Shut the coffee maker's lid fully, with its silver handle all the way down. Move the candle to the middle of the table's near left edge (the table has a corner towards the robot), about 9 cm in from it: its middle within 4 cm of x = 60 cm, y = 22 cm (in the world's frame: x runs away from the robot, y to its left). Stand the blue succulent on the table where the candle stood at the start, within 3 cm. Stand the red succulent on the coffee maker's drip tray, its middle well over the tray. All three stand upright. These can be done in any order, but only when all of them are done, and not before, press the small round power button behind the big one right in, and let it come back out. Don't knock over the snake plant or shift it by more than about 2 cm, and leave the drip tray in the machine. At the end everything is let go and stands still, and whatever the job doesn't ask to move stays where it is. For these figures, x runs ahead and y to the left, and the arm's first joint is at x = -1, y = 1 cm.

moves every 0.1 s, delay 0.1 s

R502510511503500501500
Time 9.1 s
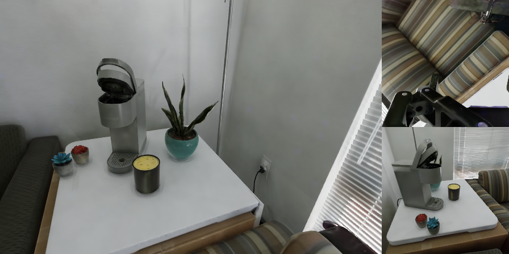C526 R448512285522594475414531540088e358436209

R505520522505500501500
R507530532508500502500
R505526527507501502500
R505528528507502503500
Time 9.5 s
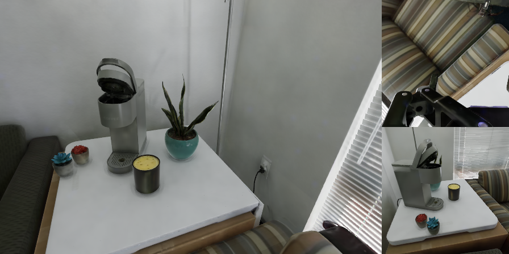C526 R449518291521596480413528540088e361435211

R506529531508502503500
R507532536510502503500
R505525528508502502500
R505527528508502502500
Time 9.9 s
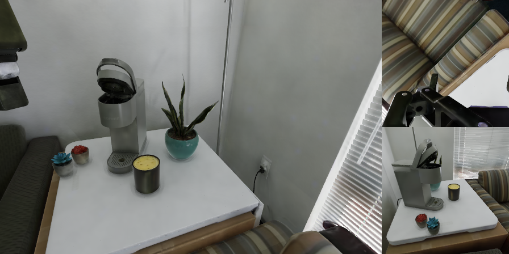C526 R452526300519597487412523542088e366433217

R505528531509502502500
R506531536510502502500
R504525527507502502500
R505526528507502502500
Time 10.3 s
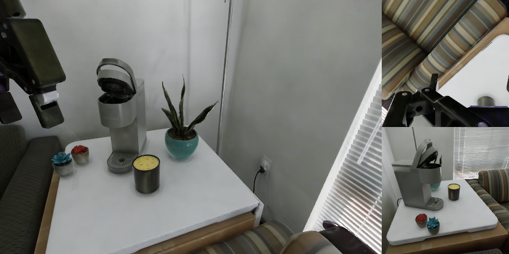C526 R453534308518598494412519544088e371431222

R506527531508501503500
R507530536510501503500
R506524528508501502500
R506526529508501502500
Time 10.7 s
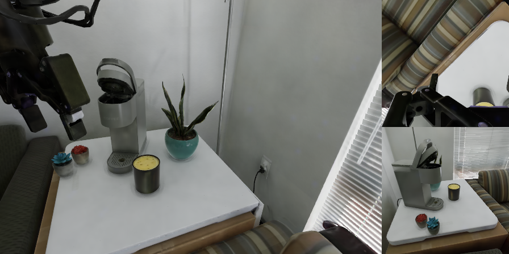C526 R455542316516599501412514546088e376431229

R507526531508501502500
R507529536509500503500
R506523528507500502500
R507524530507499502500
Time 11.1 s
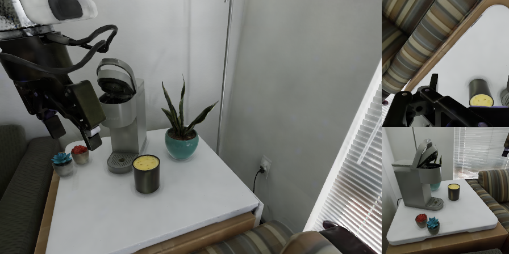C526 R456550325514599508413509548088e382431236

R508525533508499502500
R508528538509499502500
R508523529507499502500
R508525531507500500500
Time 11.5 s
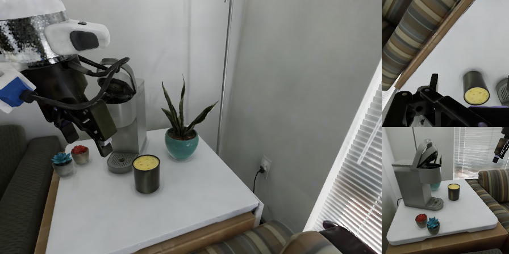C526 R456557333512598516413503549088e387432244

R507526533508501498500
R506529538509502497500
R504523530507501498500
R504525531507503497500
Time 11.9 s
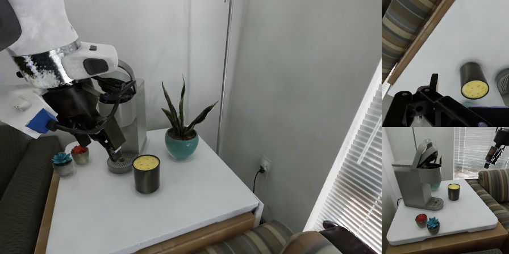C526 R457565341514596523414501551088e391434253

R504526534508504495500
R503529538509506494500
R501524530507506495500
R500526532507507495500
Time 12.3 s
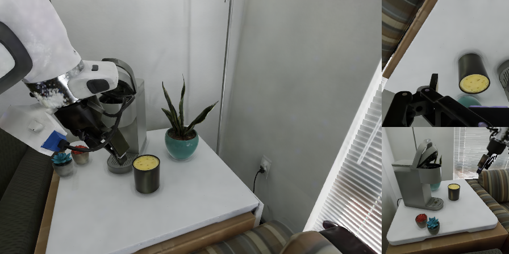C526 R457573350520594529416501555088e395438262

R502527533508507494500
R502529537509508493500
R502524529507506495500
R502526531507506494500
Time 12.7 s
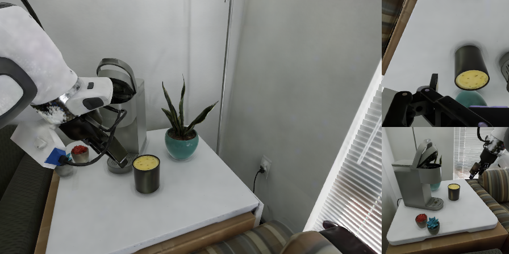C526 R455580358527590534420501560088e395444274

R502527533508507494500
R502527535509508493500
R501524530508507494500
R502522528507507495500
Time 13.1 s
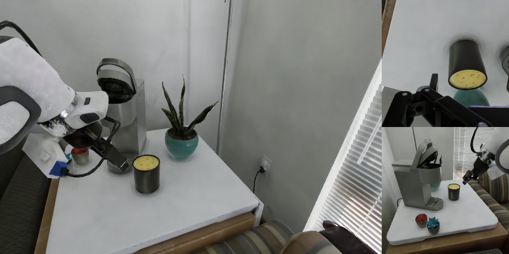C526 R454588366533586538423501564088e393452285

R504519524506506495500
R506515522506506495500
R506512520505505496500
R505510517505504496500
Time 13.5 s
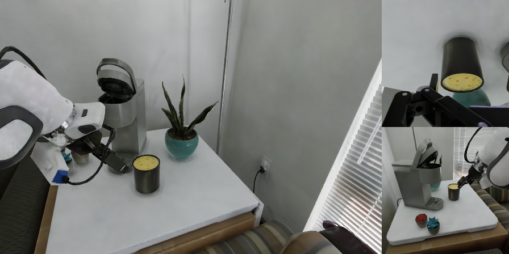C526 R453594371538583540427501568088e390459293

R505508515504504497500
R505506512504504497500
R504505511504503497500
R503504511504503498500
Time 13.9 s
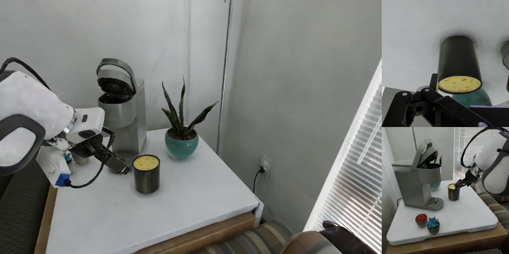C526 R453596375541581542428501570088e389464297

R503505511503503498500
R504503508503503498500
R504500507502502498500
R504499504502502498500
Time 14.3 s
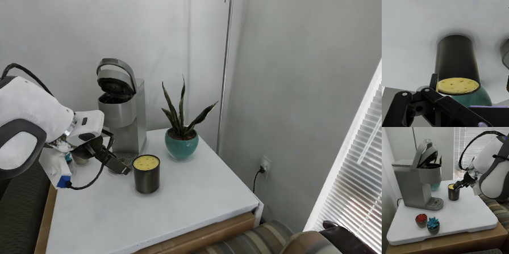C526 R453598376542580542429500570088e387466299

R504498503
R504497503
R503497502
R503498502
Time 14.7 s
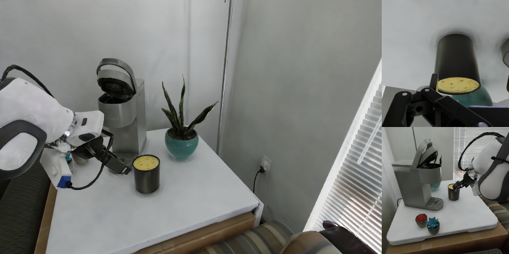C526 R454598377544579543430500571088e387467300

R501499501
hold
hold
hold
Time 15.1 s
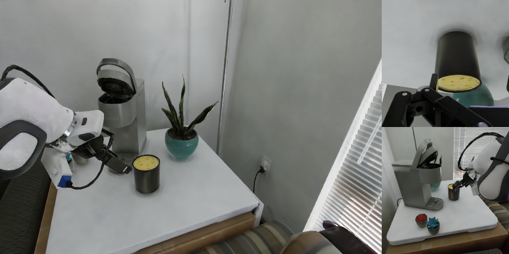C526 R454598377544579543430500572088e386468300

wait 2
R508512505
R516523509
R516523509
R520530512
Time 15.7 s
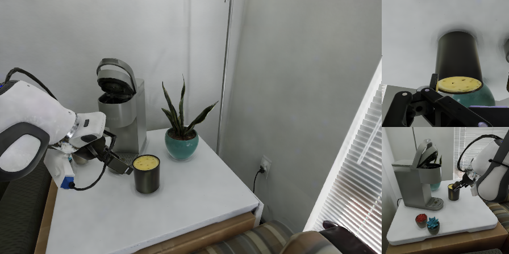C526 R457601378545579542431501572088e387471302

R520532515
R516528515
R516524516
R515520517
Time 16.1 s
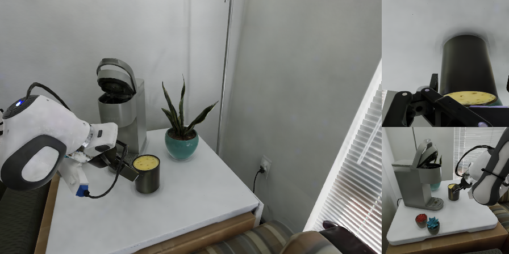C526 R462608380546578542431502573088e391478305

R511514515
R509511515500498502500
R508509514500498503500
R507508513500498503500
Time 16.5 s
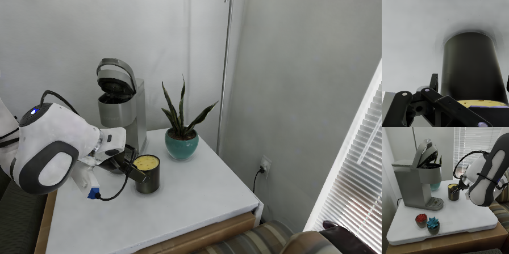C526 R466611384546577543431501572088e394483307

R505507510499498503500
R505507508499499503500
R504507508499499503500
R504507508499499503500
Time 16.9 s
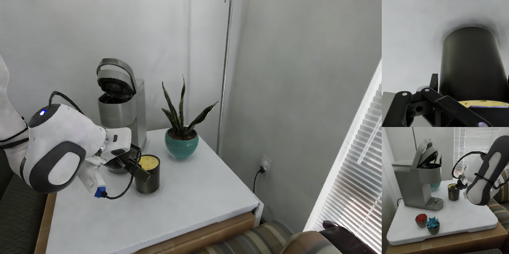C526 R468612386546577543431501572088e395485307

R505507508499499503500
R504507507498499503500
R503506505498498503500
R501505504498498502500
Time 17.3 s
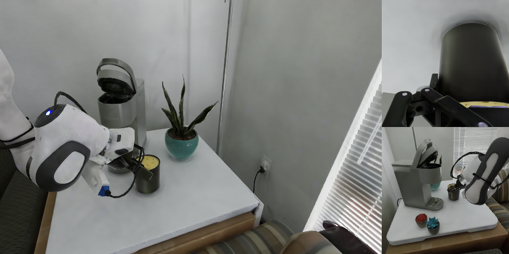C526 R470613388546578543431500572088e396487307

R500504502499498502500
R499504501499499502500
R499503501499499502500
R499503501
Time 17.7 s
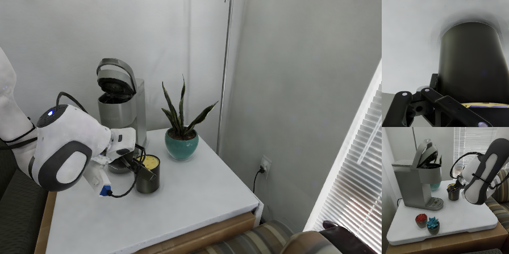C526 R470613389546578543431501572088e397487308

R499502501
hold
hold
hold
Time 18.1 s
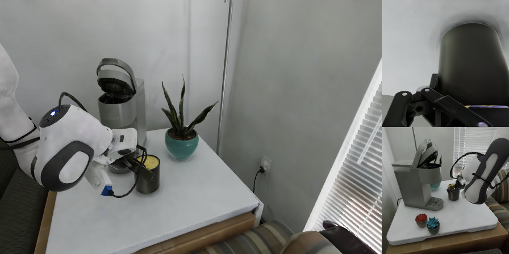C526 R470614389544578543430500572088e398487307

hold
hold
hold
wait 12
R500499498499500500460
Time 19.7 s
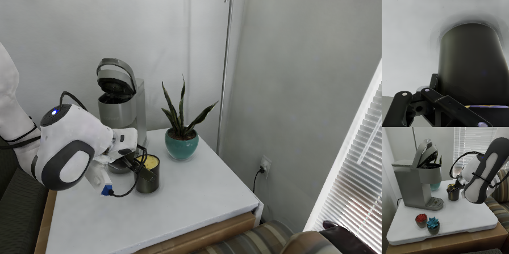C526 R470614389544579543430500572088e398487307

R500499498499500500460
R500500498499500500460
R501500498500500500460
R501500498500500500460
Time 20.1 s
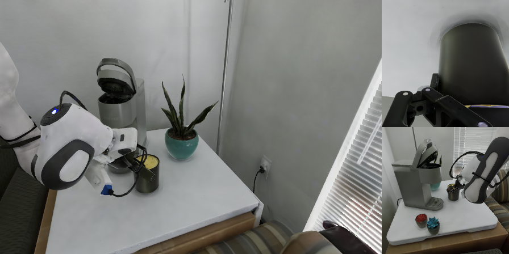C526 R469614389544579543430500572087e398487307

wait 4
R497484499
R492468499
R478465497
R466463498
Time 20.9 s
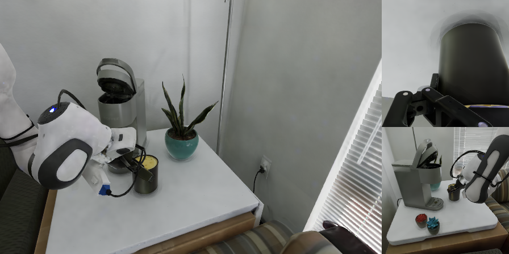C526 R467612388543580542430500572087e395484306

R461467497
R457476496
R456483495502503499490
R457487495502503498490
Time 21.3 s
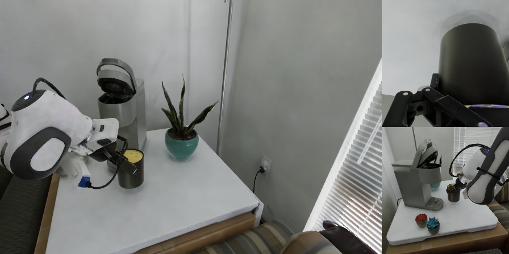C526 R453607386542581542429500571087e386478305

R472487498503503498490
R473486499503503497490
R473485500504503497490
R468484500504503497490
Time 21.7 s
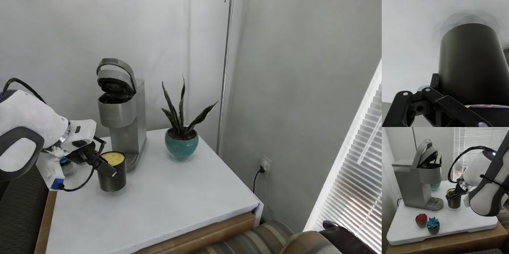C526 R441609383542582540430501572087e376476305

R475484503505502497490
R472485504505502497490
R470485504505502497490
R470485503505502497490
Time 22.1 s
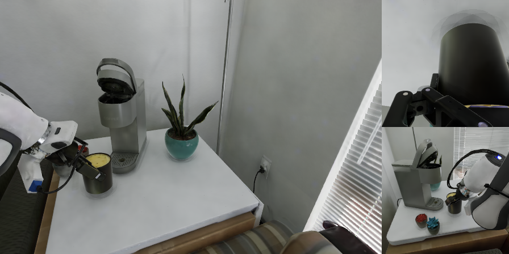C526 R430609382543581539431501572087e366476304

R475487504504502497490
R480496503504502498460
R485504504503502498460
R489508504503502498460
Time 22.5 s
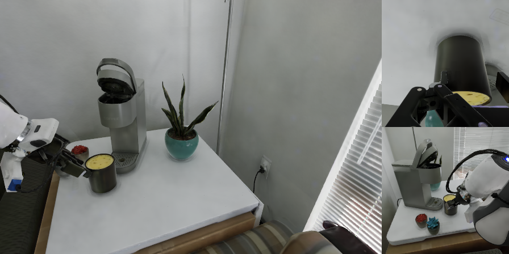C526 R421607381543581540431500573059e359475303

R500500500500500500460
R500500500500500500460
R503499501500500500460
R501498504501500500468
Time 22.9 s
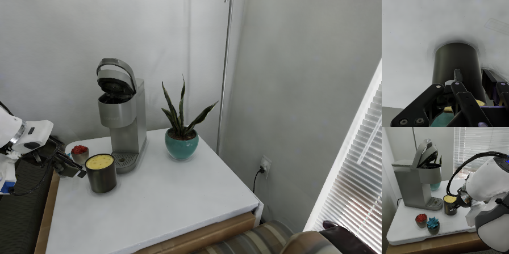C526 R420608380543581540432501573028e357475302

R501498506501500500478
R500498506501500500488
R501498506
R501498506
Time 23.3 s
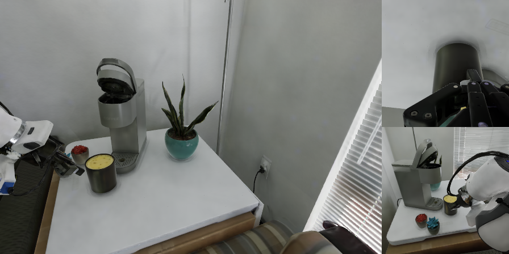C526 R420608379543581540432501573000e357475302

R501499506
R501499505
R501500505
R501500504
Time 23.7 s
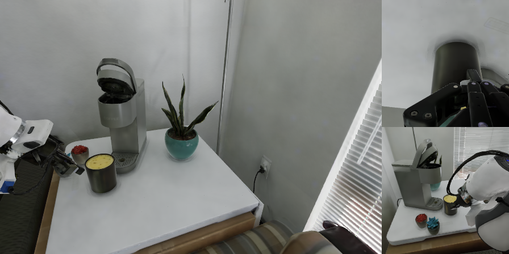C526 R420607380543581540432500573000e357474302

R501501503
R501501502
R501502501
R500502500
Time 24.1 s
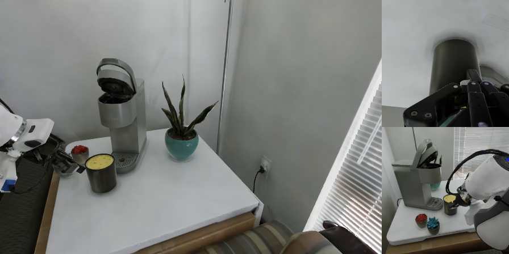C526 R420607381543581540432499573000e357474302

R500503500
R500503500
R500502498500499499518
R501502496500499499517
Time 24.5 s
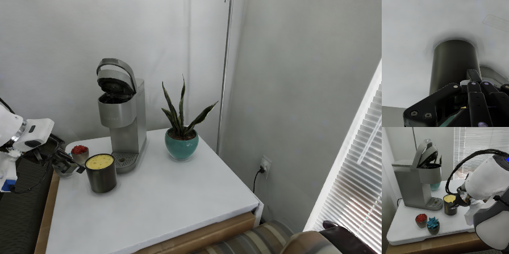C526 R420607381543581540432500573003e357475302

R501501495501500499533
R502500494501500498523
R502499492502500498535
R502498491502500497530
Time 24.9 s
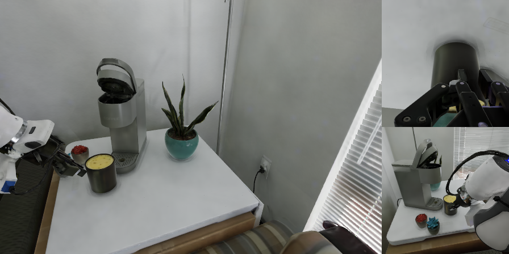C526 R420608380543581540432500573033e358475302

R502498490502500497538
R502498489502500497528
R501498489502500497536
R501497489502500497526
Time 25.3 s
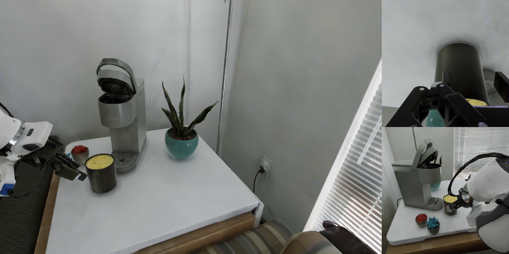C526 R420608378544580540432501573072e358475302

R501497490502500498516
R501497492502500498506
R501497494e495499498
R501497495
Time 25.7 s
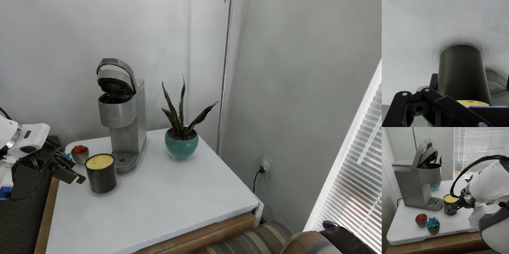C526 R420608377545580541432501573088e357475302

R500497496
R500496496
R500497496
R499498497
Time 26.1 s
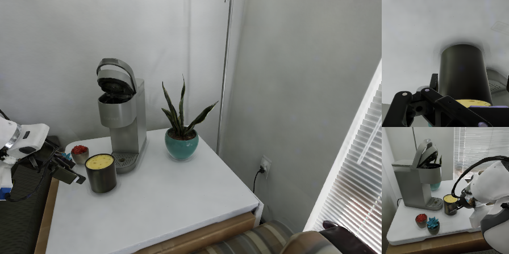C526 R421608376545579541432501573088e357475302

R499499499
hold
hold
hold
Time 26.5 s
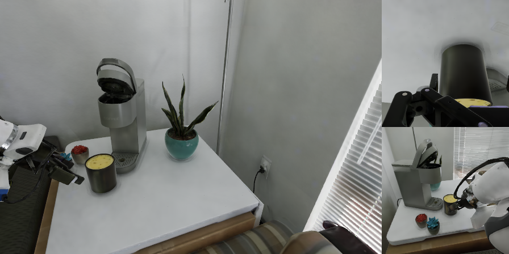C526 R420607376546579542432501573088e356475302

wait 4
R510506510
R519511518
R521512520
R523514522
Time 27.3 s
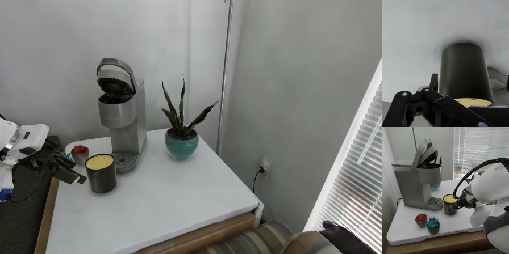C526 R423608378546578542432501573088e358477303

R521515522
R514513518
R511512517
R509510516
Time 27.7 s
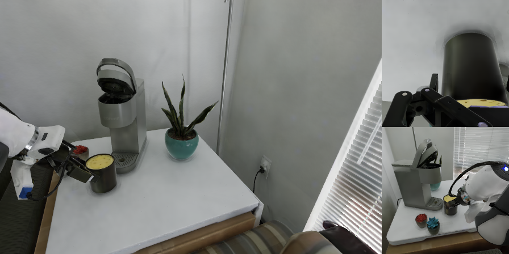C526 R429611382547577542432501573088e361481306

R507509515
R505507512
R505507510
R506507509
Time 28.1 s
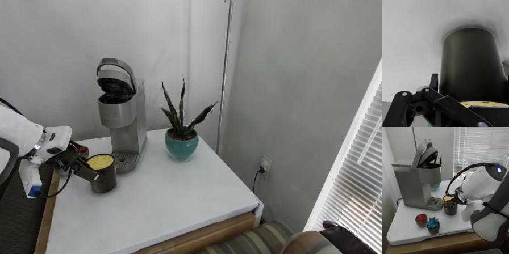C526 R431612385547577543432501573088e363483307

R506507509
R507507510
R506507510
R505506508
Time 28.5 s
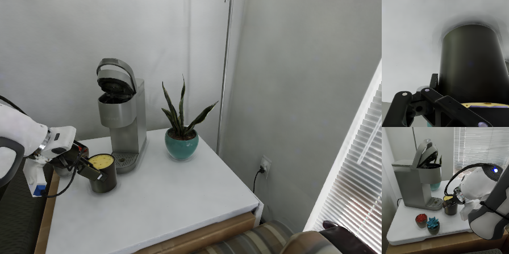C526 R433613387547577543432501573088e364484308

R503505506
R501504504
R500504503
R500503503
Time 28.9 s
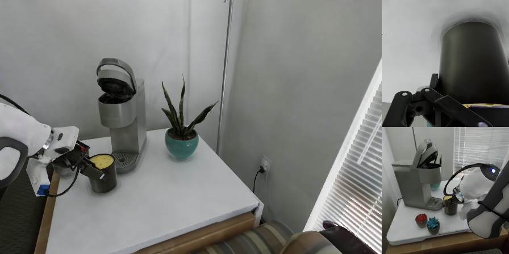C526 R434614388547577543432501573088e364485308

R500503503
R500502502
R499501501
hold
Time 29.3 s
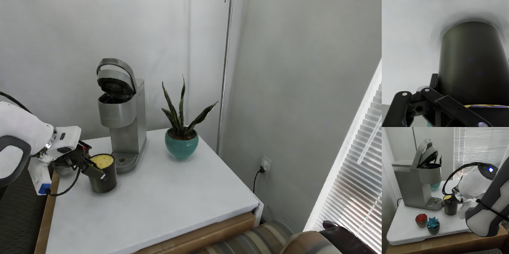C526 R434614388546578542432500574088e365485308

hold
hold
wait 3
R498501500499499500460
R498501500499499500460
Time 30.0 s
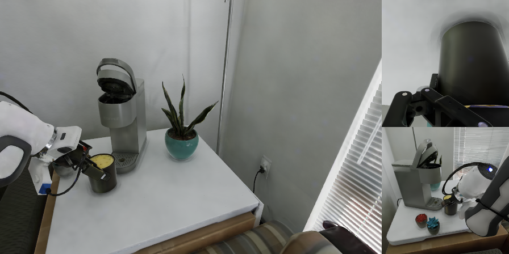C526 R434614388546578542432501573088e365485308

R499501500499500500460
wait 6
R495493496
R491485494
R480484489
R473483484
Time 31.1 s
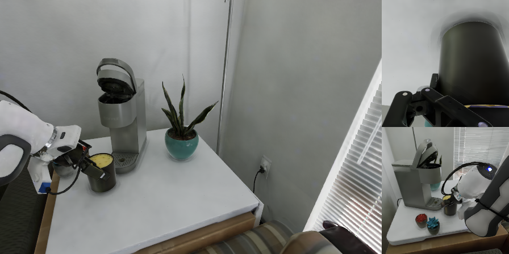C526 R432614389545579541431501573088e363485308

R476483483
R480485482
R487487483
R492489485502502499490
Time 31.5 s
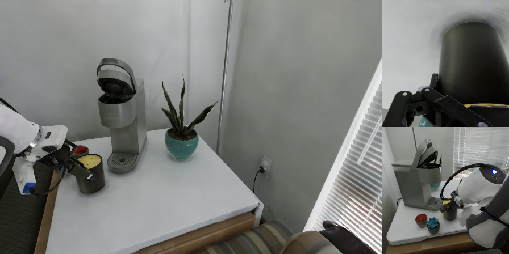C526 R423614386544580541430501572088e358483306

R495490486502503499490
R498490487502503499490
R498493488502503499490
R499496489502503499490
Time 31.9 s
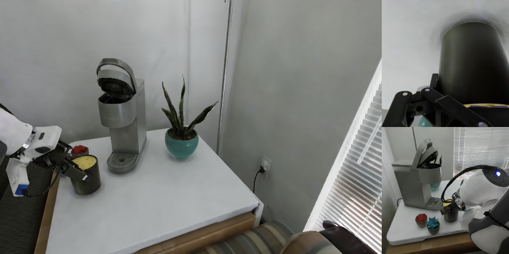C526 R421614385544580541430502572088e356483306

R499499489502503499490
R499501489502503499490
R499503489502503499490
R499503489502502499490
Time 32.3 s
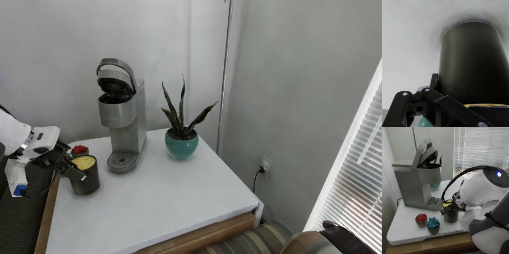C526 R420614385544580541430501572088e356483306

R499503489502502499490
R499503489502502499490
R500503490502503499490
R500503490502503500490
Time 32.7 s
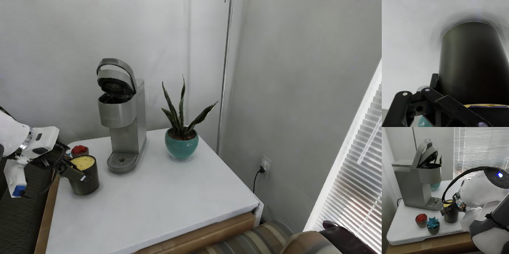C526 R420614385544580541430501572088e356483305

R501503490502503500490
R501503490502503500490
R501503490502503500490e493503499
R500503494502503500490
R500502499
R500502499501502499514
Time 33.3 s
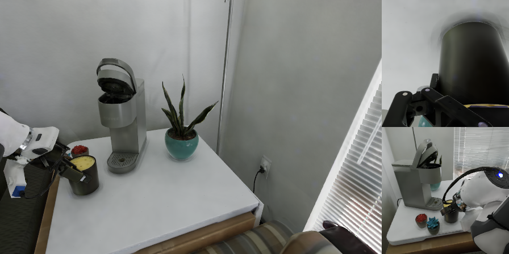C526 R420614385544580542431501572088e355483305

R500502499
R500502499
R501502499
R502502499
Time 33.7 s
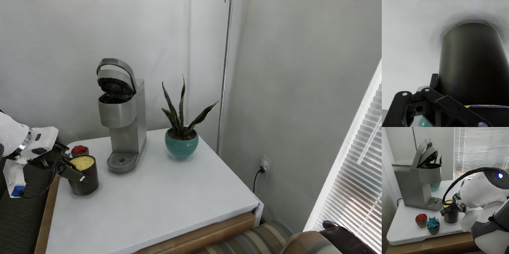C526 R419614385544580541431501572088e354483305

R502502499
R502502498
R502502498
R502502498
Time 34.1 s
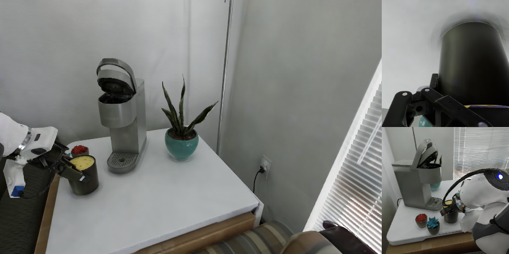C526 R420614385545579542431501572088e353484305

R496497492
R490492487
R484487482
R480482477
R476464473501502502500
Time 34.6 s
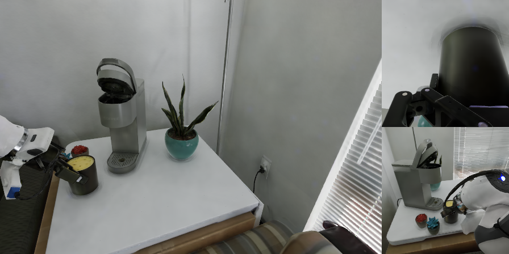C526 R416615383545579541430503571088e350482303

R475446471500503503500
R471446484498504505500
R465455496496505508500
R466468503496504509500
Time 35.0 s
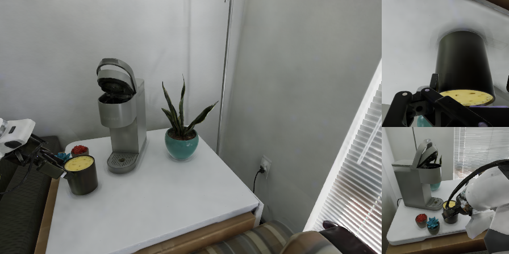C526 R407605380544581539431503572088e342476296

R468482513496503508500
R472492520496503507500e484501490
R476497526496503507500
R485497524499503505500
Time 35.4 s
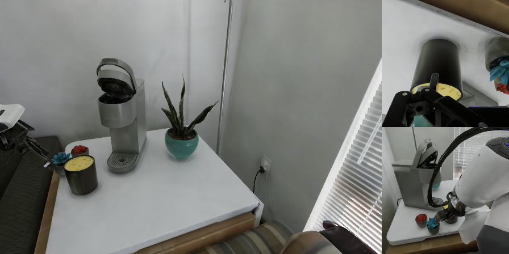C526 R395602384537587532432502573088e337472291

R488498523499502503500
R492500521500503502500
R492500520500503502500
R492499519501503502500
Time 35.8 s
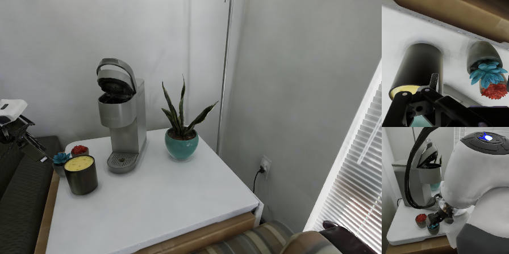C526 R391603389534589529431503573088e335474291

R494498517501503502500
R496497514501503502500
R497496513501503502500
R498496513502503502500
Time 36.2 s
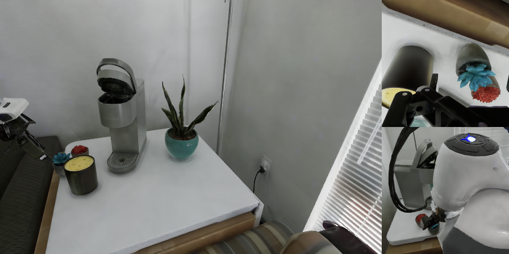C526 R388604392533590528431503572088e334476292

R497496513502503502500
R498496512502503502500
R501496509502503501500
R503496508502503501500
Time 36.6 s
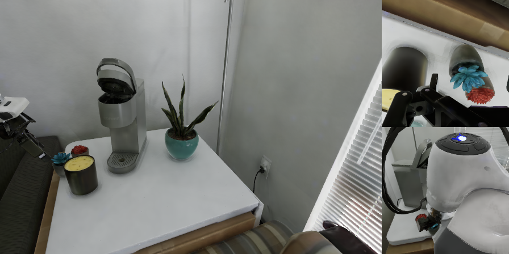C526 R385604394532591527431502572088e333477292

R504495506502503501500
R505495506502503501500
R505495506502503501500
R505495505502503501500
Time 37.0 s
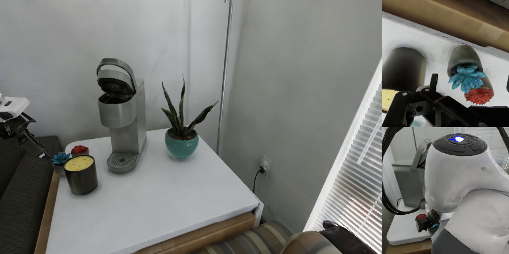C526 R386604394532591527431503573088e333478292

R504495505502503501500
R502497503
R501499502
hold
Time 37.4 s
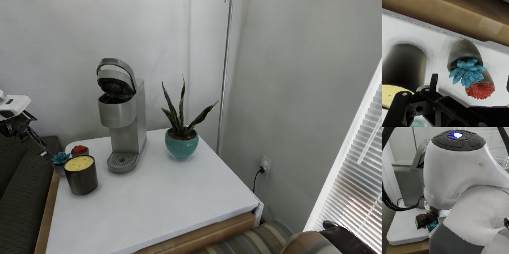C526 R387603396532591528433501574088e333478292

hold
hold
hold
hold
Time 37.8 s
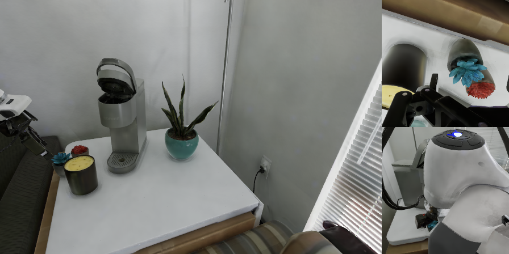C526 R387603396532591528434501575088e334478293

R503515503
R507527507
R509529508
R512531511
R512528513
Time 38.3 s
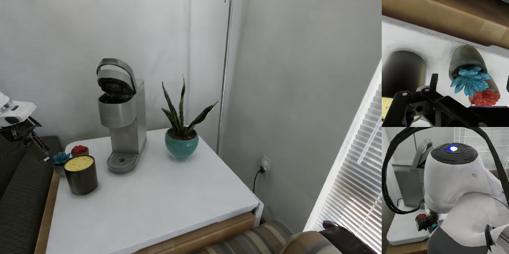C526 R389610396531591526435501576088e335482296

R509525514502497499500
R506517512502497499500
R504513510502497499500
R503510509502497499500
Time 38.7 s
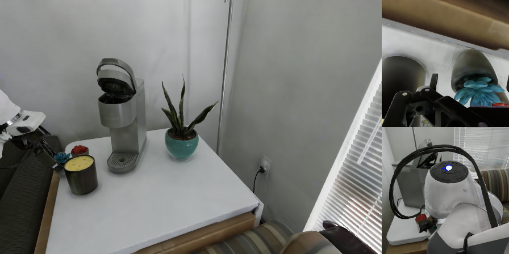C526 R392617398532591525435501576088e338488300

R503509508502497499500
R503509508502497499500
R504509507501497499500
R504509507501497499500
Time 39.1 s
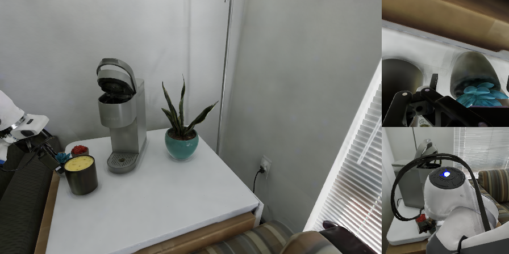C526 R392620399532591526435501576088e339491301

R503508507501497499500
R502507506502497499500
R501504505502497499500
R501501504502497499500
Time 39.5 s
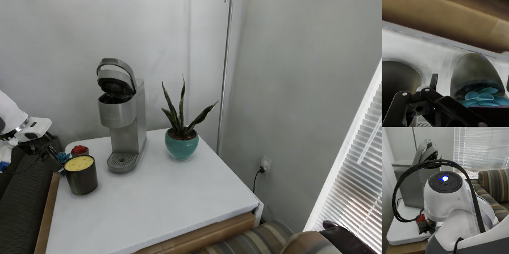C526 R393623400532591526435501576088e339493302

R500499504501497499500
R500498503501497499500
R500498503501497499500
R501499502501497499500
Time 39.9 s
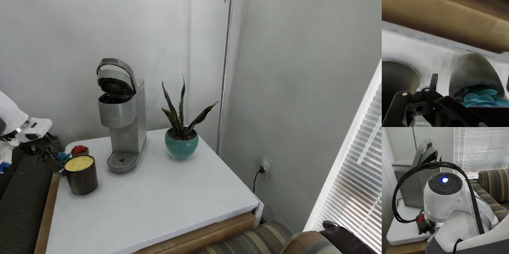C526 R393623401532591527435501576088e340493302

hold
hold
hold
hold
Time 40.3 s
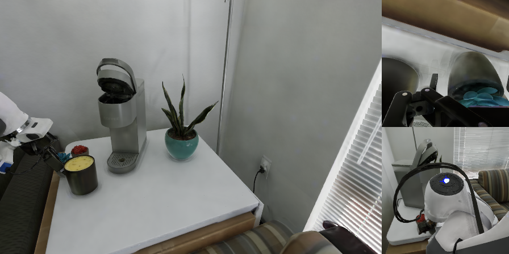C526 R394623401532591528433501574088e340494303

hold
hold
R499499499500500500460
R500499499500500500460
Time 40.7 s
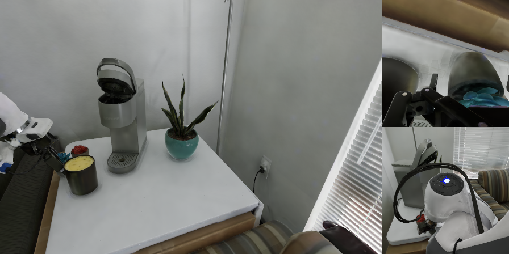C526 R393623401532591528433501574086e340494303

R500499499500500500460
R500499499500500500460
R500499499500500500460
R500500498500500500460
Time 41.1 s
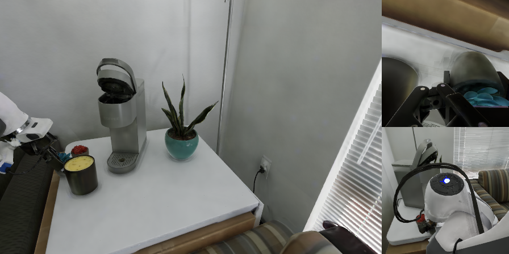C526 R393623401532590528433501574061e340494303

R500500498500501500460
R500500498500501500460
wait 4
R498476497
R496452496
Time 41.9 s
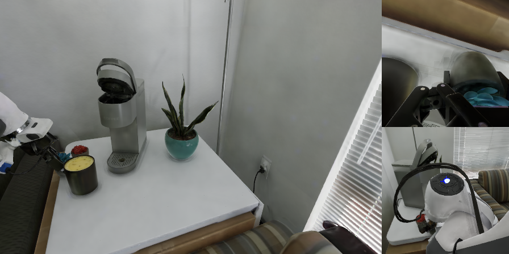C526 R393622401532590528433501574061e339492302

R494429495500500500490
R491415493
R494411488498499503490
R500412483497499503490
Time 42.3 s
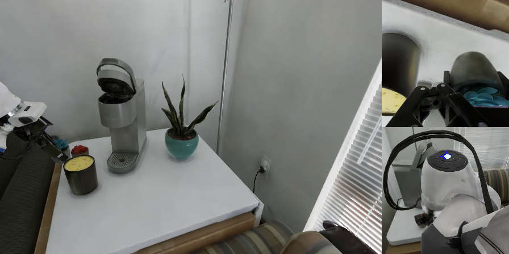C526 R393603403534589531433500574061e337482296

R516433479496498502490
R529452476496497502490
R538469476496496501490e533458490
R531481482497497501490
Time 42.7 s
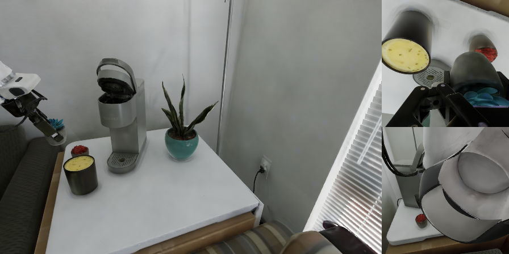C526 R399587397532590529433500574061e339469290

R533486487499496500490
R534489491500495501490
R538491491501495501490
R531491495501496501490
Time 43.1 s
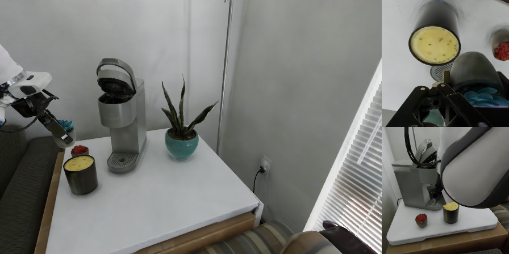C526 R410586391532591528432502573061e346464290

R534492496501496501490
R535494498501495501490
R539497498501495501490
R533496500501496501490
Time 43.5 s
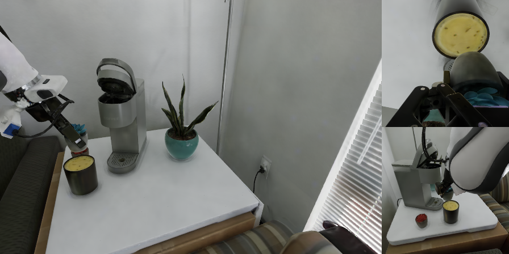C526 R421587388531591528430502571061e355462292

R535500502502496501490
R535503504502496501490
R539508506502496501490
R533505508502498500490
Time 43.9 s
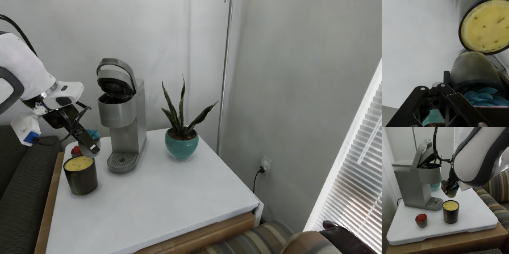C526 R431591385530591528428502570061e364461295

R535507512502498500490
R536512515502498500490e536513513
R539519517502497500490
R536518516502498499490
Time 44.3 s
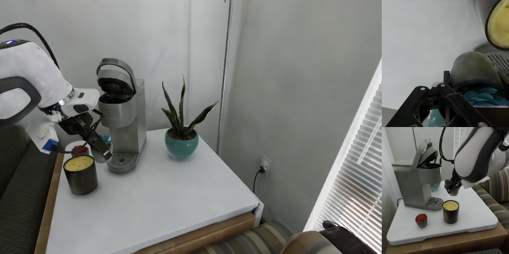C526 R440594385528592529428500569061e374463297

R540520516502497498490
R541522517501497498490
R544526518501497498490
R538521517501497498490
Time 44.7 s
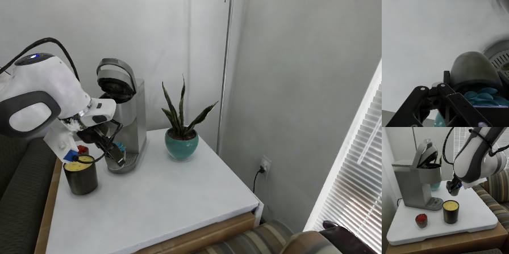C526 R448600385528591529427500568061e382467300

R540523517501497498490
R540526517501497498490
R542528517501497498490
R537524515502497498490
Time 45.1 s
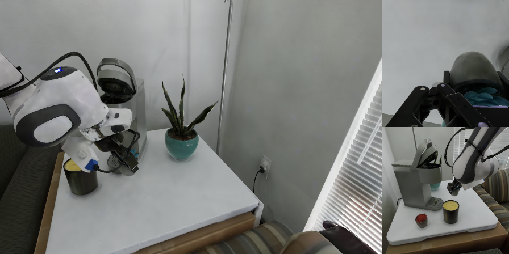C526 R458608386527592529426500567061e391474303

R532525514502498498490
R526525513502498498490
R521523513
R517518513
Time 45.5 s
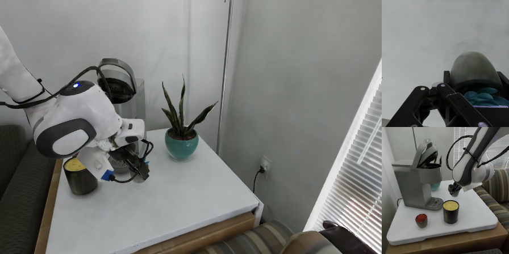C526 R465615386527591530426500567061e397480304

R515516512
R514514511
R513512510
R513512509
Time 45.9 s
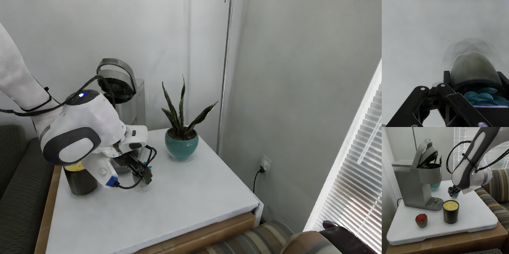C526 R466619387528591530426500567061e400484306

R513511509
R512511509
R512511508
R511509508
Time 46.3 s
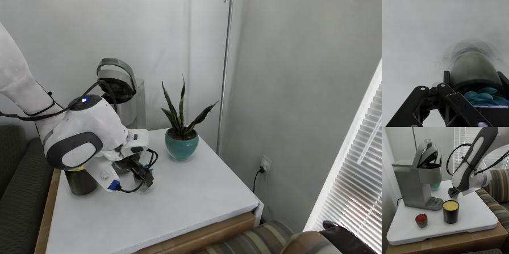C526 R467622387528591530426500567061e401487306

R511506508
R510503508
R510503508
R509503507
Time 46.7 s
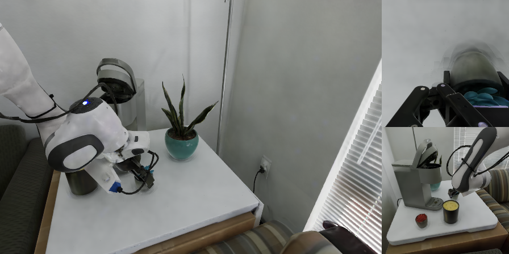C526 R467623387528591531426500567061e401488306

R509503507
R508503506
R506503504
R503503502
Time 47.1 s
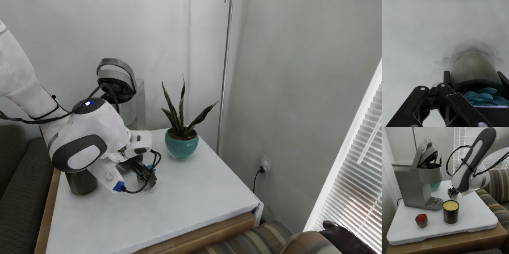C526 R470623389529590532425501566061e402489306

R500502500
R498502499
R498502498
R498502498
R498502498499500501528
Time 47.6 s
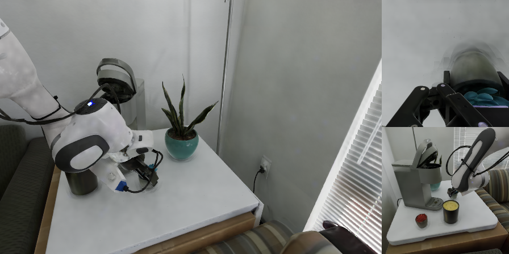C526 R470623389529590532425501566061e403490306

R498502498499500501528
R498502498499500501528
R498502498499500501527
R499500500499500501518
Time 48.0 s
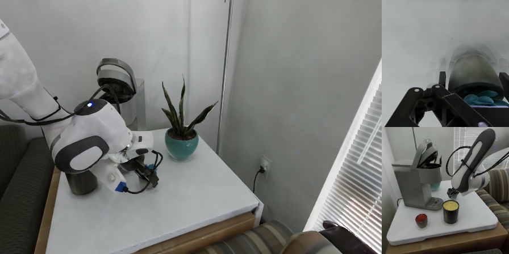C526 R470624389528591532425501566080e403490306

R499497501500500501508
R500496502
R500496501
R500497500
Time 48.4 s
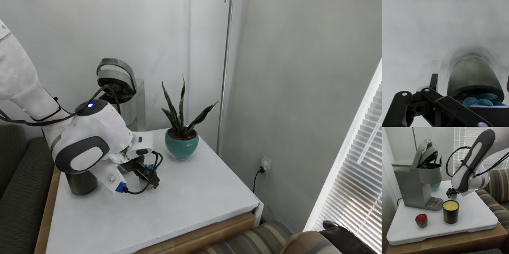C526 R470624389528591532424501566089e403490306

R500498499
R500498499
R499498499
R499498499
R493478492
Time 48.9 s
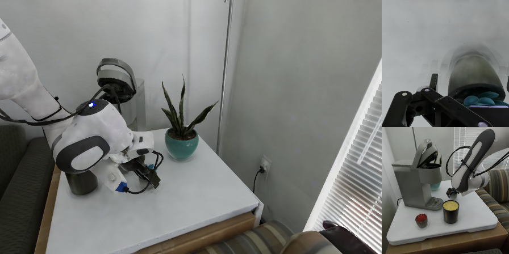C526 R470624389528591532425500566089e403489306

R487458486
R474443483500500499500
R462435481500499499500
R452448486501498498500
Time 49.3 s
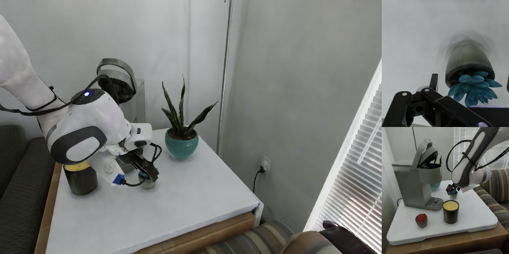C526 R468614389528590533424499565089e401483304

R447464491502499497500
R449478495504500496500
R454487500505501494500
R458491505505501494500
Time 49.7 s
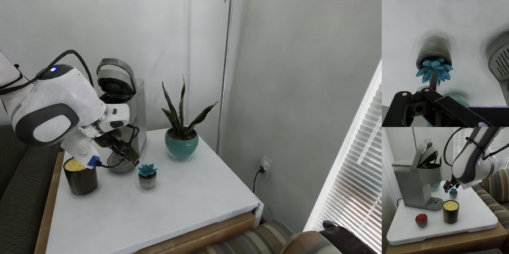C526 R450602391528589537421499562089e391471301

R461491508505501494500
R463490512506501494500
R464489515506501494500
R465489517506501494500
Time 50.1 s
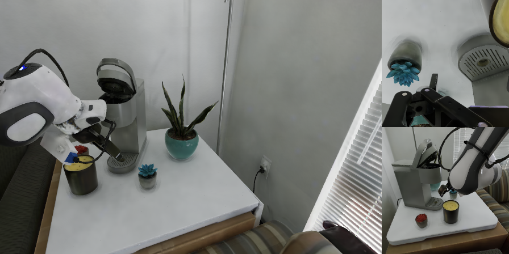C526 R436600396529586541420499560089e381470302

R466490519506501493500
R466492520507501493500
R467494522507501493500
R466498522507500493500
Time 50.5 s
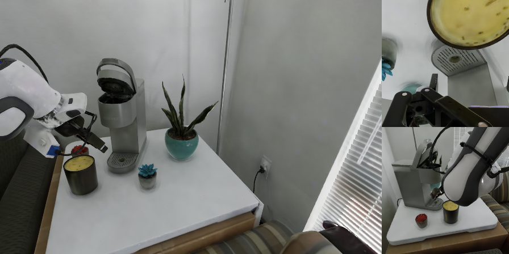C526 R423597402531584545419499558089e370471303

R465500522508500493500
R464501521508500492500
R463505517508501493500
R463508514507501493500
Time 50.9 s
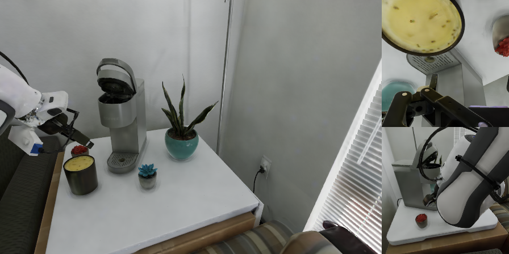C526 R410598406533581549417499556089e359475303

R464510512507501494500
R476507510506501494500
R482506509506501495500
R488505507506502495500
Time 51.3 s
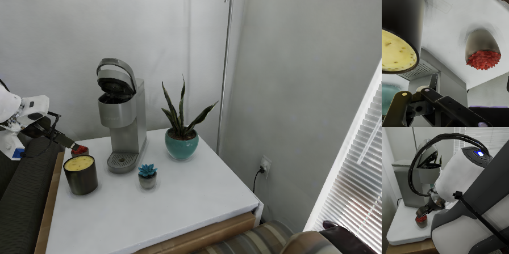C526 R399602407534579551417500555089e350480302

R490504506506502496500
R490503506506502496500
R491502506506501496500
R493501506505501496500
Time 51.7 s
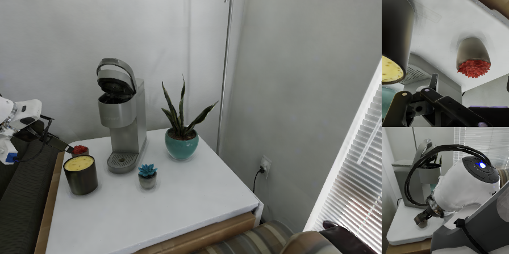C526 R394604407534578552417500555089e345483302

R494500506505501496500
R495499506505502496500
R495499506505502496500
R494499506505501497500
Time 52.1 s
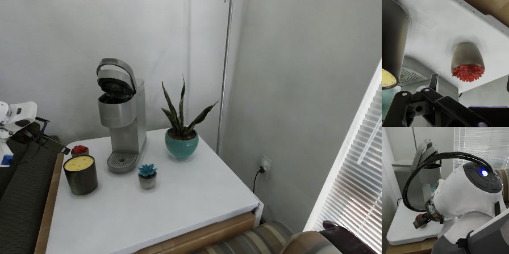C526 R392605407535578552417501555089e343484301

R496499506505501497500
R500498506505501497500
R502496507505501497500
R502496507505502497500
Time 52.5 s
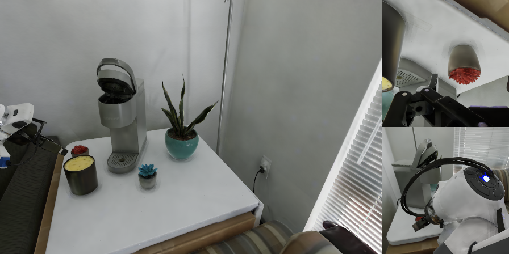C526 R390606406535577553416501555089e341486301

R502496507504502497500
R502496506504501497500
R501497505504501498500e494508499
R500498504503500498500
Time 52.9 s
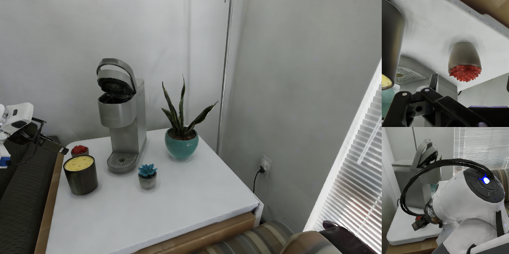C526 R391605408537575554417501556089e340487300

R502499502
R501499502
hold
hold
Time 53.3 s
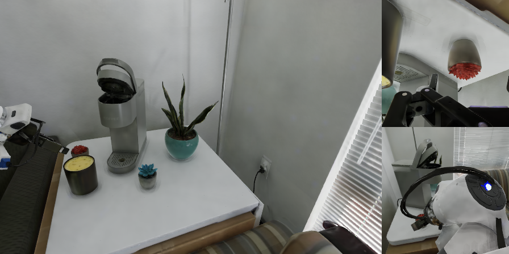C526 R391605408538574555417501556089e339489300

hold
hold
hold
R501500498
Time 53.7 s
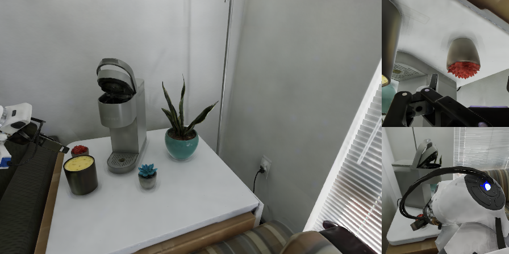C526 R391605409538574556417501556089e339489300

R501500498
R501500498
R501500498
R501500498
R500500498
R500500498
R499500498
R498500498
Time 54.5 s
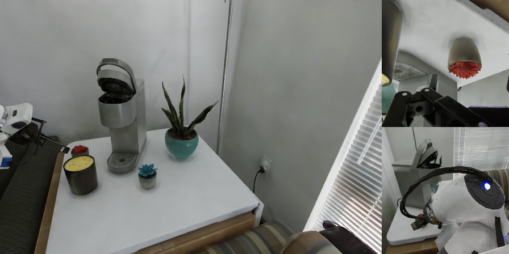C526 R391605408538574555417501556089e339489301

R498500498
R498499499
R498499499
hold
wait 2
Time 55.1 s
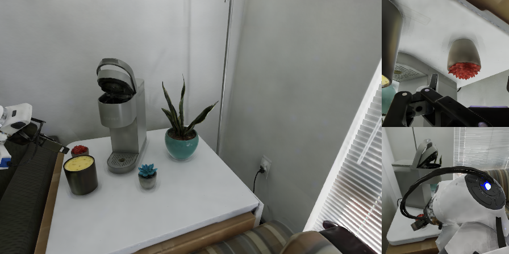C526 R391605408538574555417501556089e339488300

hold
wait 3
R506511509
R511522518
R512525521
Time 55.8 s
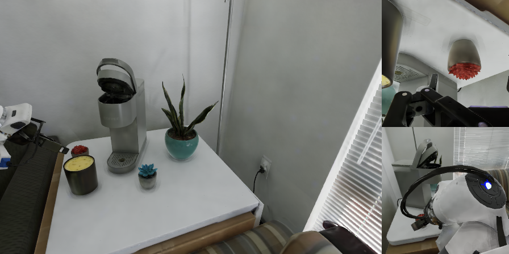C526 R391606408538575555417501556089e340489301

R514531526
R513532527
R510532527
R505526522
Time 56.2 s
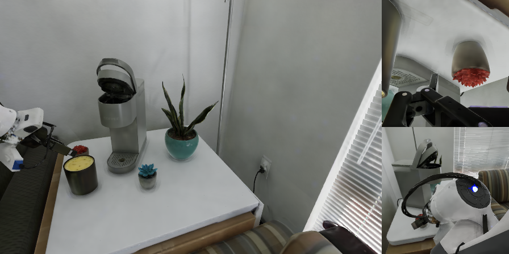C526 R396612413538575554417501556089e343494304

R503523520
R502520518
R502519517
R503517517
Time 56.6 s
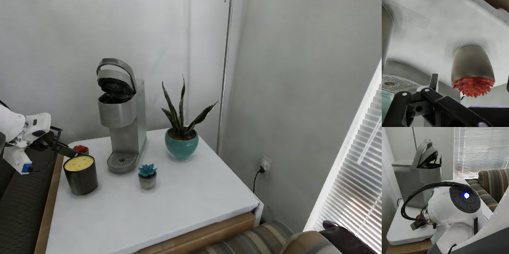C526 R397616416538575555417501556089e344500306

R504517516
R504516515
R504516514
R504515513
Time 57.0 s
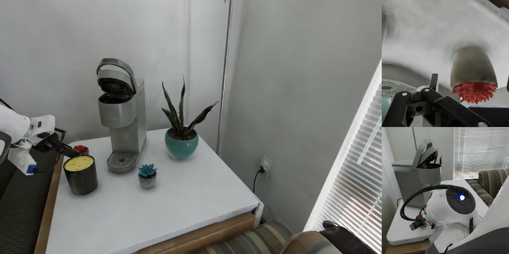C526 R399618418538575555417500556089e346503307

R502513512
R501511510
R500509509
R499508508
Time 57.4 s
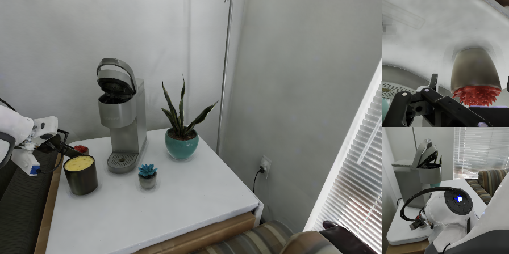C526 R399620419538575555417500556089e346505308

R499508507
R499508507
R500507506
R499506504
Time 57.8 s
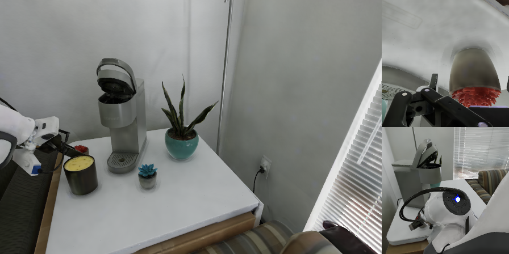C526 R400621420538575555417500556089e346507308

R498503502
R498501500
hold
R500498499
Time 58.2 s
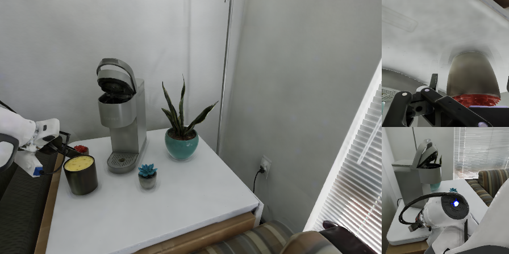C526 R399622421538574555417501556089e346509308

R501497499
R501498499
R500499498
R500499498
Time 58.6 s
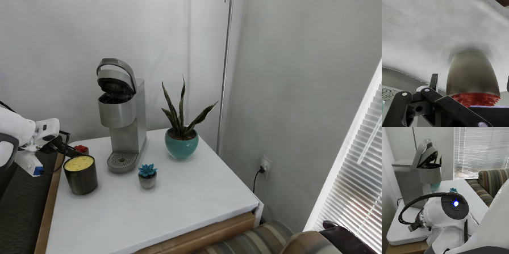C526 R399622421538574556417501556089e345509307

R500499498
R500499498
R500499498
R500499498
R500499498
R500499498
R500499498
R500500498
R500500498
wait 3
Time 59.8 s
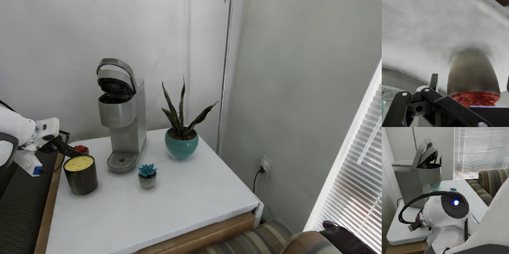C526 R399622421538574555417501556089e345509307

hold
hold
hold
R500500500500500500460
R500500500500500500460
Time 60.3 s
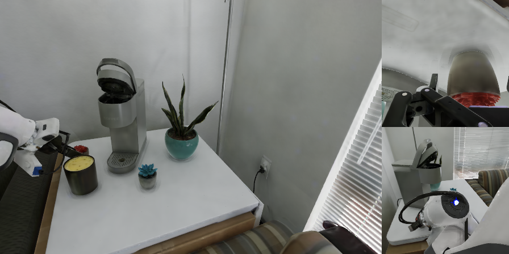C526 R399622420538574555417501556086e346509307

R500500500500500500460
R500500501500500500460
R500500501500500500460
R500500501500500500460
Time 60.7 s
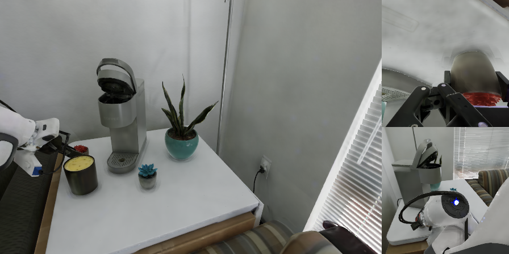C526 R399622420538574555417500557059e346508308

R500500501500499500460
R500500501500499500460
hold
hold
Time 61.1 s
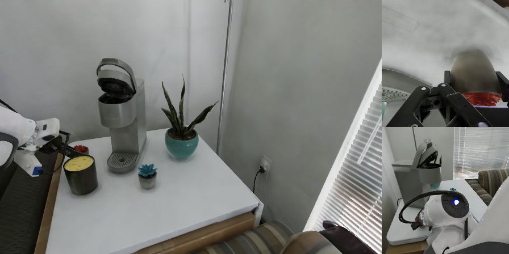C526 R399622420538575555417500556059e346508308

hold
hold
R502482500
R503465499500498499490
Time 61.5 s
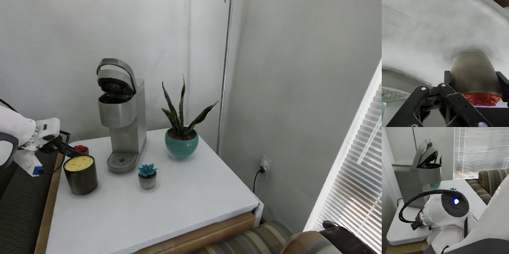C526 R399621420537575555417500556059e347506308

R511452497500495499490
R518445493500492500490
R529455487499487501490
R539465483499483501490
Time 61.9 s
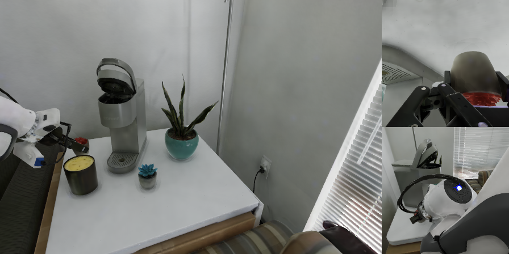C526 R402610421534574558413501550059e357496308

R546476479499480501490
R549484477499479500490
R545493476499482500490
R540500475499484500490
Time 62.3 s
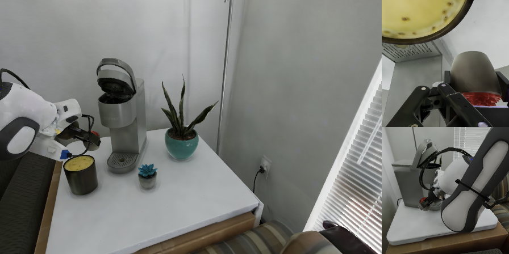C526 R415604418522574563406500533059e383484308

R532507476499487500490
R529511477499489500490
R529514478499491501490
R530516479499491501490
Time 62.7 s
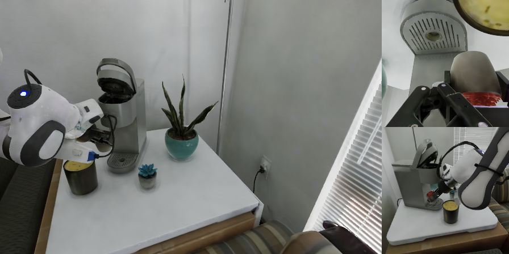C526 R428602413513574567402501518059e406481301

R532520480498491501490
R533525482498491501490
R523526485497494502490
R515530496497490502490
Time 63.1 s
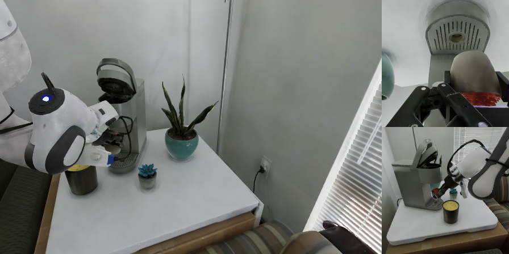C526 R438602409507573568400502508059e420483294

R507533505497485502490
R504532508498487502490
R507533509499490502490
R507535508498492502490
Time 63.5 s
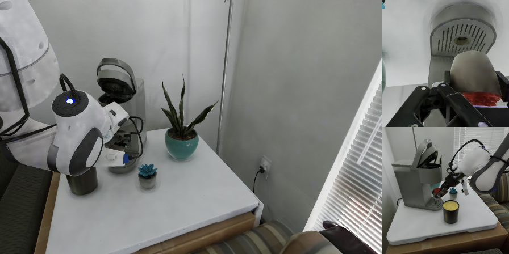C526 R440603411497574568400503493059e432489288

R501536508498492502490
R499535508498494503490
R500535505498497503490
R500536503497499503490
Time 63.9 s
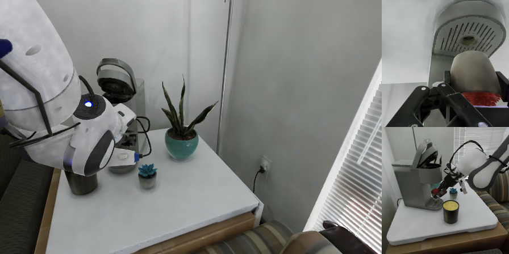C526 R440605414491573568401503484059e438496284

R499536502497501503490
R497536501497501503490
R497533499497501502490
R497531497496501502490
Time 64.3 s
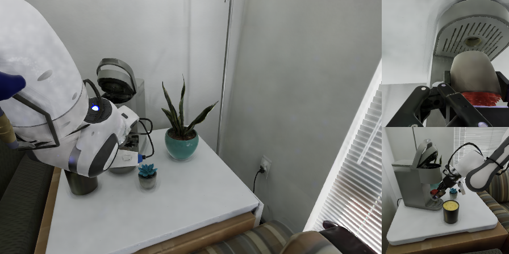C526 R441608416490573568401502483060e439500284

R497530495496502502490
R496528494496502502490
R496528494496502502490
R495528493496502502490
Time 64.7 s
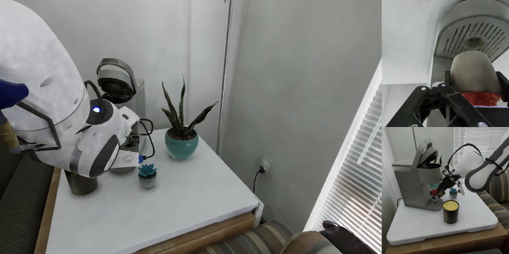C526 R441609416490573568401502483060e439502284

R497526494496502502490
R499519496497502502490
R500509499
R501503499
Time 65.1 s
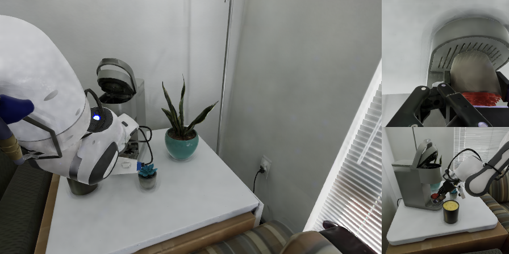C526 R440614415490574566401500484060e439505285

R501503498
R500503498
R500503497
R500503497
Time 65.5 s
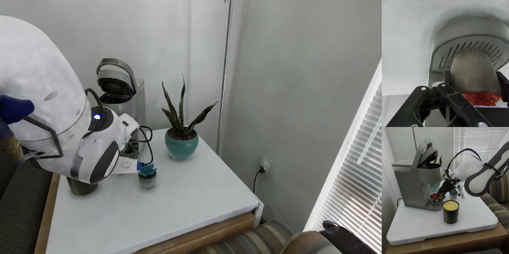C526 R440614415490574566401500485060e438505285

R500503497499500500529
R500503497499500500529
R500503497499500500529
R500499500501500500522
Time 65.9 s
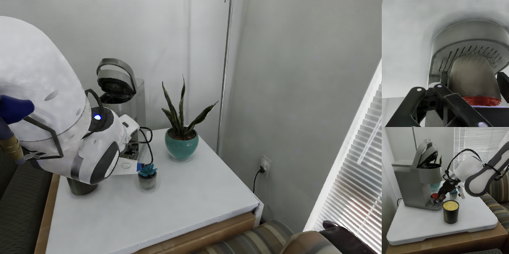C526 R440617414490576565401500485076e438505285

R499494503502500500512
R499493504
R499493504
R499493503
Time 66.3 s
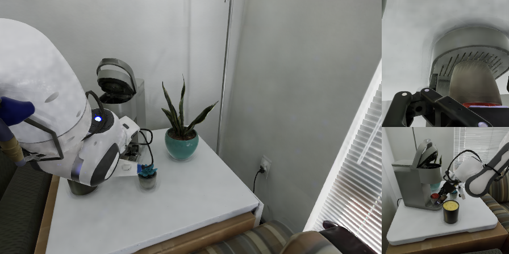C526 R440617414490575565401500485089e438505285

R499494502
R499496501
R500498499
hold
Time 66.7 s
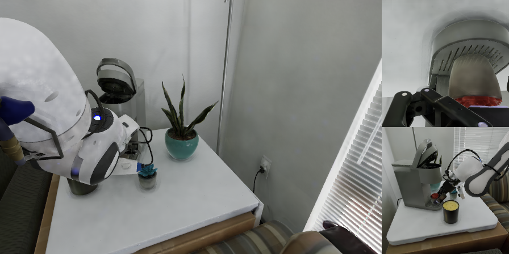C526 R440615415490574566401500485089e438505285

hold
R501487489
R503474480
R504463471
R504455464
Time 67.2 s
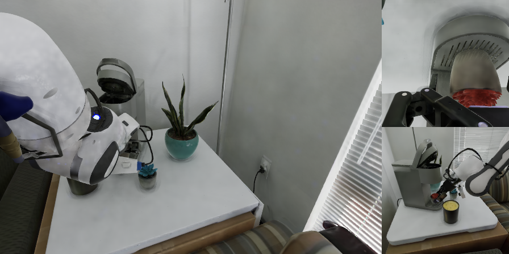C526 R441611414490573568401501485089e439501283

R503452459
R500452457497499500500
R499453457497499500500
R498453457497499500500
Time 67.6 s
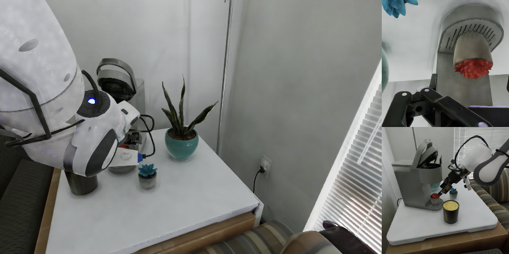C526 R443597406490573568401501485089e442489275

R498450460496500501495
R498448462494501501495
R497440467491503500480
R497433472488505499485
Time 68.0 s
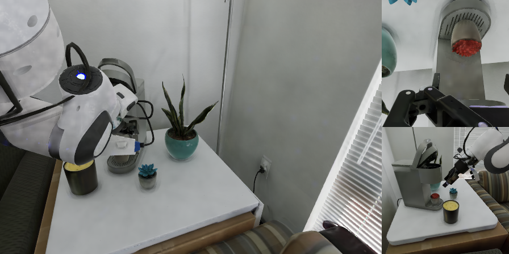C526 R444584399490573568401500485083e442478267

R497428477486506499471
R497425479485507499482
R498424480485508498469
R499426480485509498478
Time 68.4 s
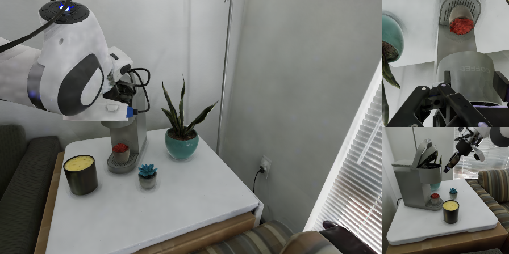C526 R443559396493579561400499490050e434460257

R500427481486509498472e456452475
R500427482486509498483e456458478
R502427490486509499467
R502427499487510499475
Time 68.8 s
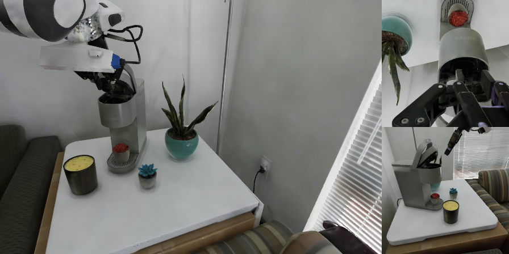C526 R442538393498586550400499498020e424448252

R500440516489508499480
R496453529492507500491
R494466538495505501500
R494481545496504502500
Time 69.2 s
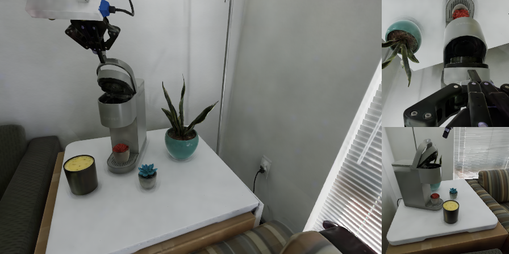C526 R442524397503590543400502504000e417445254

R496491549497502502500
R497499550498502503500
R499503542499501503500
R501506537499501503500
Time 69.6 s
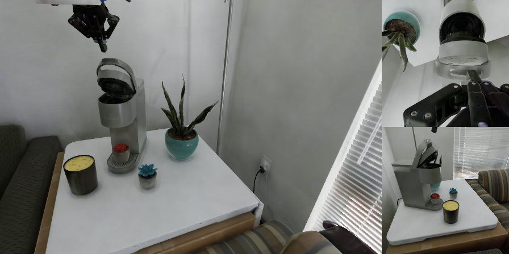C526 R439520410505591540400503506000e417449265

R503506533499501503500
R503505530499501503500
R502504527499501502500
R502504523
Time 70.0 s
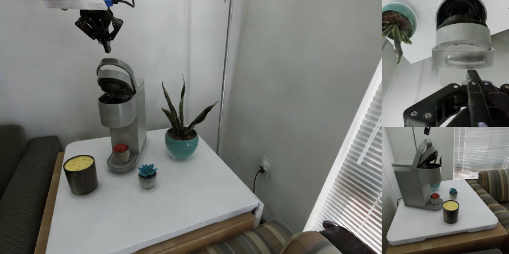C526 R439521418504592540400502506000e419455273

R502503519
R502503516
R502503514
R502503514498502502500
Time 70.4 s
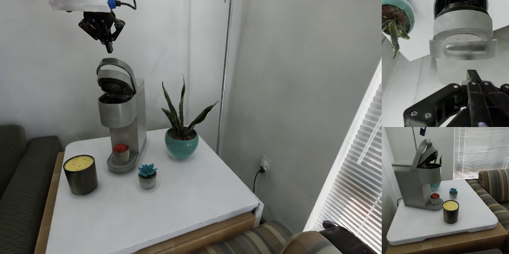C526 R439522422504591540400502506000e419458277

R502503514498502502500
R502503511
R502503508
R502503505
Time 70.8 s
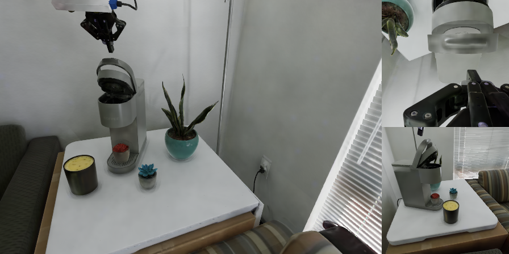C526 R438522424503592540400501507000e419460279

R503503503
R503503503
R502502503
R500502502
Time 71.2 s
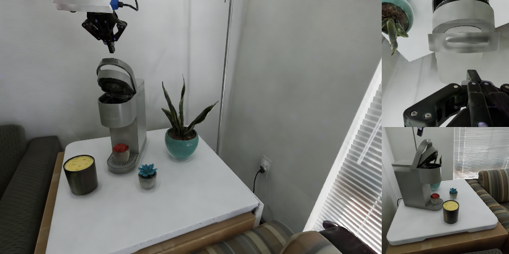C526 R439523425503592539400500507000e419462280

hold
hold
hold
hold
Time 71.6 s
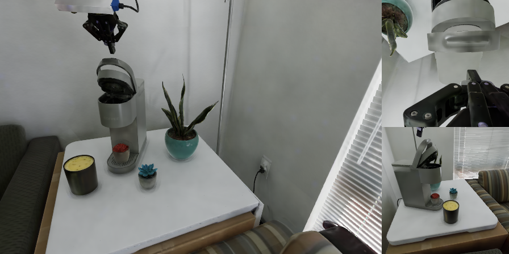C526 R439523425503592539400500508000e420462281

hold
R500508493
R500516486
R500520477499499499500
R500520468498499499500
R500517462497500499500
R498514458495500499500
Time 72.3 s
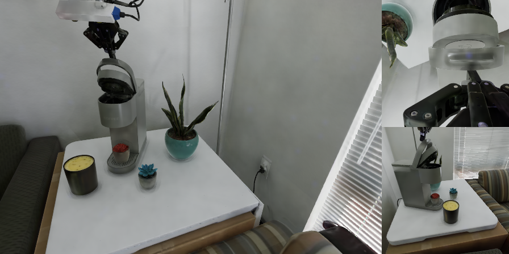C526 R440530421502593536400499507000e421461278

R497513459494500499500
R495513462494500500500
R494512466495500500500
R493508473496500501500
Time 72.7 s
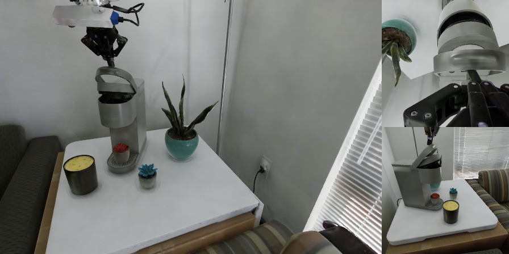C526 R441534413503595531400501507000e422458275

R493507476497500501500
R493506479497500501500
R493506479497500501500
R493506480497500501500
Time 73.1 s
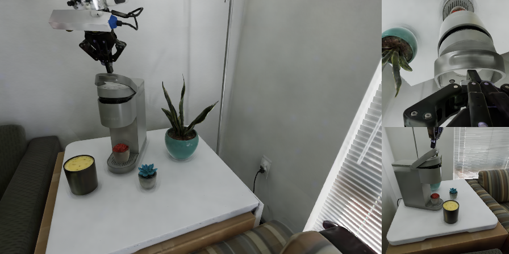C526 R440536410503596529400501507000e422457273

R494506480497500502500
R494505480497500502500
R494504480497500502500
R494502483
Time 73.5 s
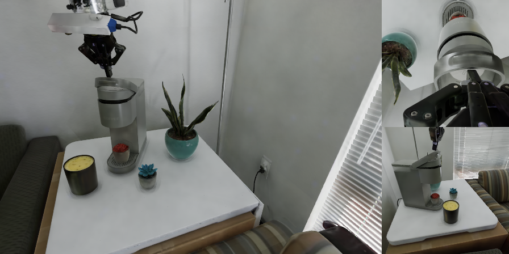C526 R440538408503596527400501507000e422457273

R493500485
R493499486
R493499487
R493499487
R493499487
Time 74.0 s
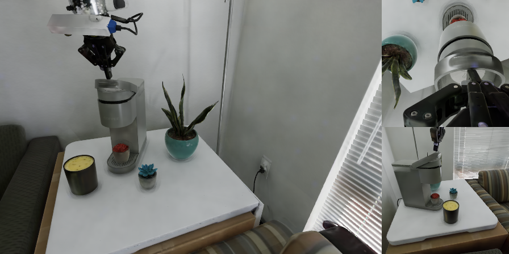C526 R440539406503597526400501507000e422456272

R495498489
R497498492
R498499496
R499499500
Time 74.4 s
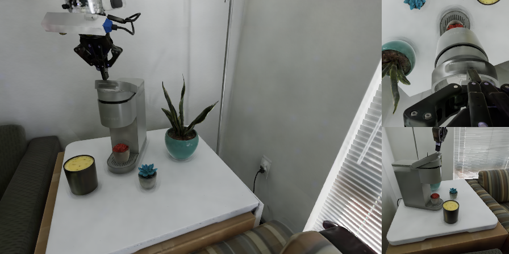C526 R439539403502597524400500508000e421455270

R500499503
R501499505
R501500505
R501500505
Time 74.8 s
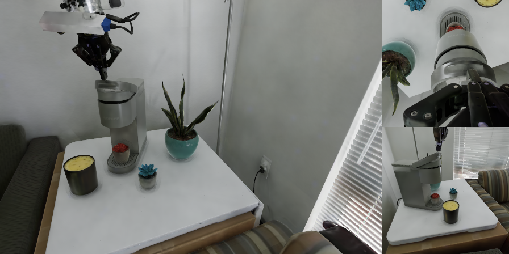C526 R438538403502597524400500507000e421454270

R501500504
R501501503
R501501503
R501501503
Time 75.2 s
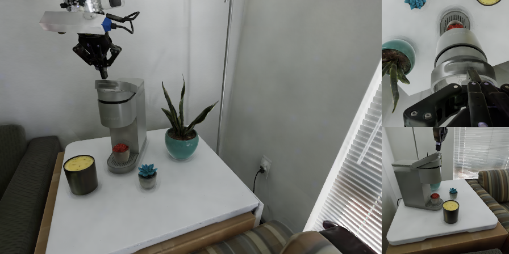C526 R439538403502597525400500507000e421454270

R500501502
R500501502
R500501502
R500501502
R501500502
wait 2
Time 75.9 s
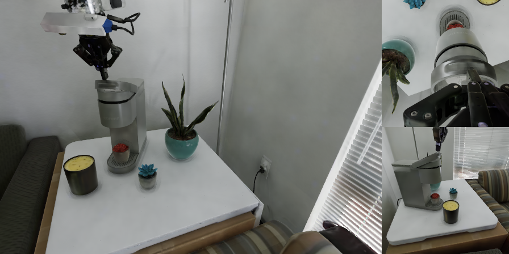C526 R439539403501597525400500507000e421455270

hold
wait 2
R498510498
R499519497
R499525494
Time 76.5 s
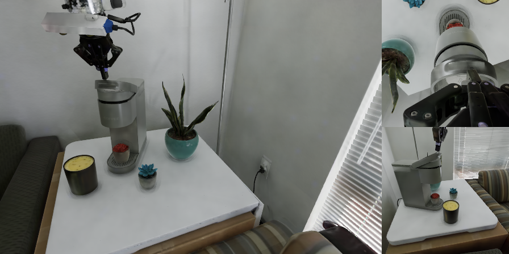C526 R438539404501597525400499507000e421455270

R500528492
R500531491
R500534490
R500532491
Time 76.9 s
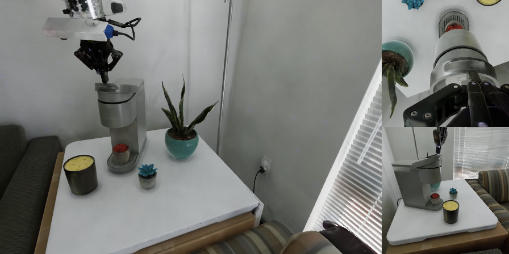C526 R439542403501597526400499507000e422455270

R500533491
R500533492
R500533492
R500532493
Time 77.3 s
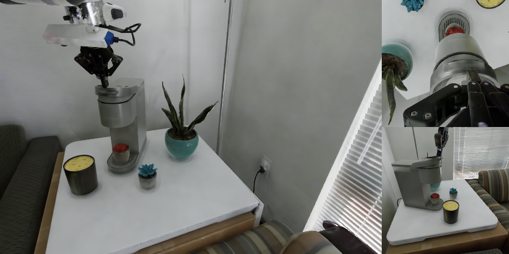C526 R439545402501597525400499506000e422456270

R500531493
R500528494
R500522495
R500500500500500500500
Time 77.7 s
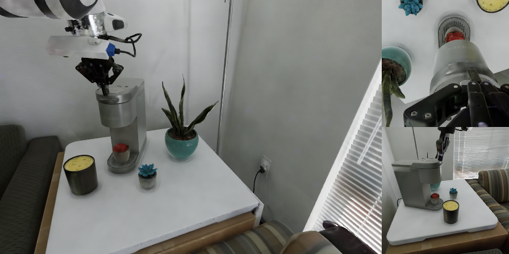C526 R439550401500597525400498506000e423456270

hold
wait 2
R503486511502501499500
R507472521504503498500
R510474534505502498500
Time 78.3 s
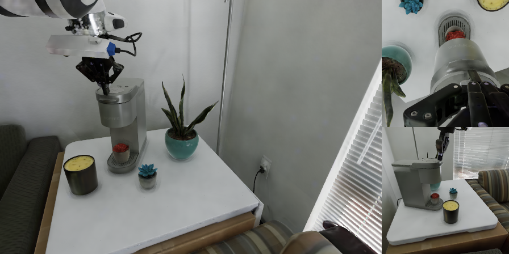C526 R439547403501596527400499506000e423457271

R512483541506502499500
R512496542505502500500
R510505533503501500500
R511508530502501499500
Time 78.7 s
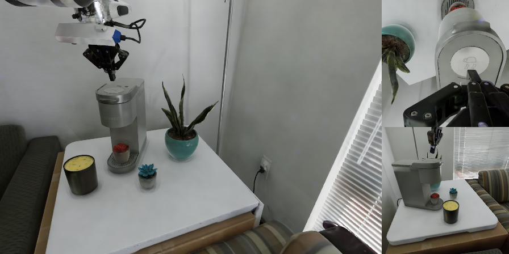C526 R442542415501594534400499508000e423460276

R511506527502501499500
R511504524502501498500
R511502521
R510502517501500498500
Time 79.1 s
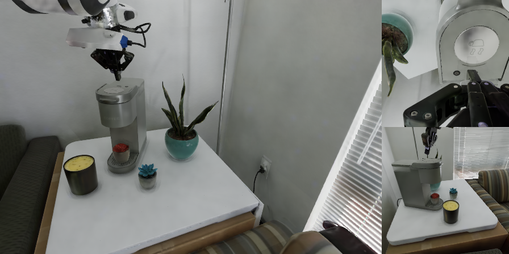C526 R443543422501593537400498508000e424466281

R509502514
R509502511501500498500
R509502510
R508502509
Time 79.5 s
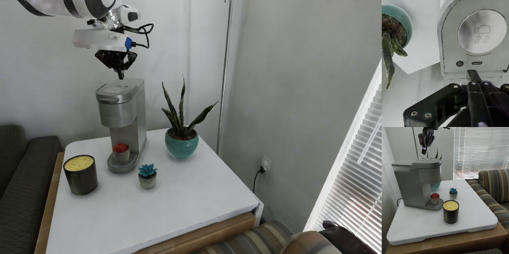C526 R444543426501592539400497508000e424469283

R508502509
R506502506
R506502503499500497500
R506502501499500497500
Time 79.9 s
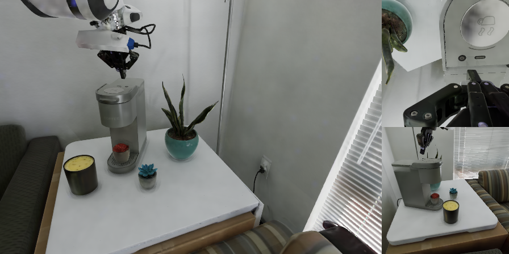C526 R445543428500592540400497508000e424471285

R506502499499500497500
R506501498499501497500
R505501498499501497500
R504501498
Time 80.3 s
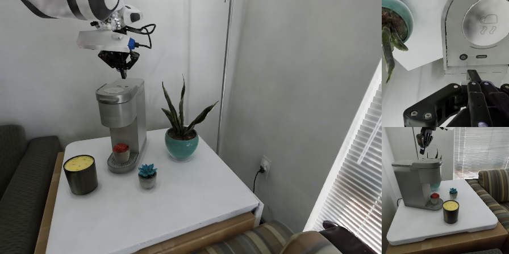C526 R446544428502592540400499507000e424471285

R502501499
hold
hold
hold
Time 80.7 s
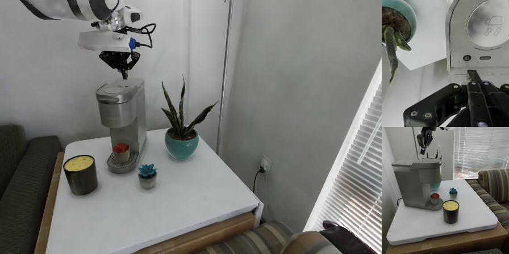C526 R446544428503592539400500507000e424471285

hold
hold
hold
hold
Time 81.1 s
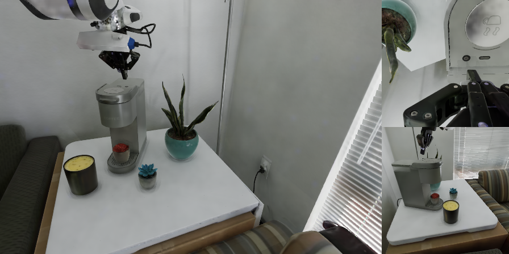C526 R446544428503592539400500508000e424472286

R502506498
R502511497
R502513497
R500515498
R499514499
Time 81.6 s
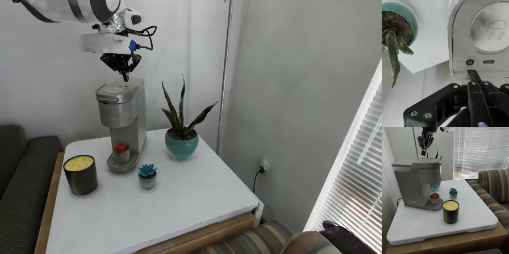C526 R448546427504592538400500509000e424472286

R498512500
R497511501
R497511501
R497511501
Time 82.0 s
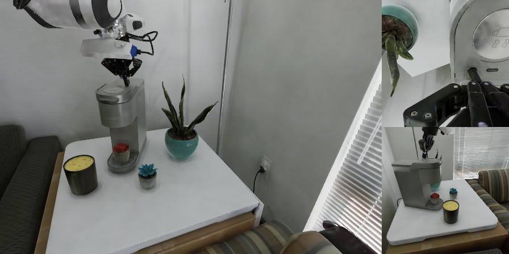C526 R448549427504593537400500509000e424473286

R497509501
R497508500
R496508500
R496508500
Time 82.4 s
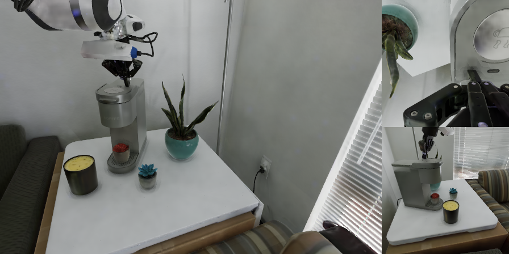C526 R448550427504593538400501509000e425474286

R496508500
R496508499
R497508498
R497508497
R498508496
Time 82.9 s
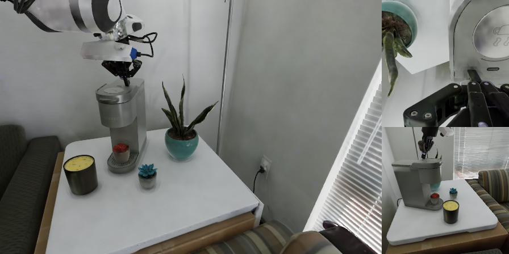C526 R448550428504592540400501509000e425474286

R498508496
R497488493499499501514
R497468491
R497463486499499501523
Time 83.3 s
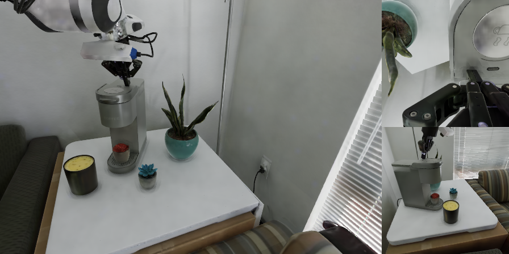C526 R447549429504592540400500509012e424473286

R497460481499499501513
R497465475498499501532
R495472471498499501524
R494476468498499501540
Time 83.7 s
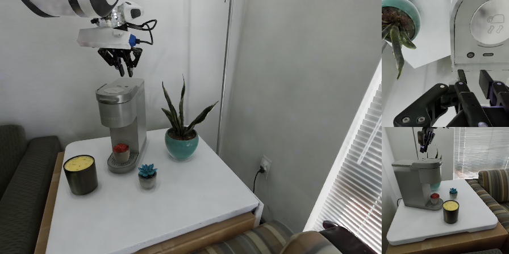C526 R448540426505591541400501509033e424469282

R493478467498499502535
R493477467498499502540
R493477468498499501536
R493481474498498501526
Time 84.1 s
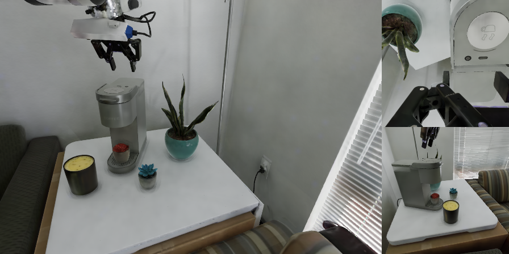C526 R448535420504592540400500510072e424463277

R493486480499498501517
R493490485499498501507
R494493489
R494492492
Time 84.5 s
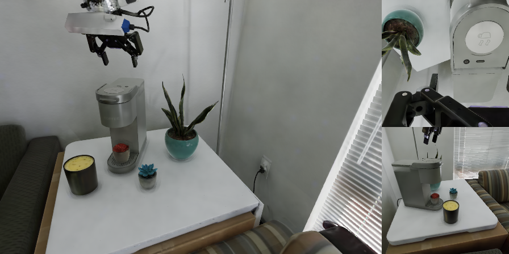C526 R447534417504592539400501510088e424460274

R495491493
R496491494
R498493495
R499497496
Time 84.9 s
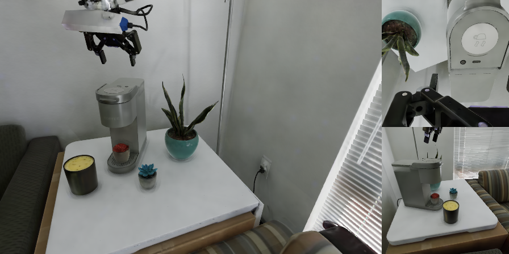C526 R446532415503592539400499509088e423459273

hold
hold
R500501502
R500500502
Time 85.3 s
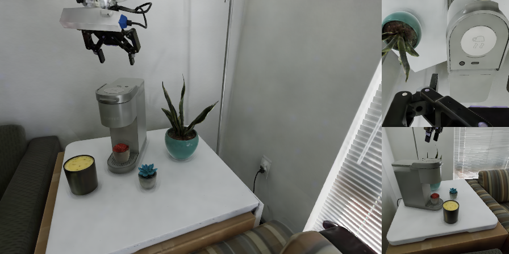C526 R446532414503592539400500508088e423458272

R501500503
R501500503
R501500503
R501500503
R501500503
R501500503
R501500503
R501500503
R500500502
R500501502
R499501502
R499501502
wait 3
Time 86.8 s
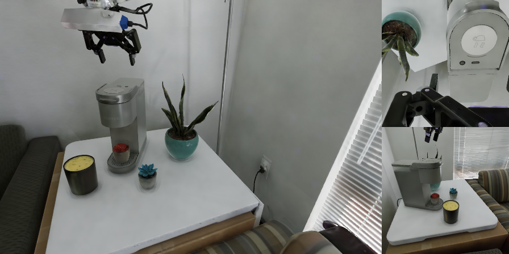C526 R446532415503592539400499508088e423458273

hold
hold
hold
hold
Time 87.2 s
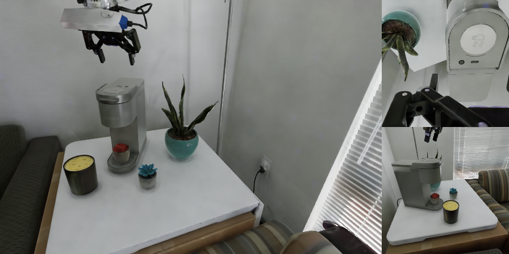C526 R446532415502592539400499508088e423458273

hold
hold
hold
hold
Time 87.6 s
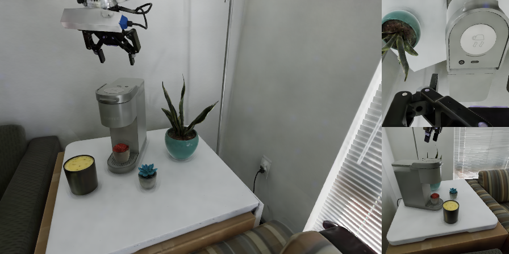C526 R446532415502592539400499508088e423458273

hold
hold
hold
hold
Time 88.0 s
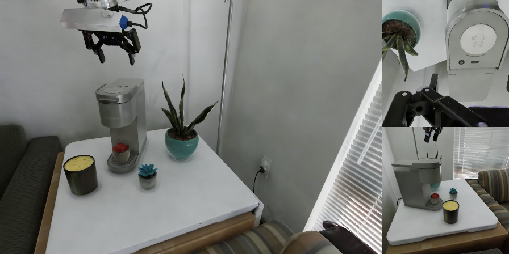C526 R446532415502592539400499508088e423458273

hold
hold
hold
hold
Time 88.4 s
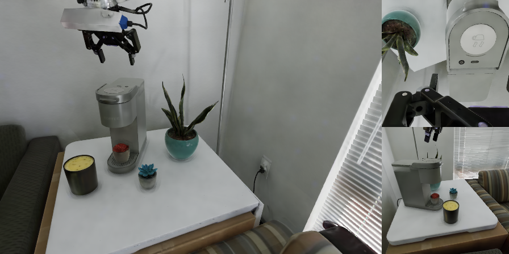C526 R446532415502592539400499508088e423458273

done
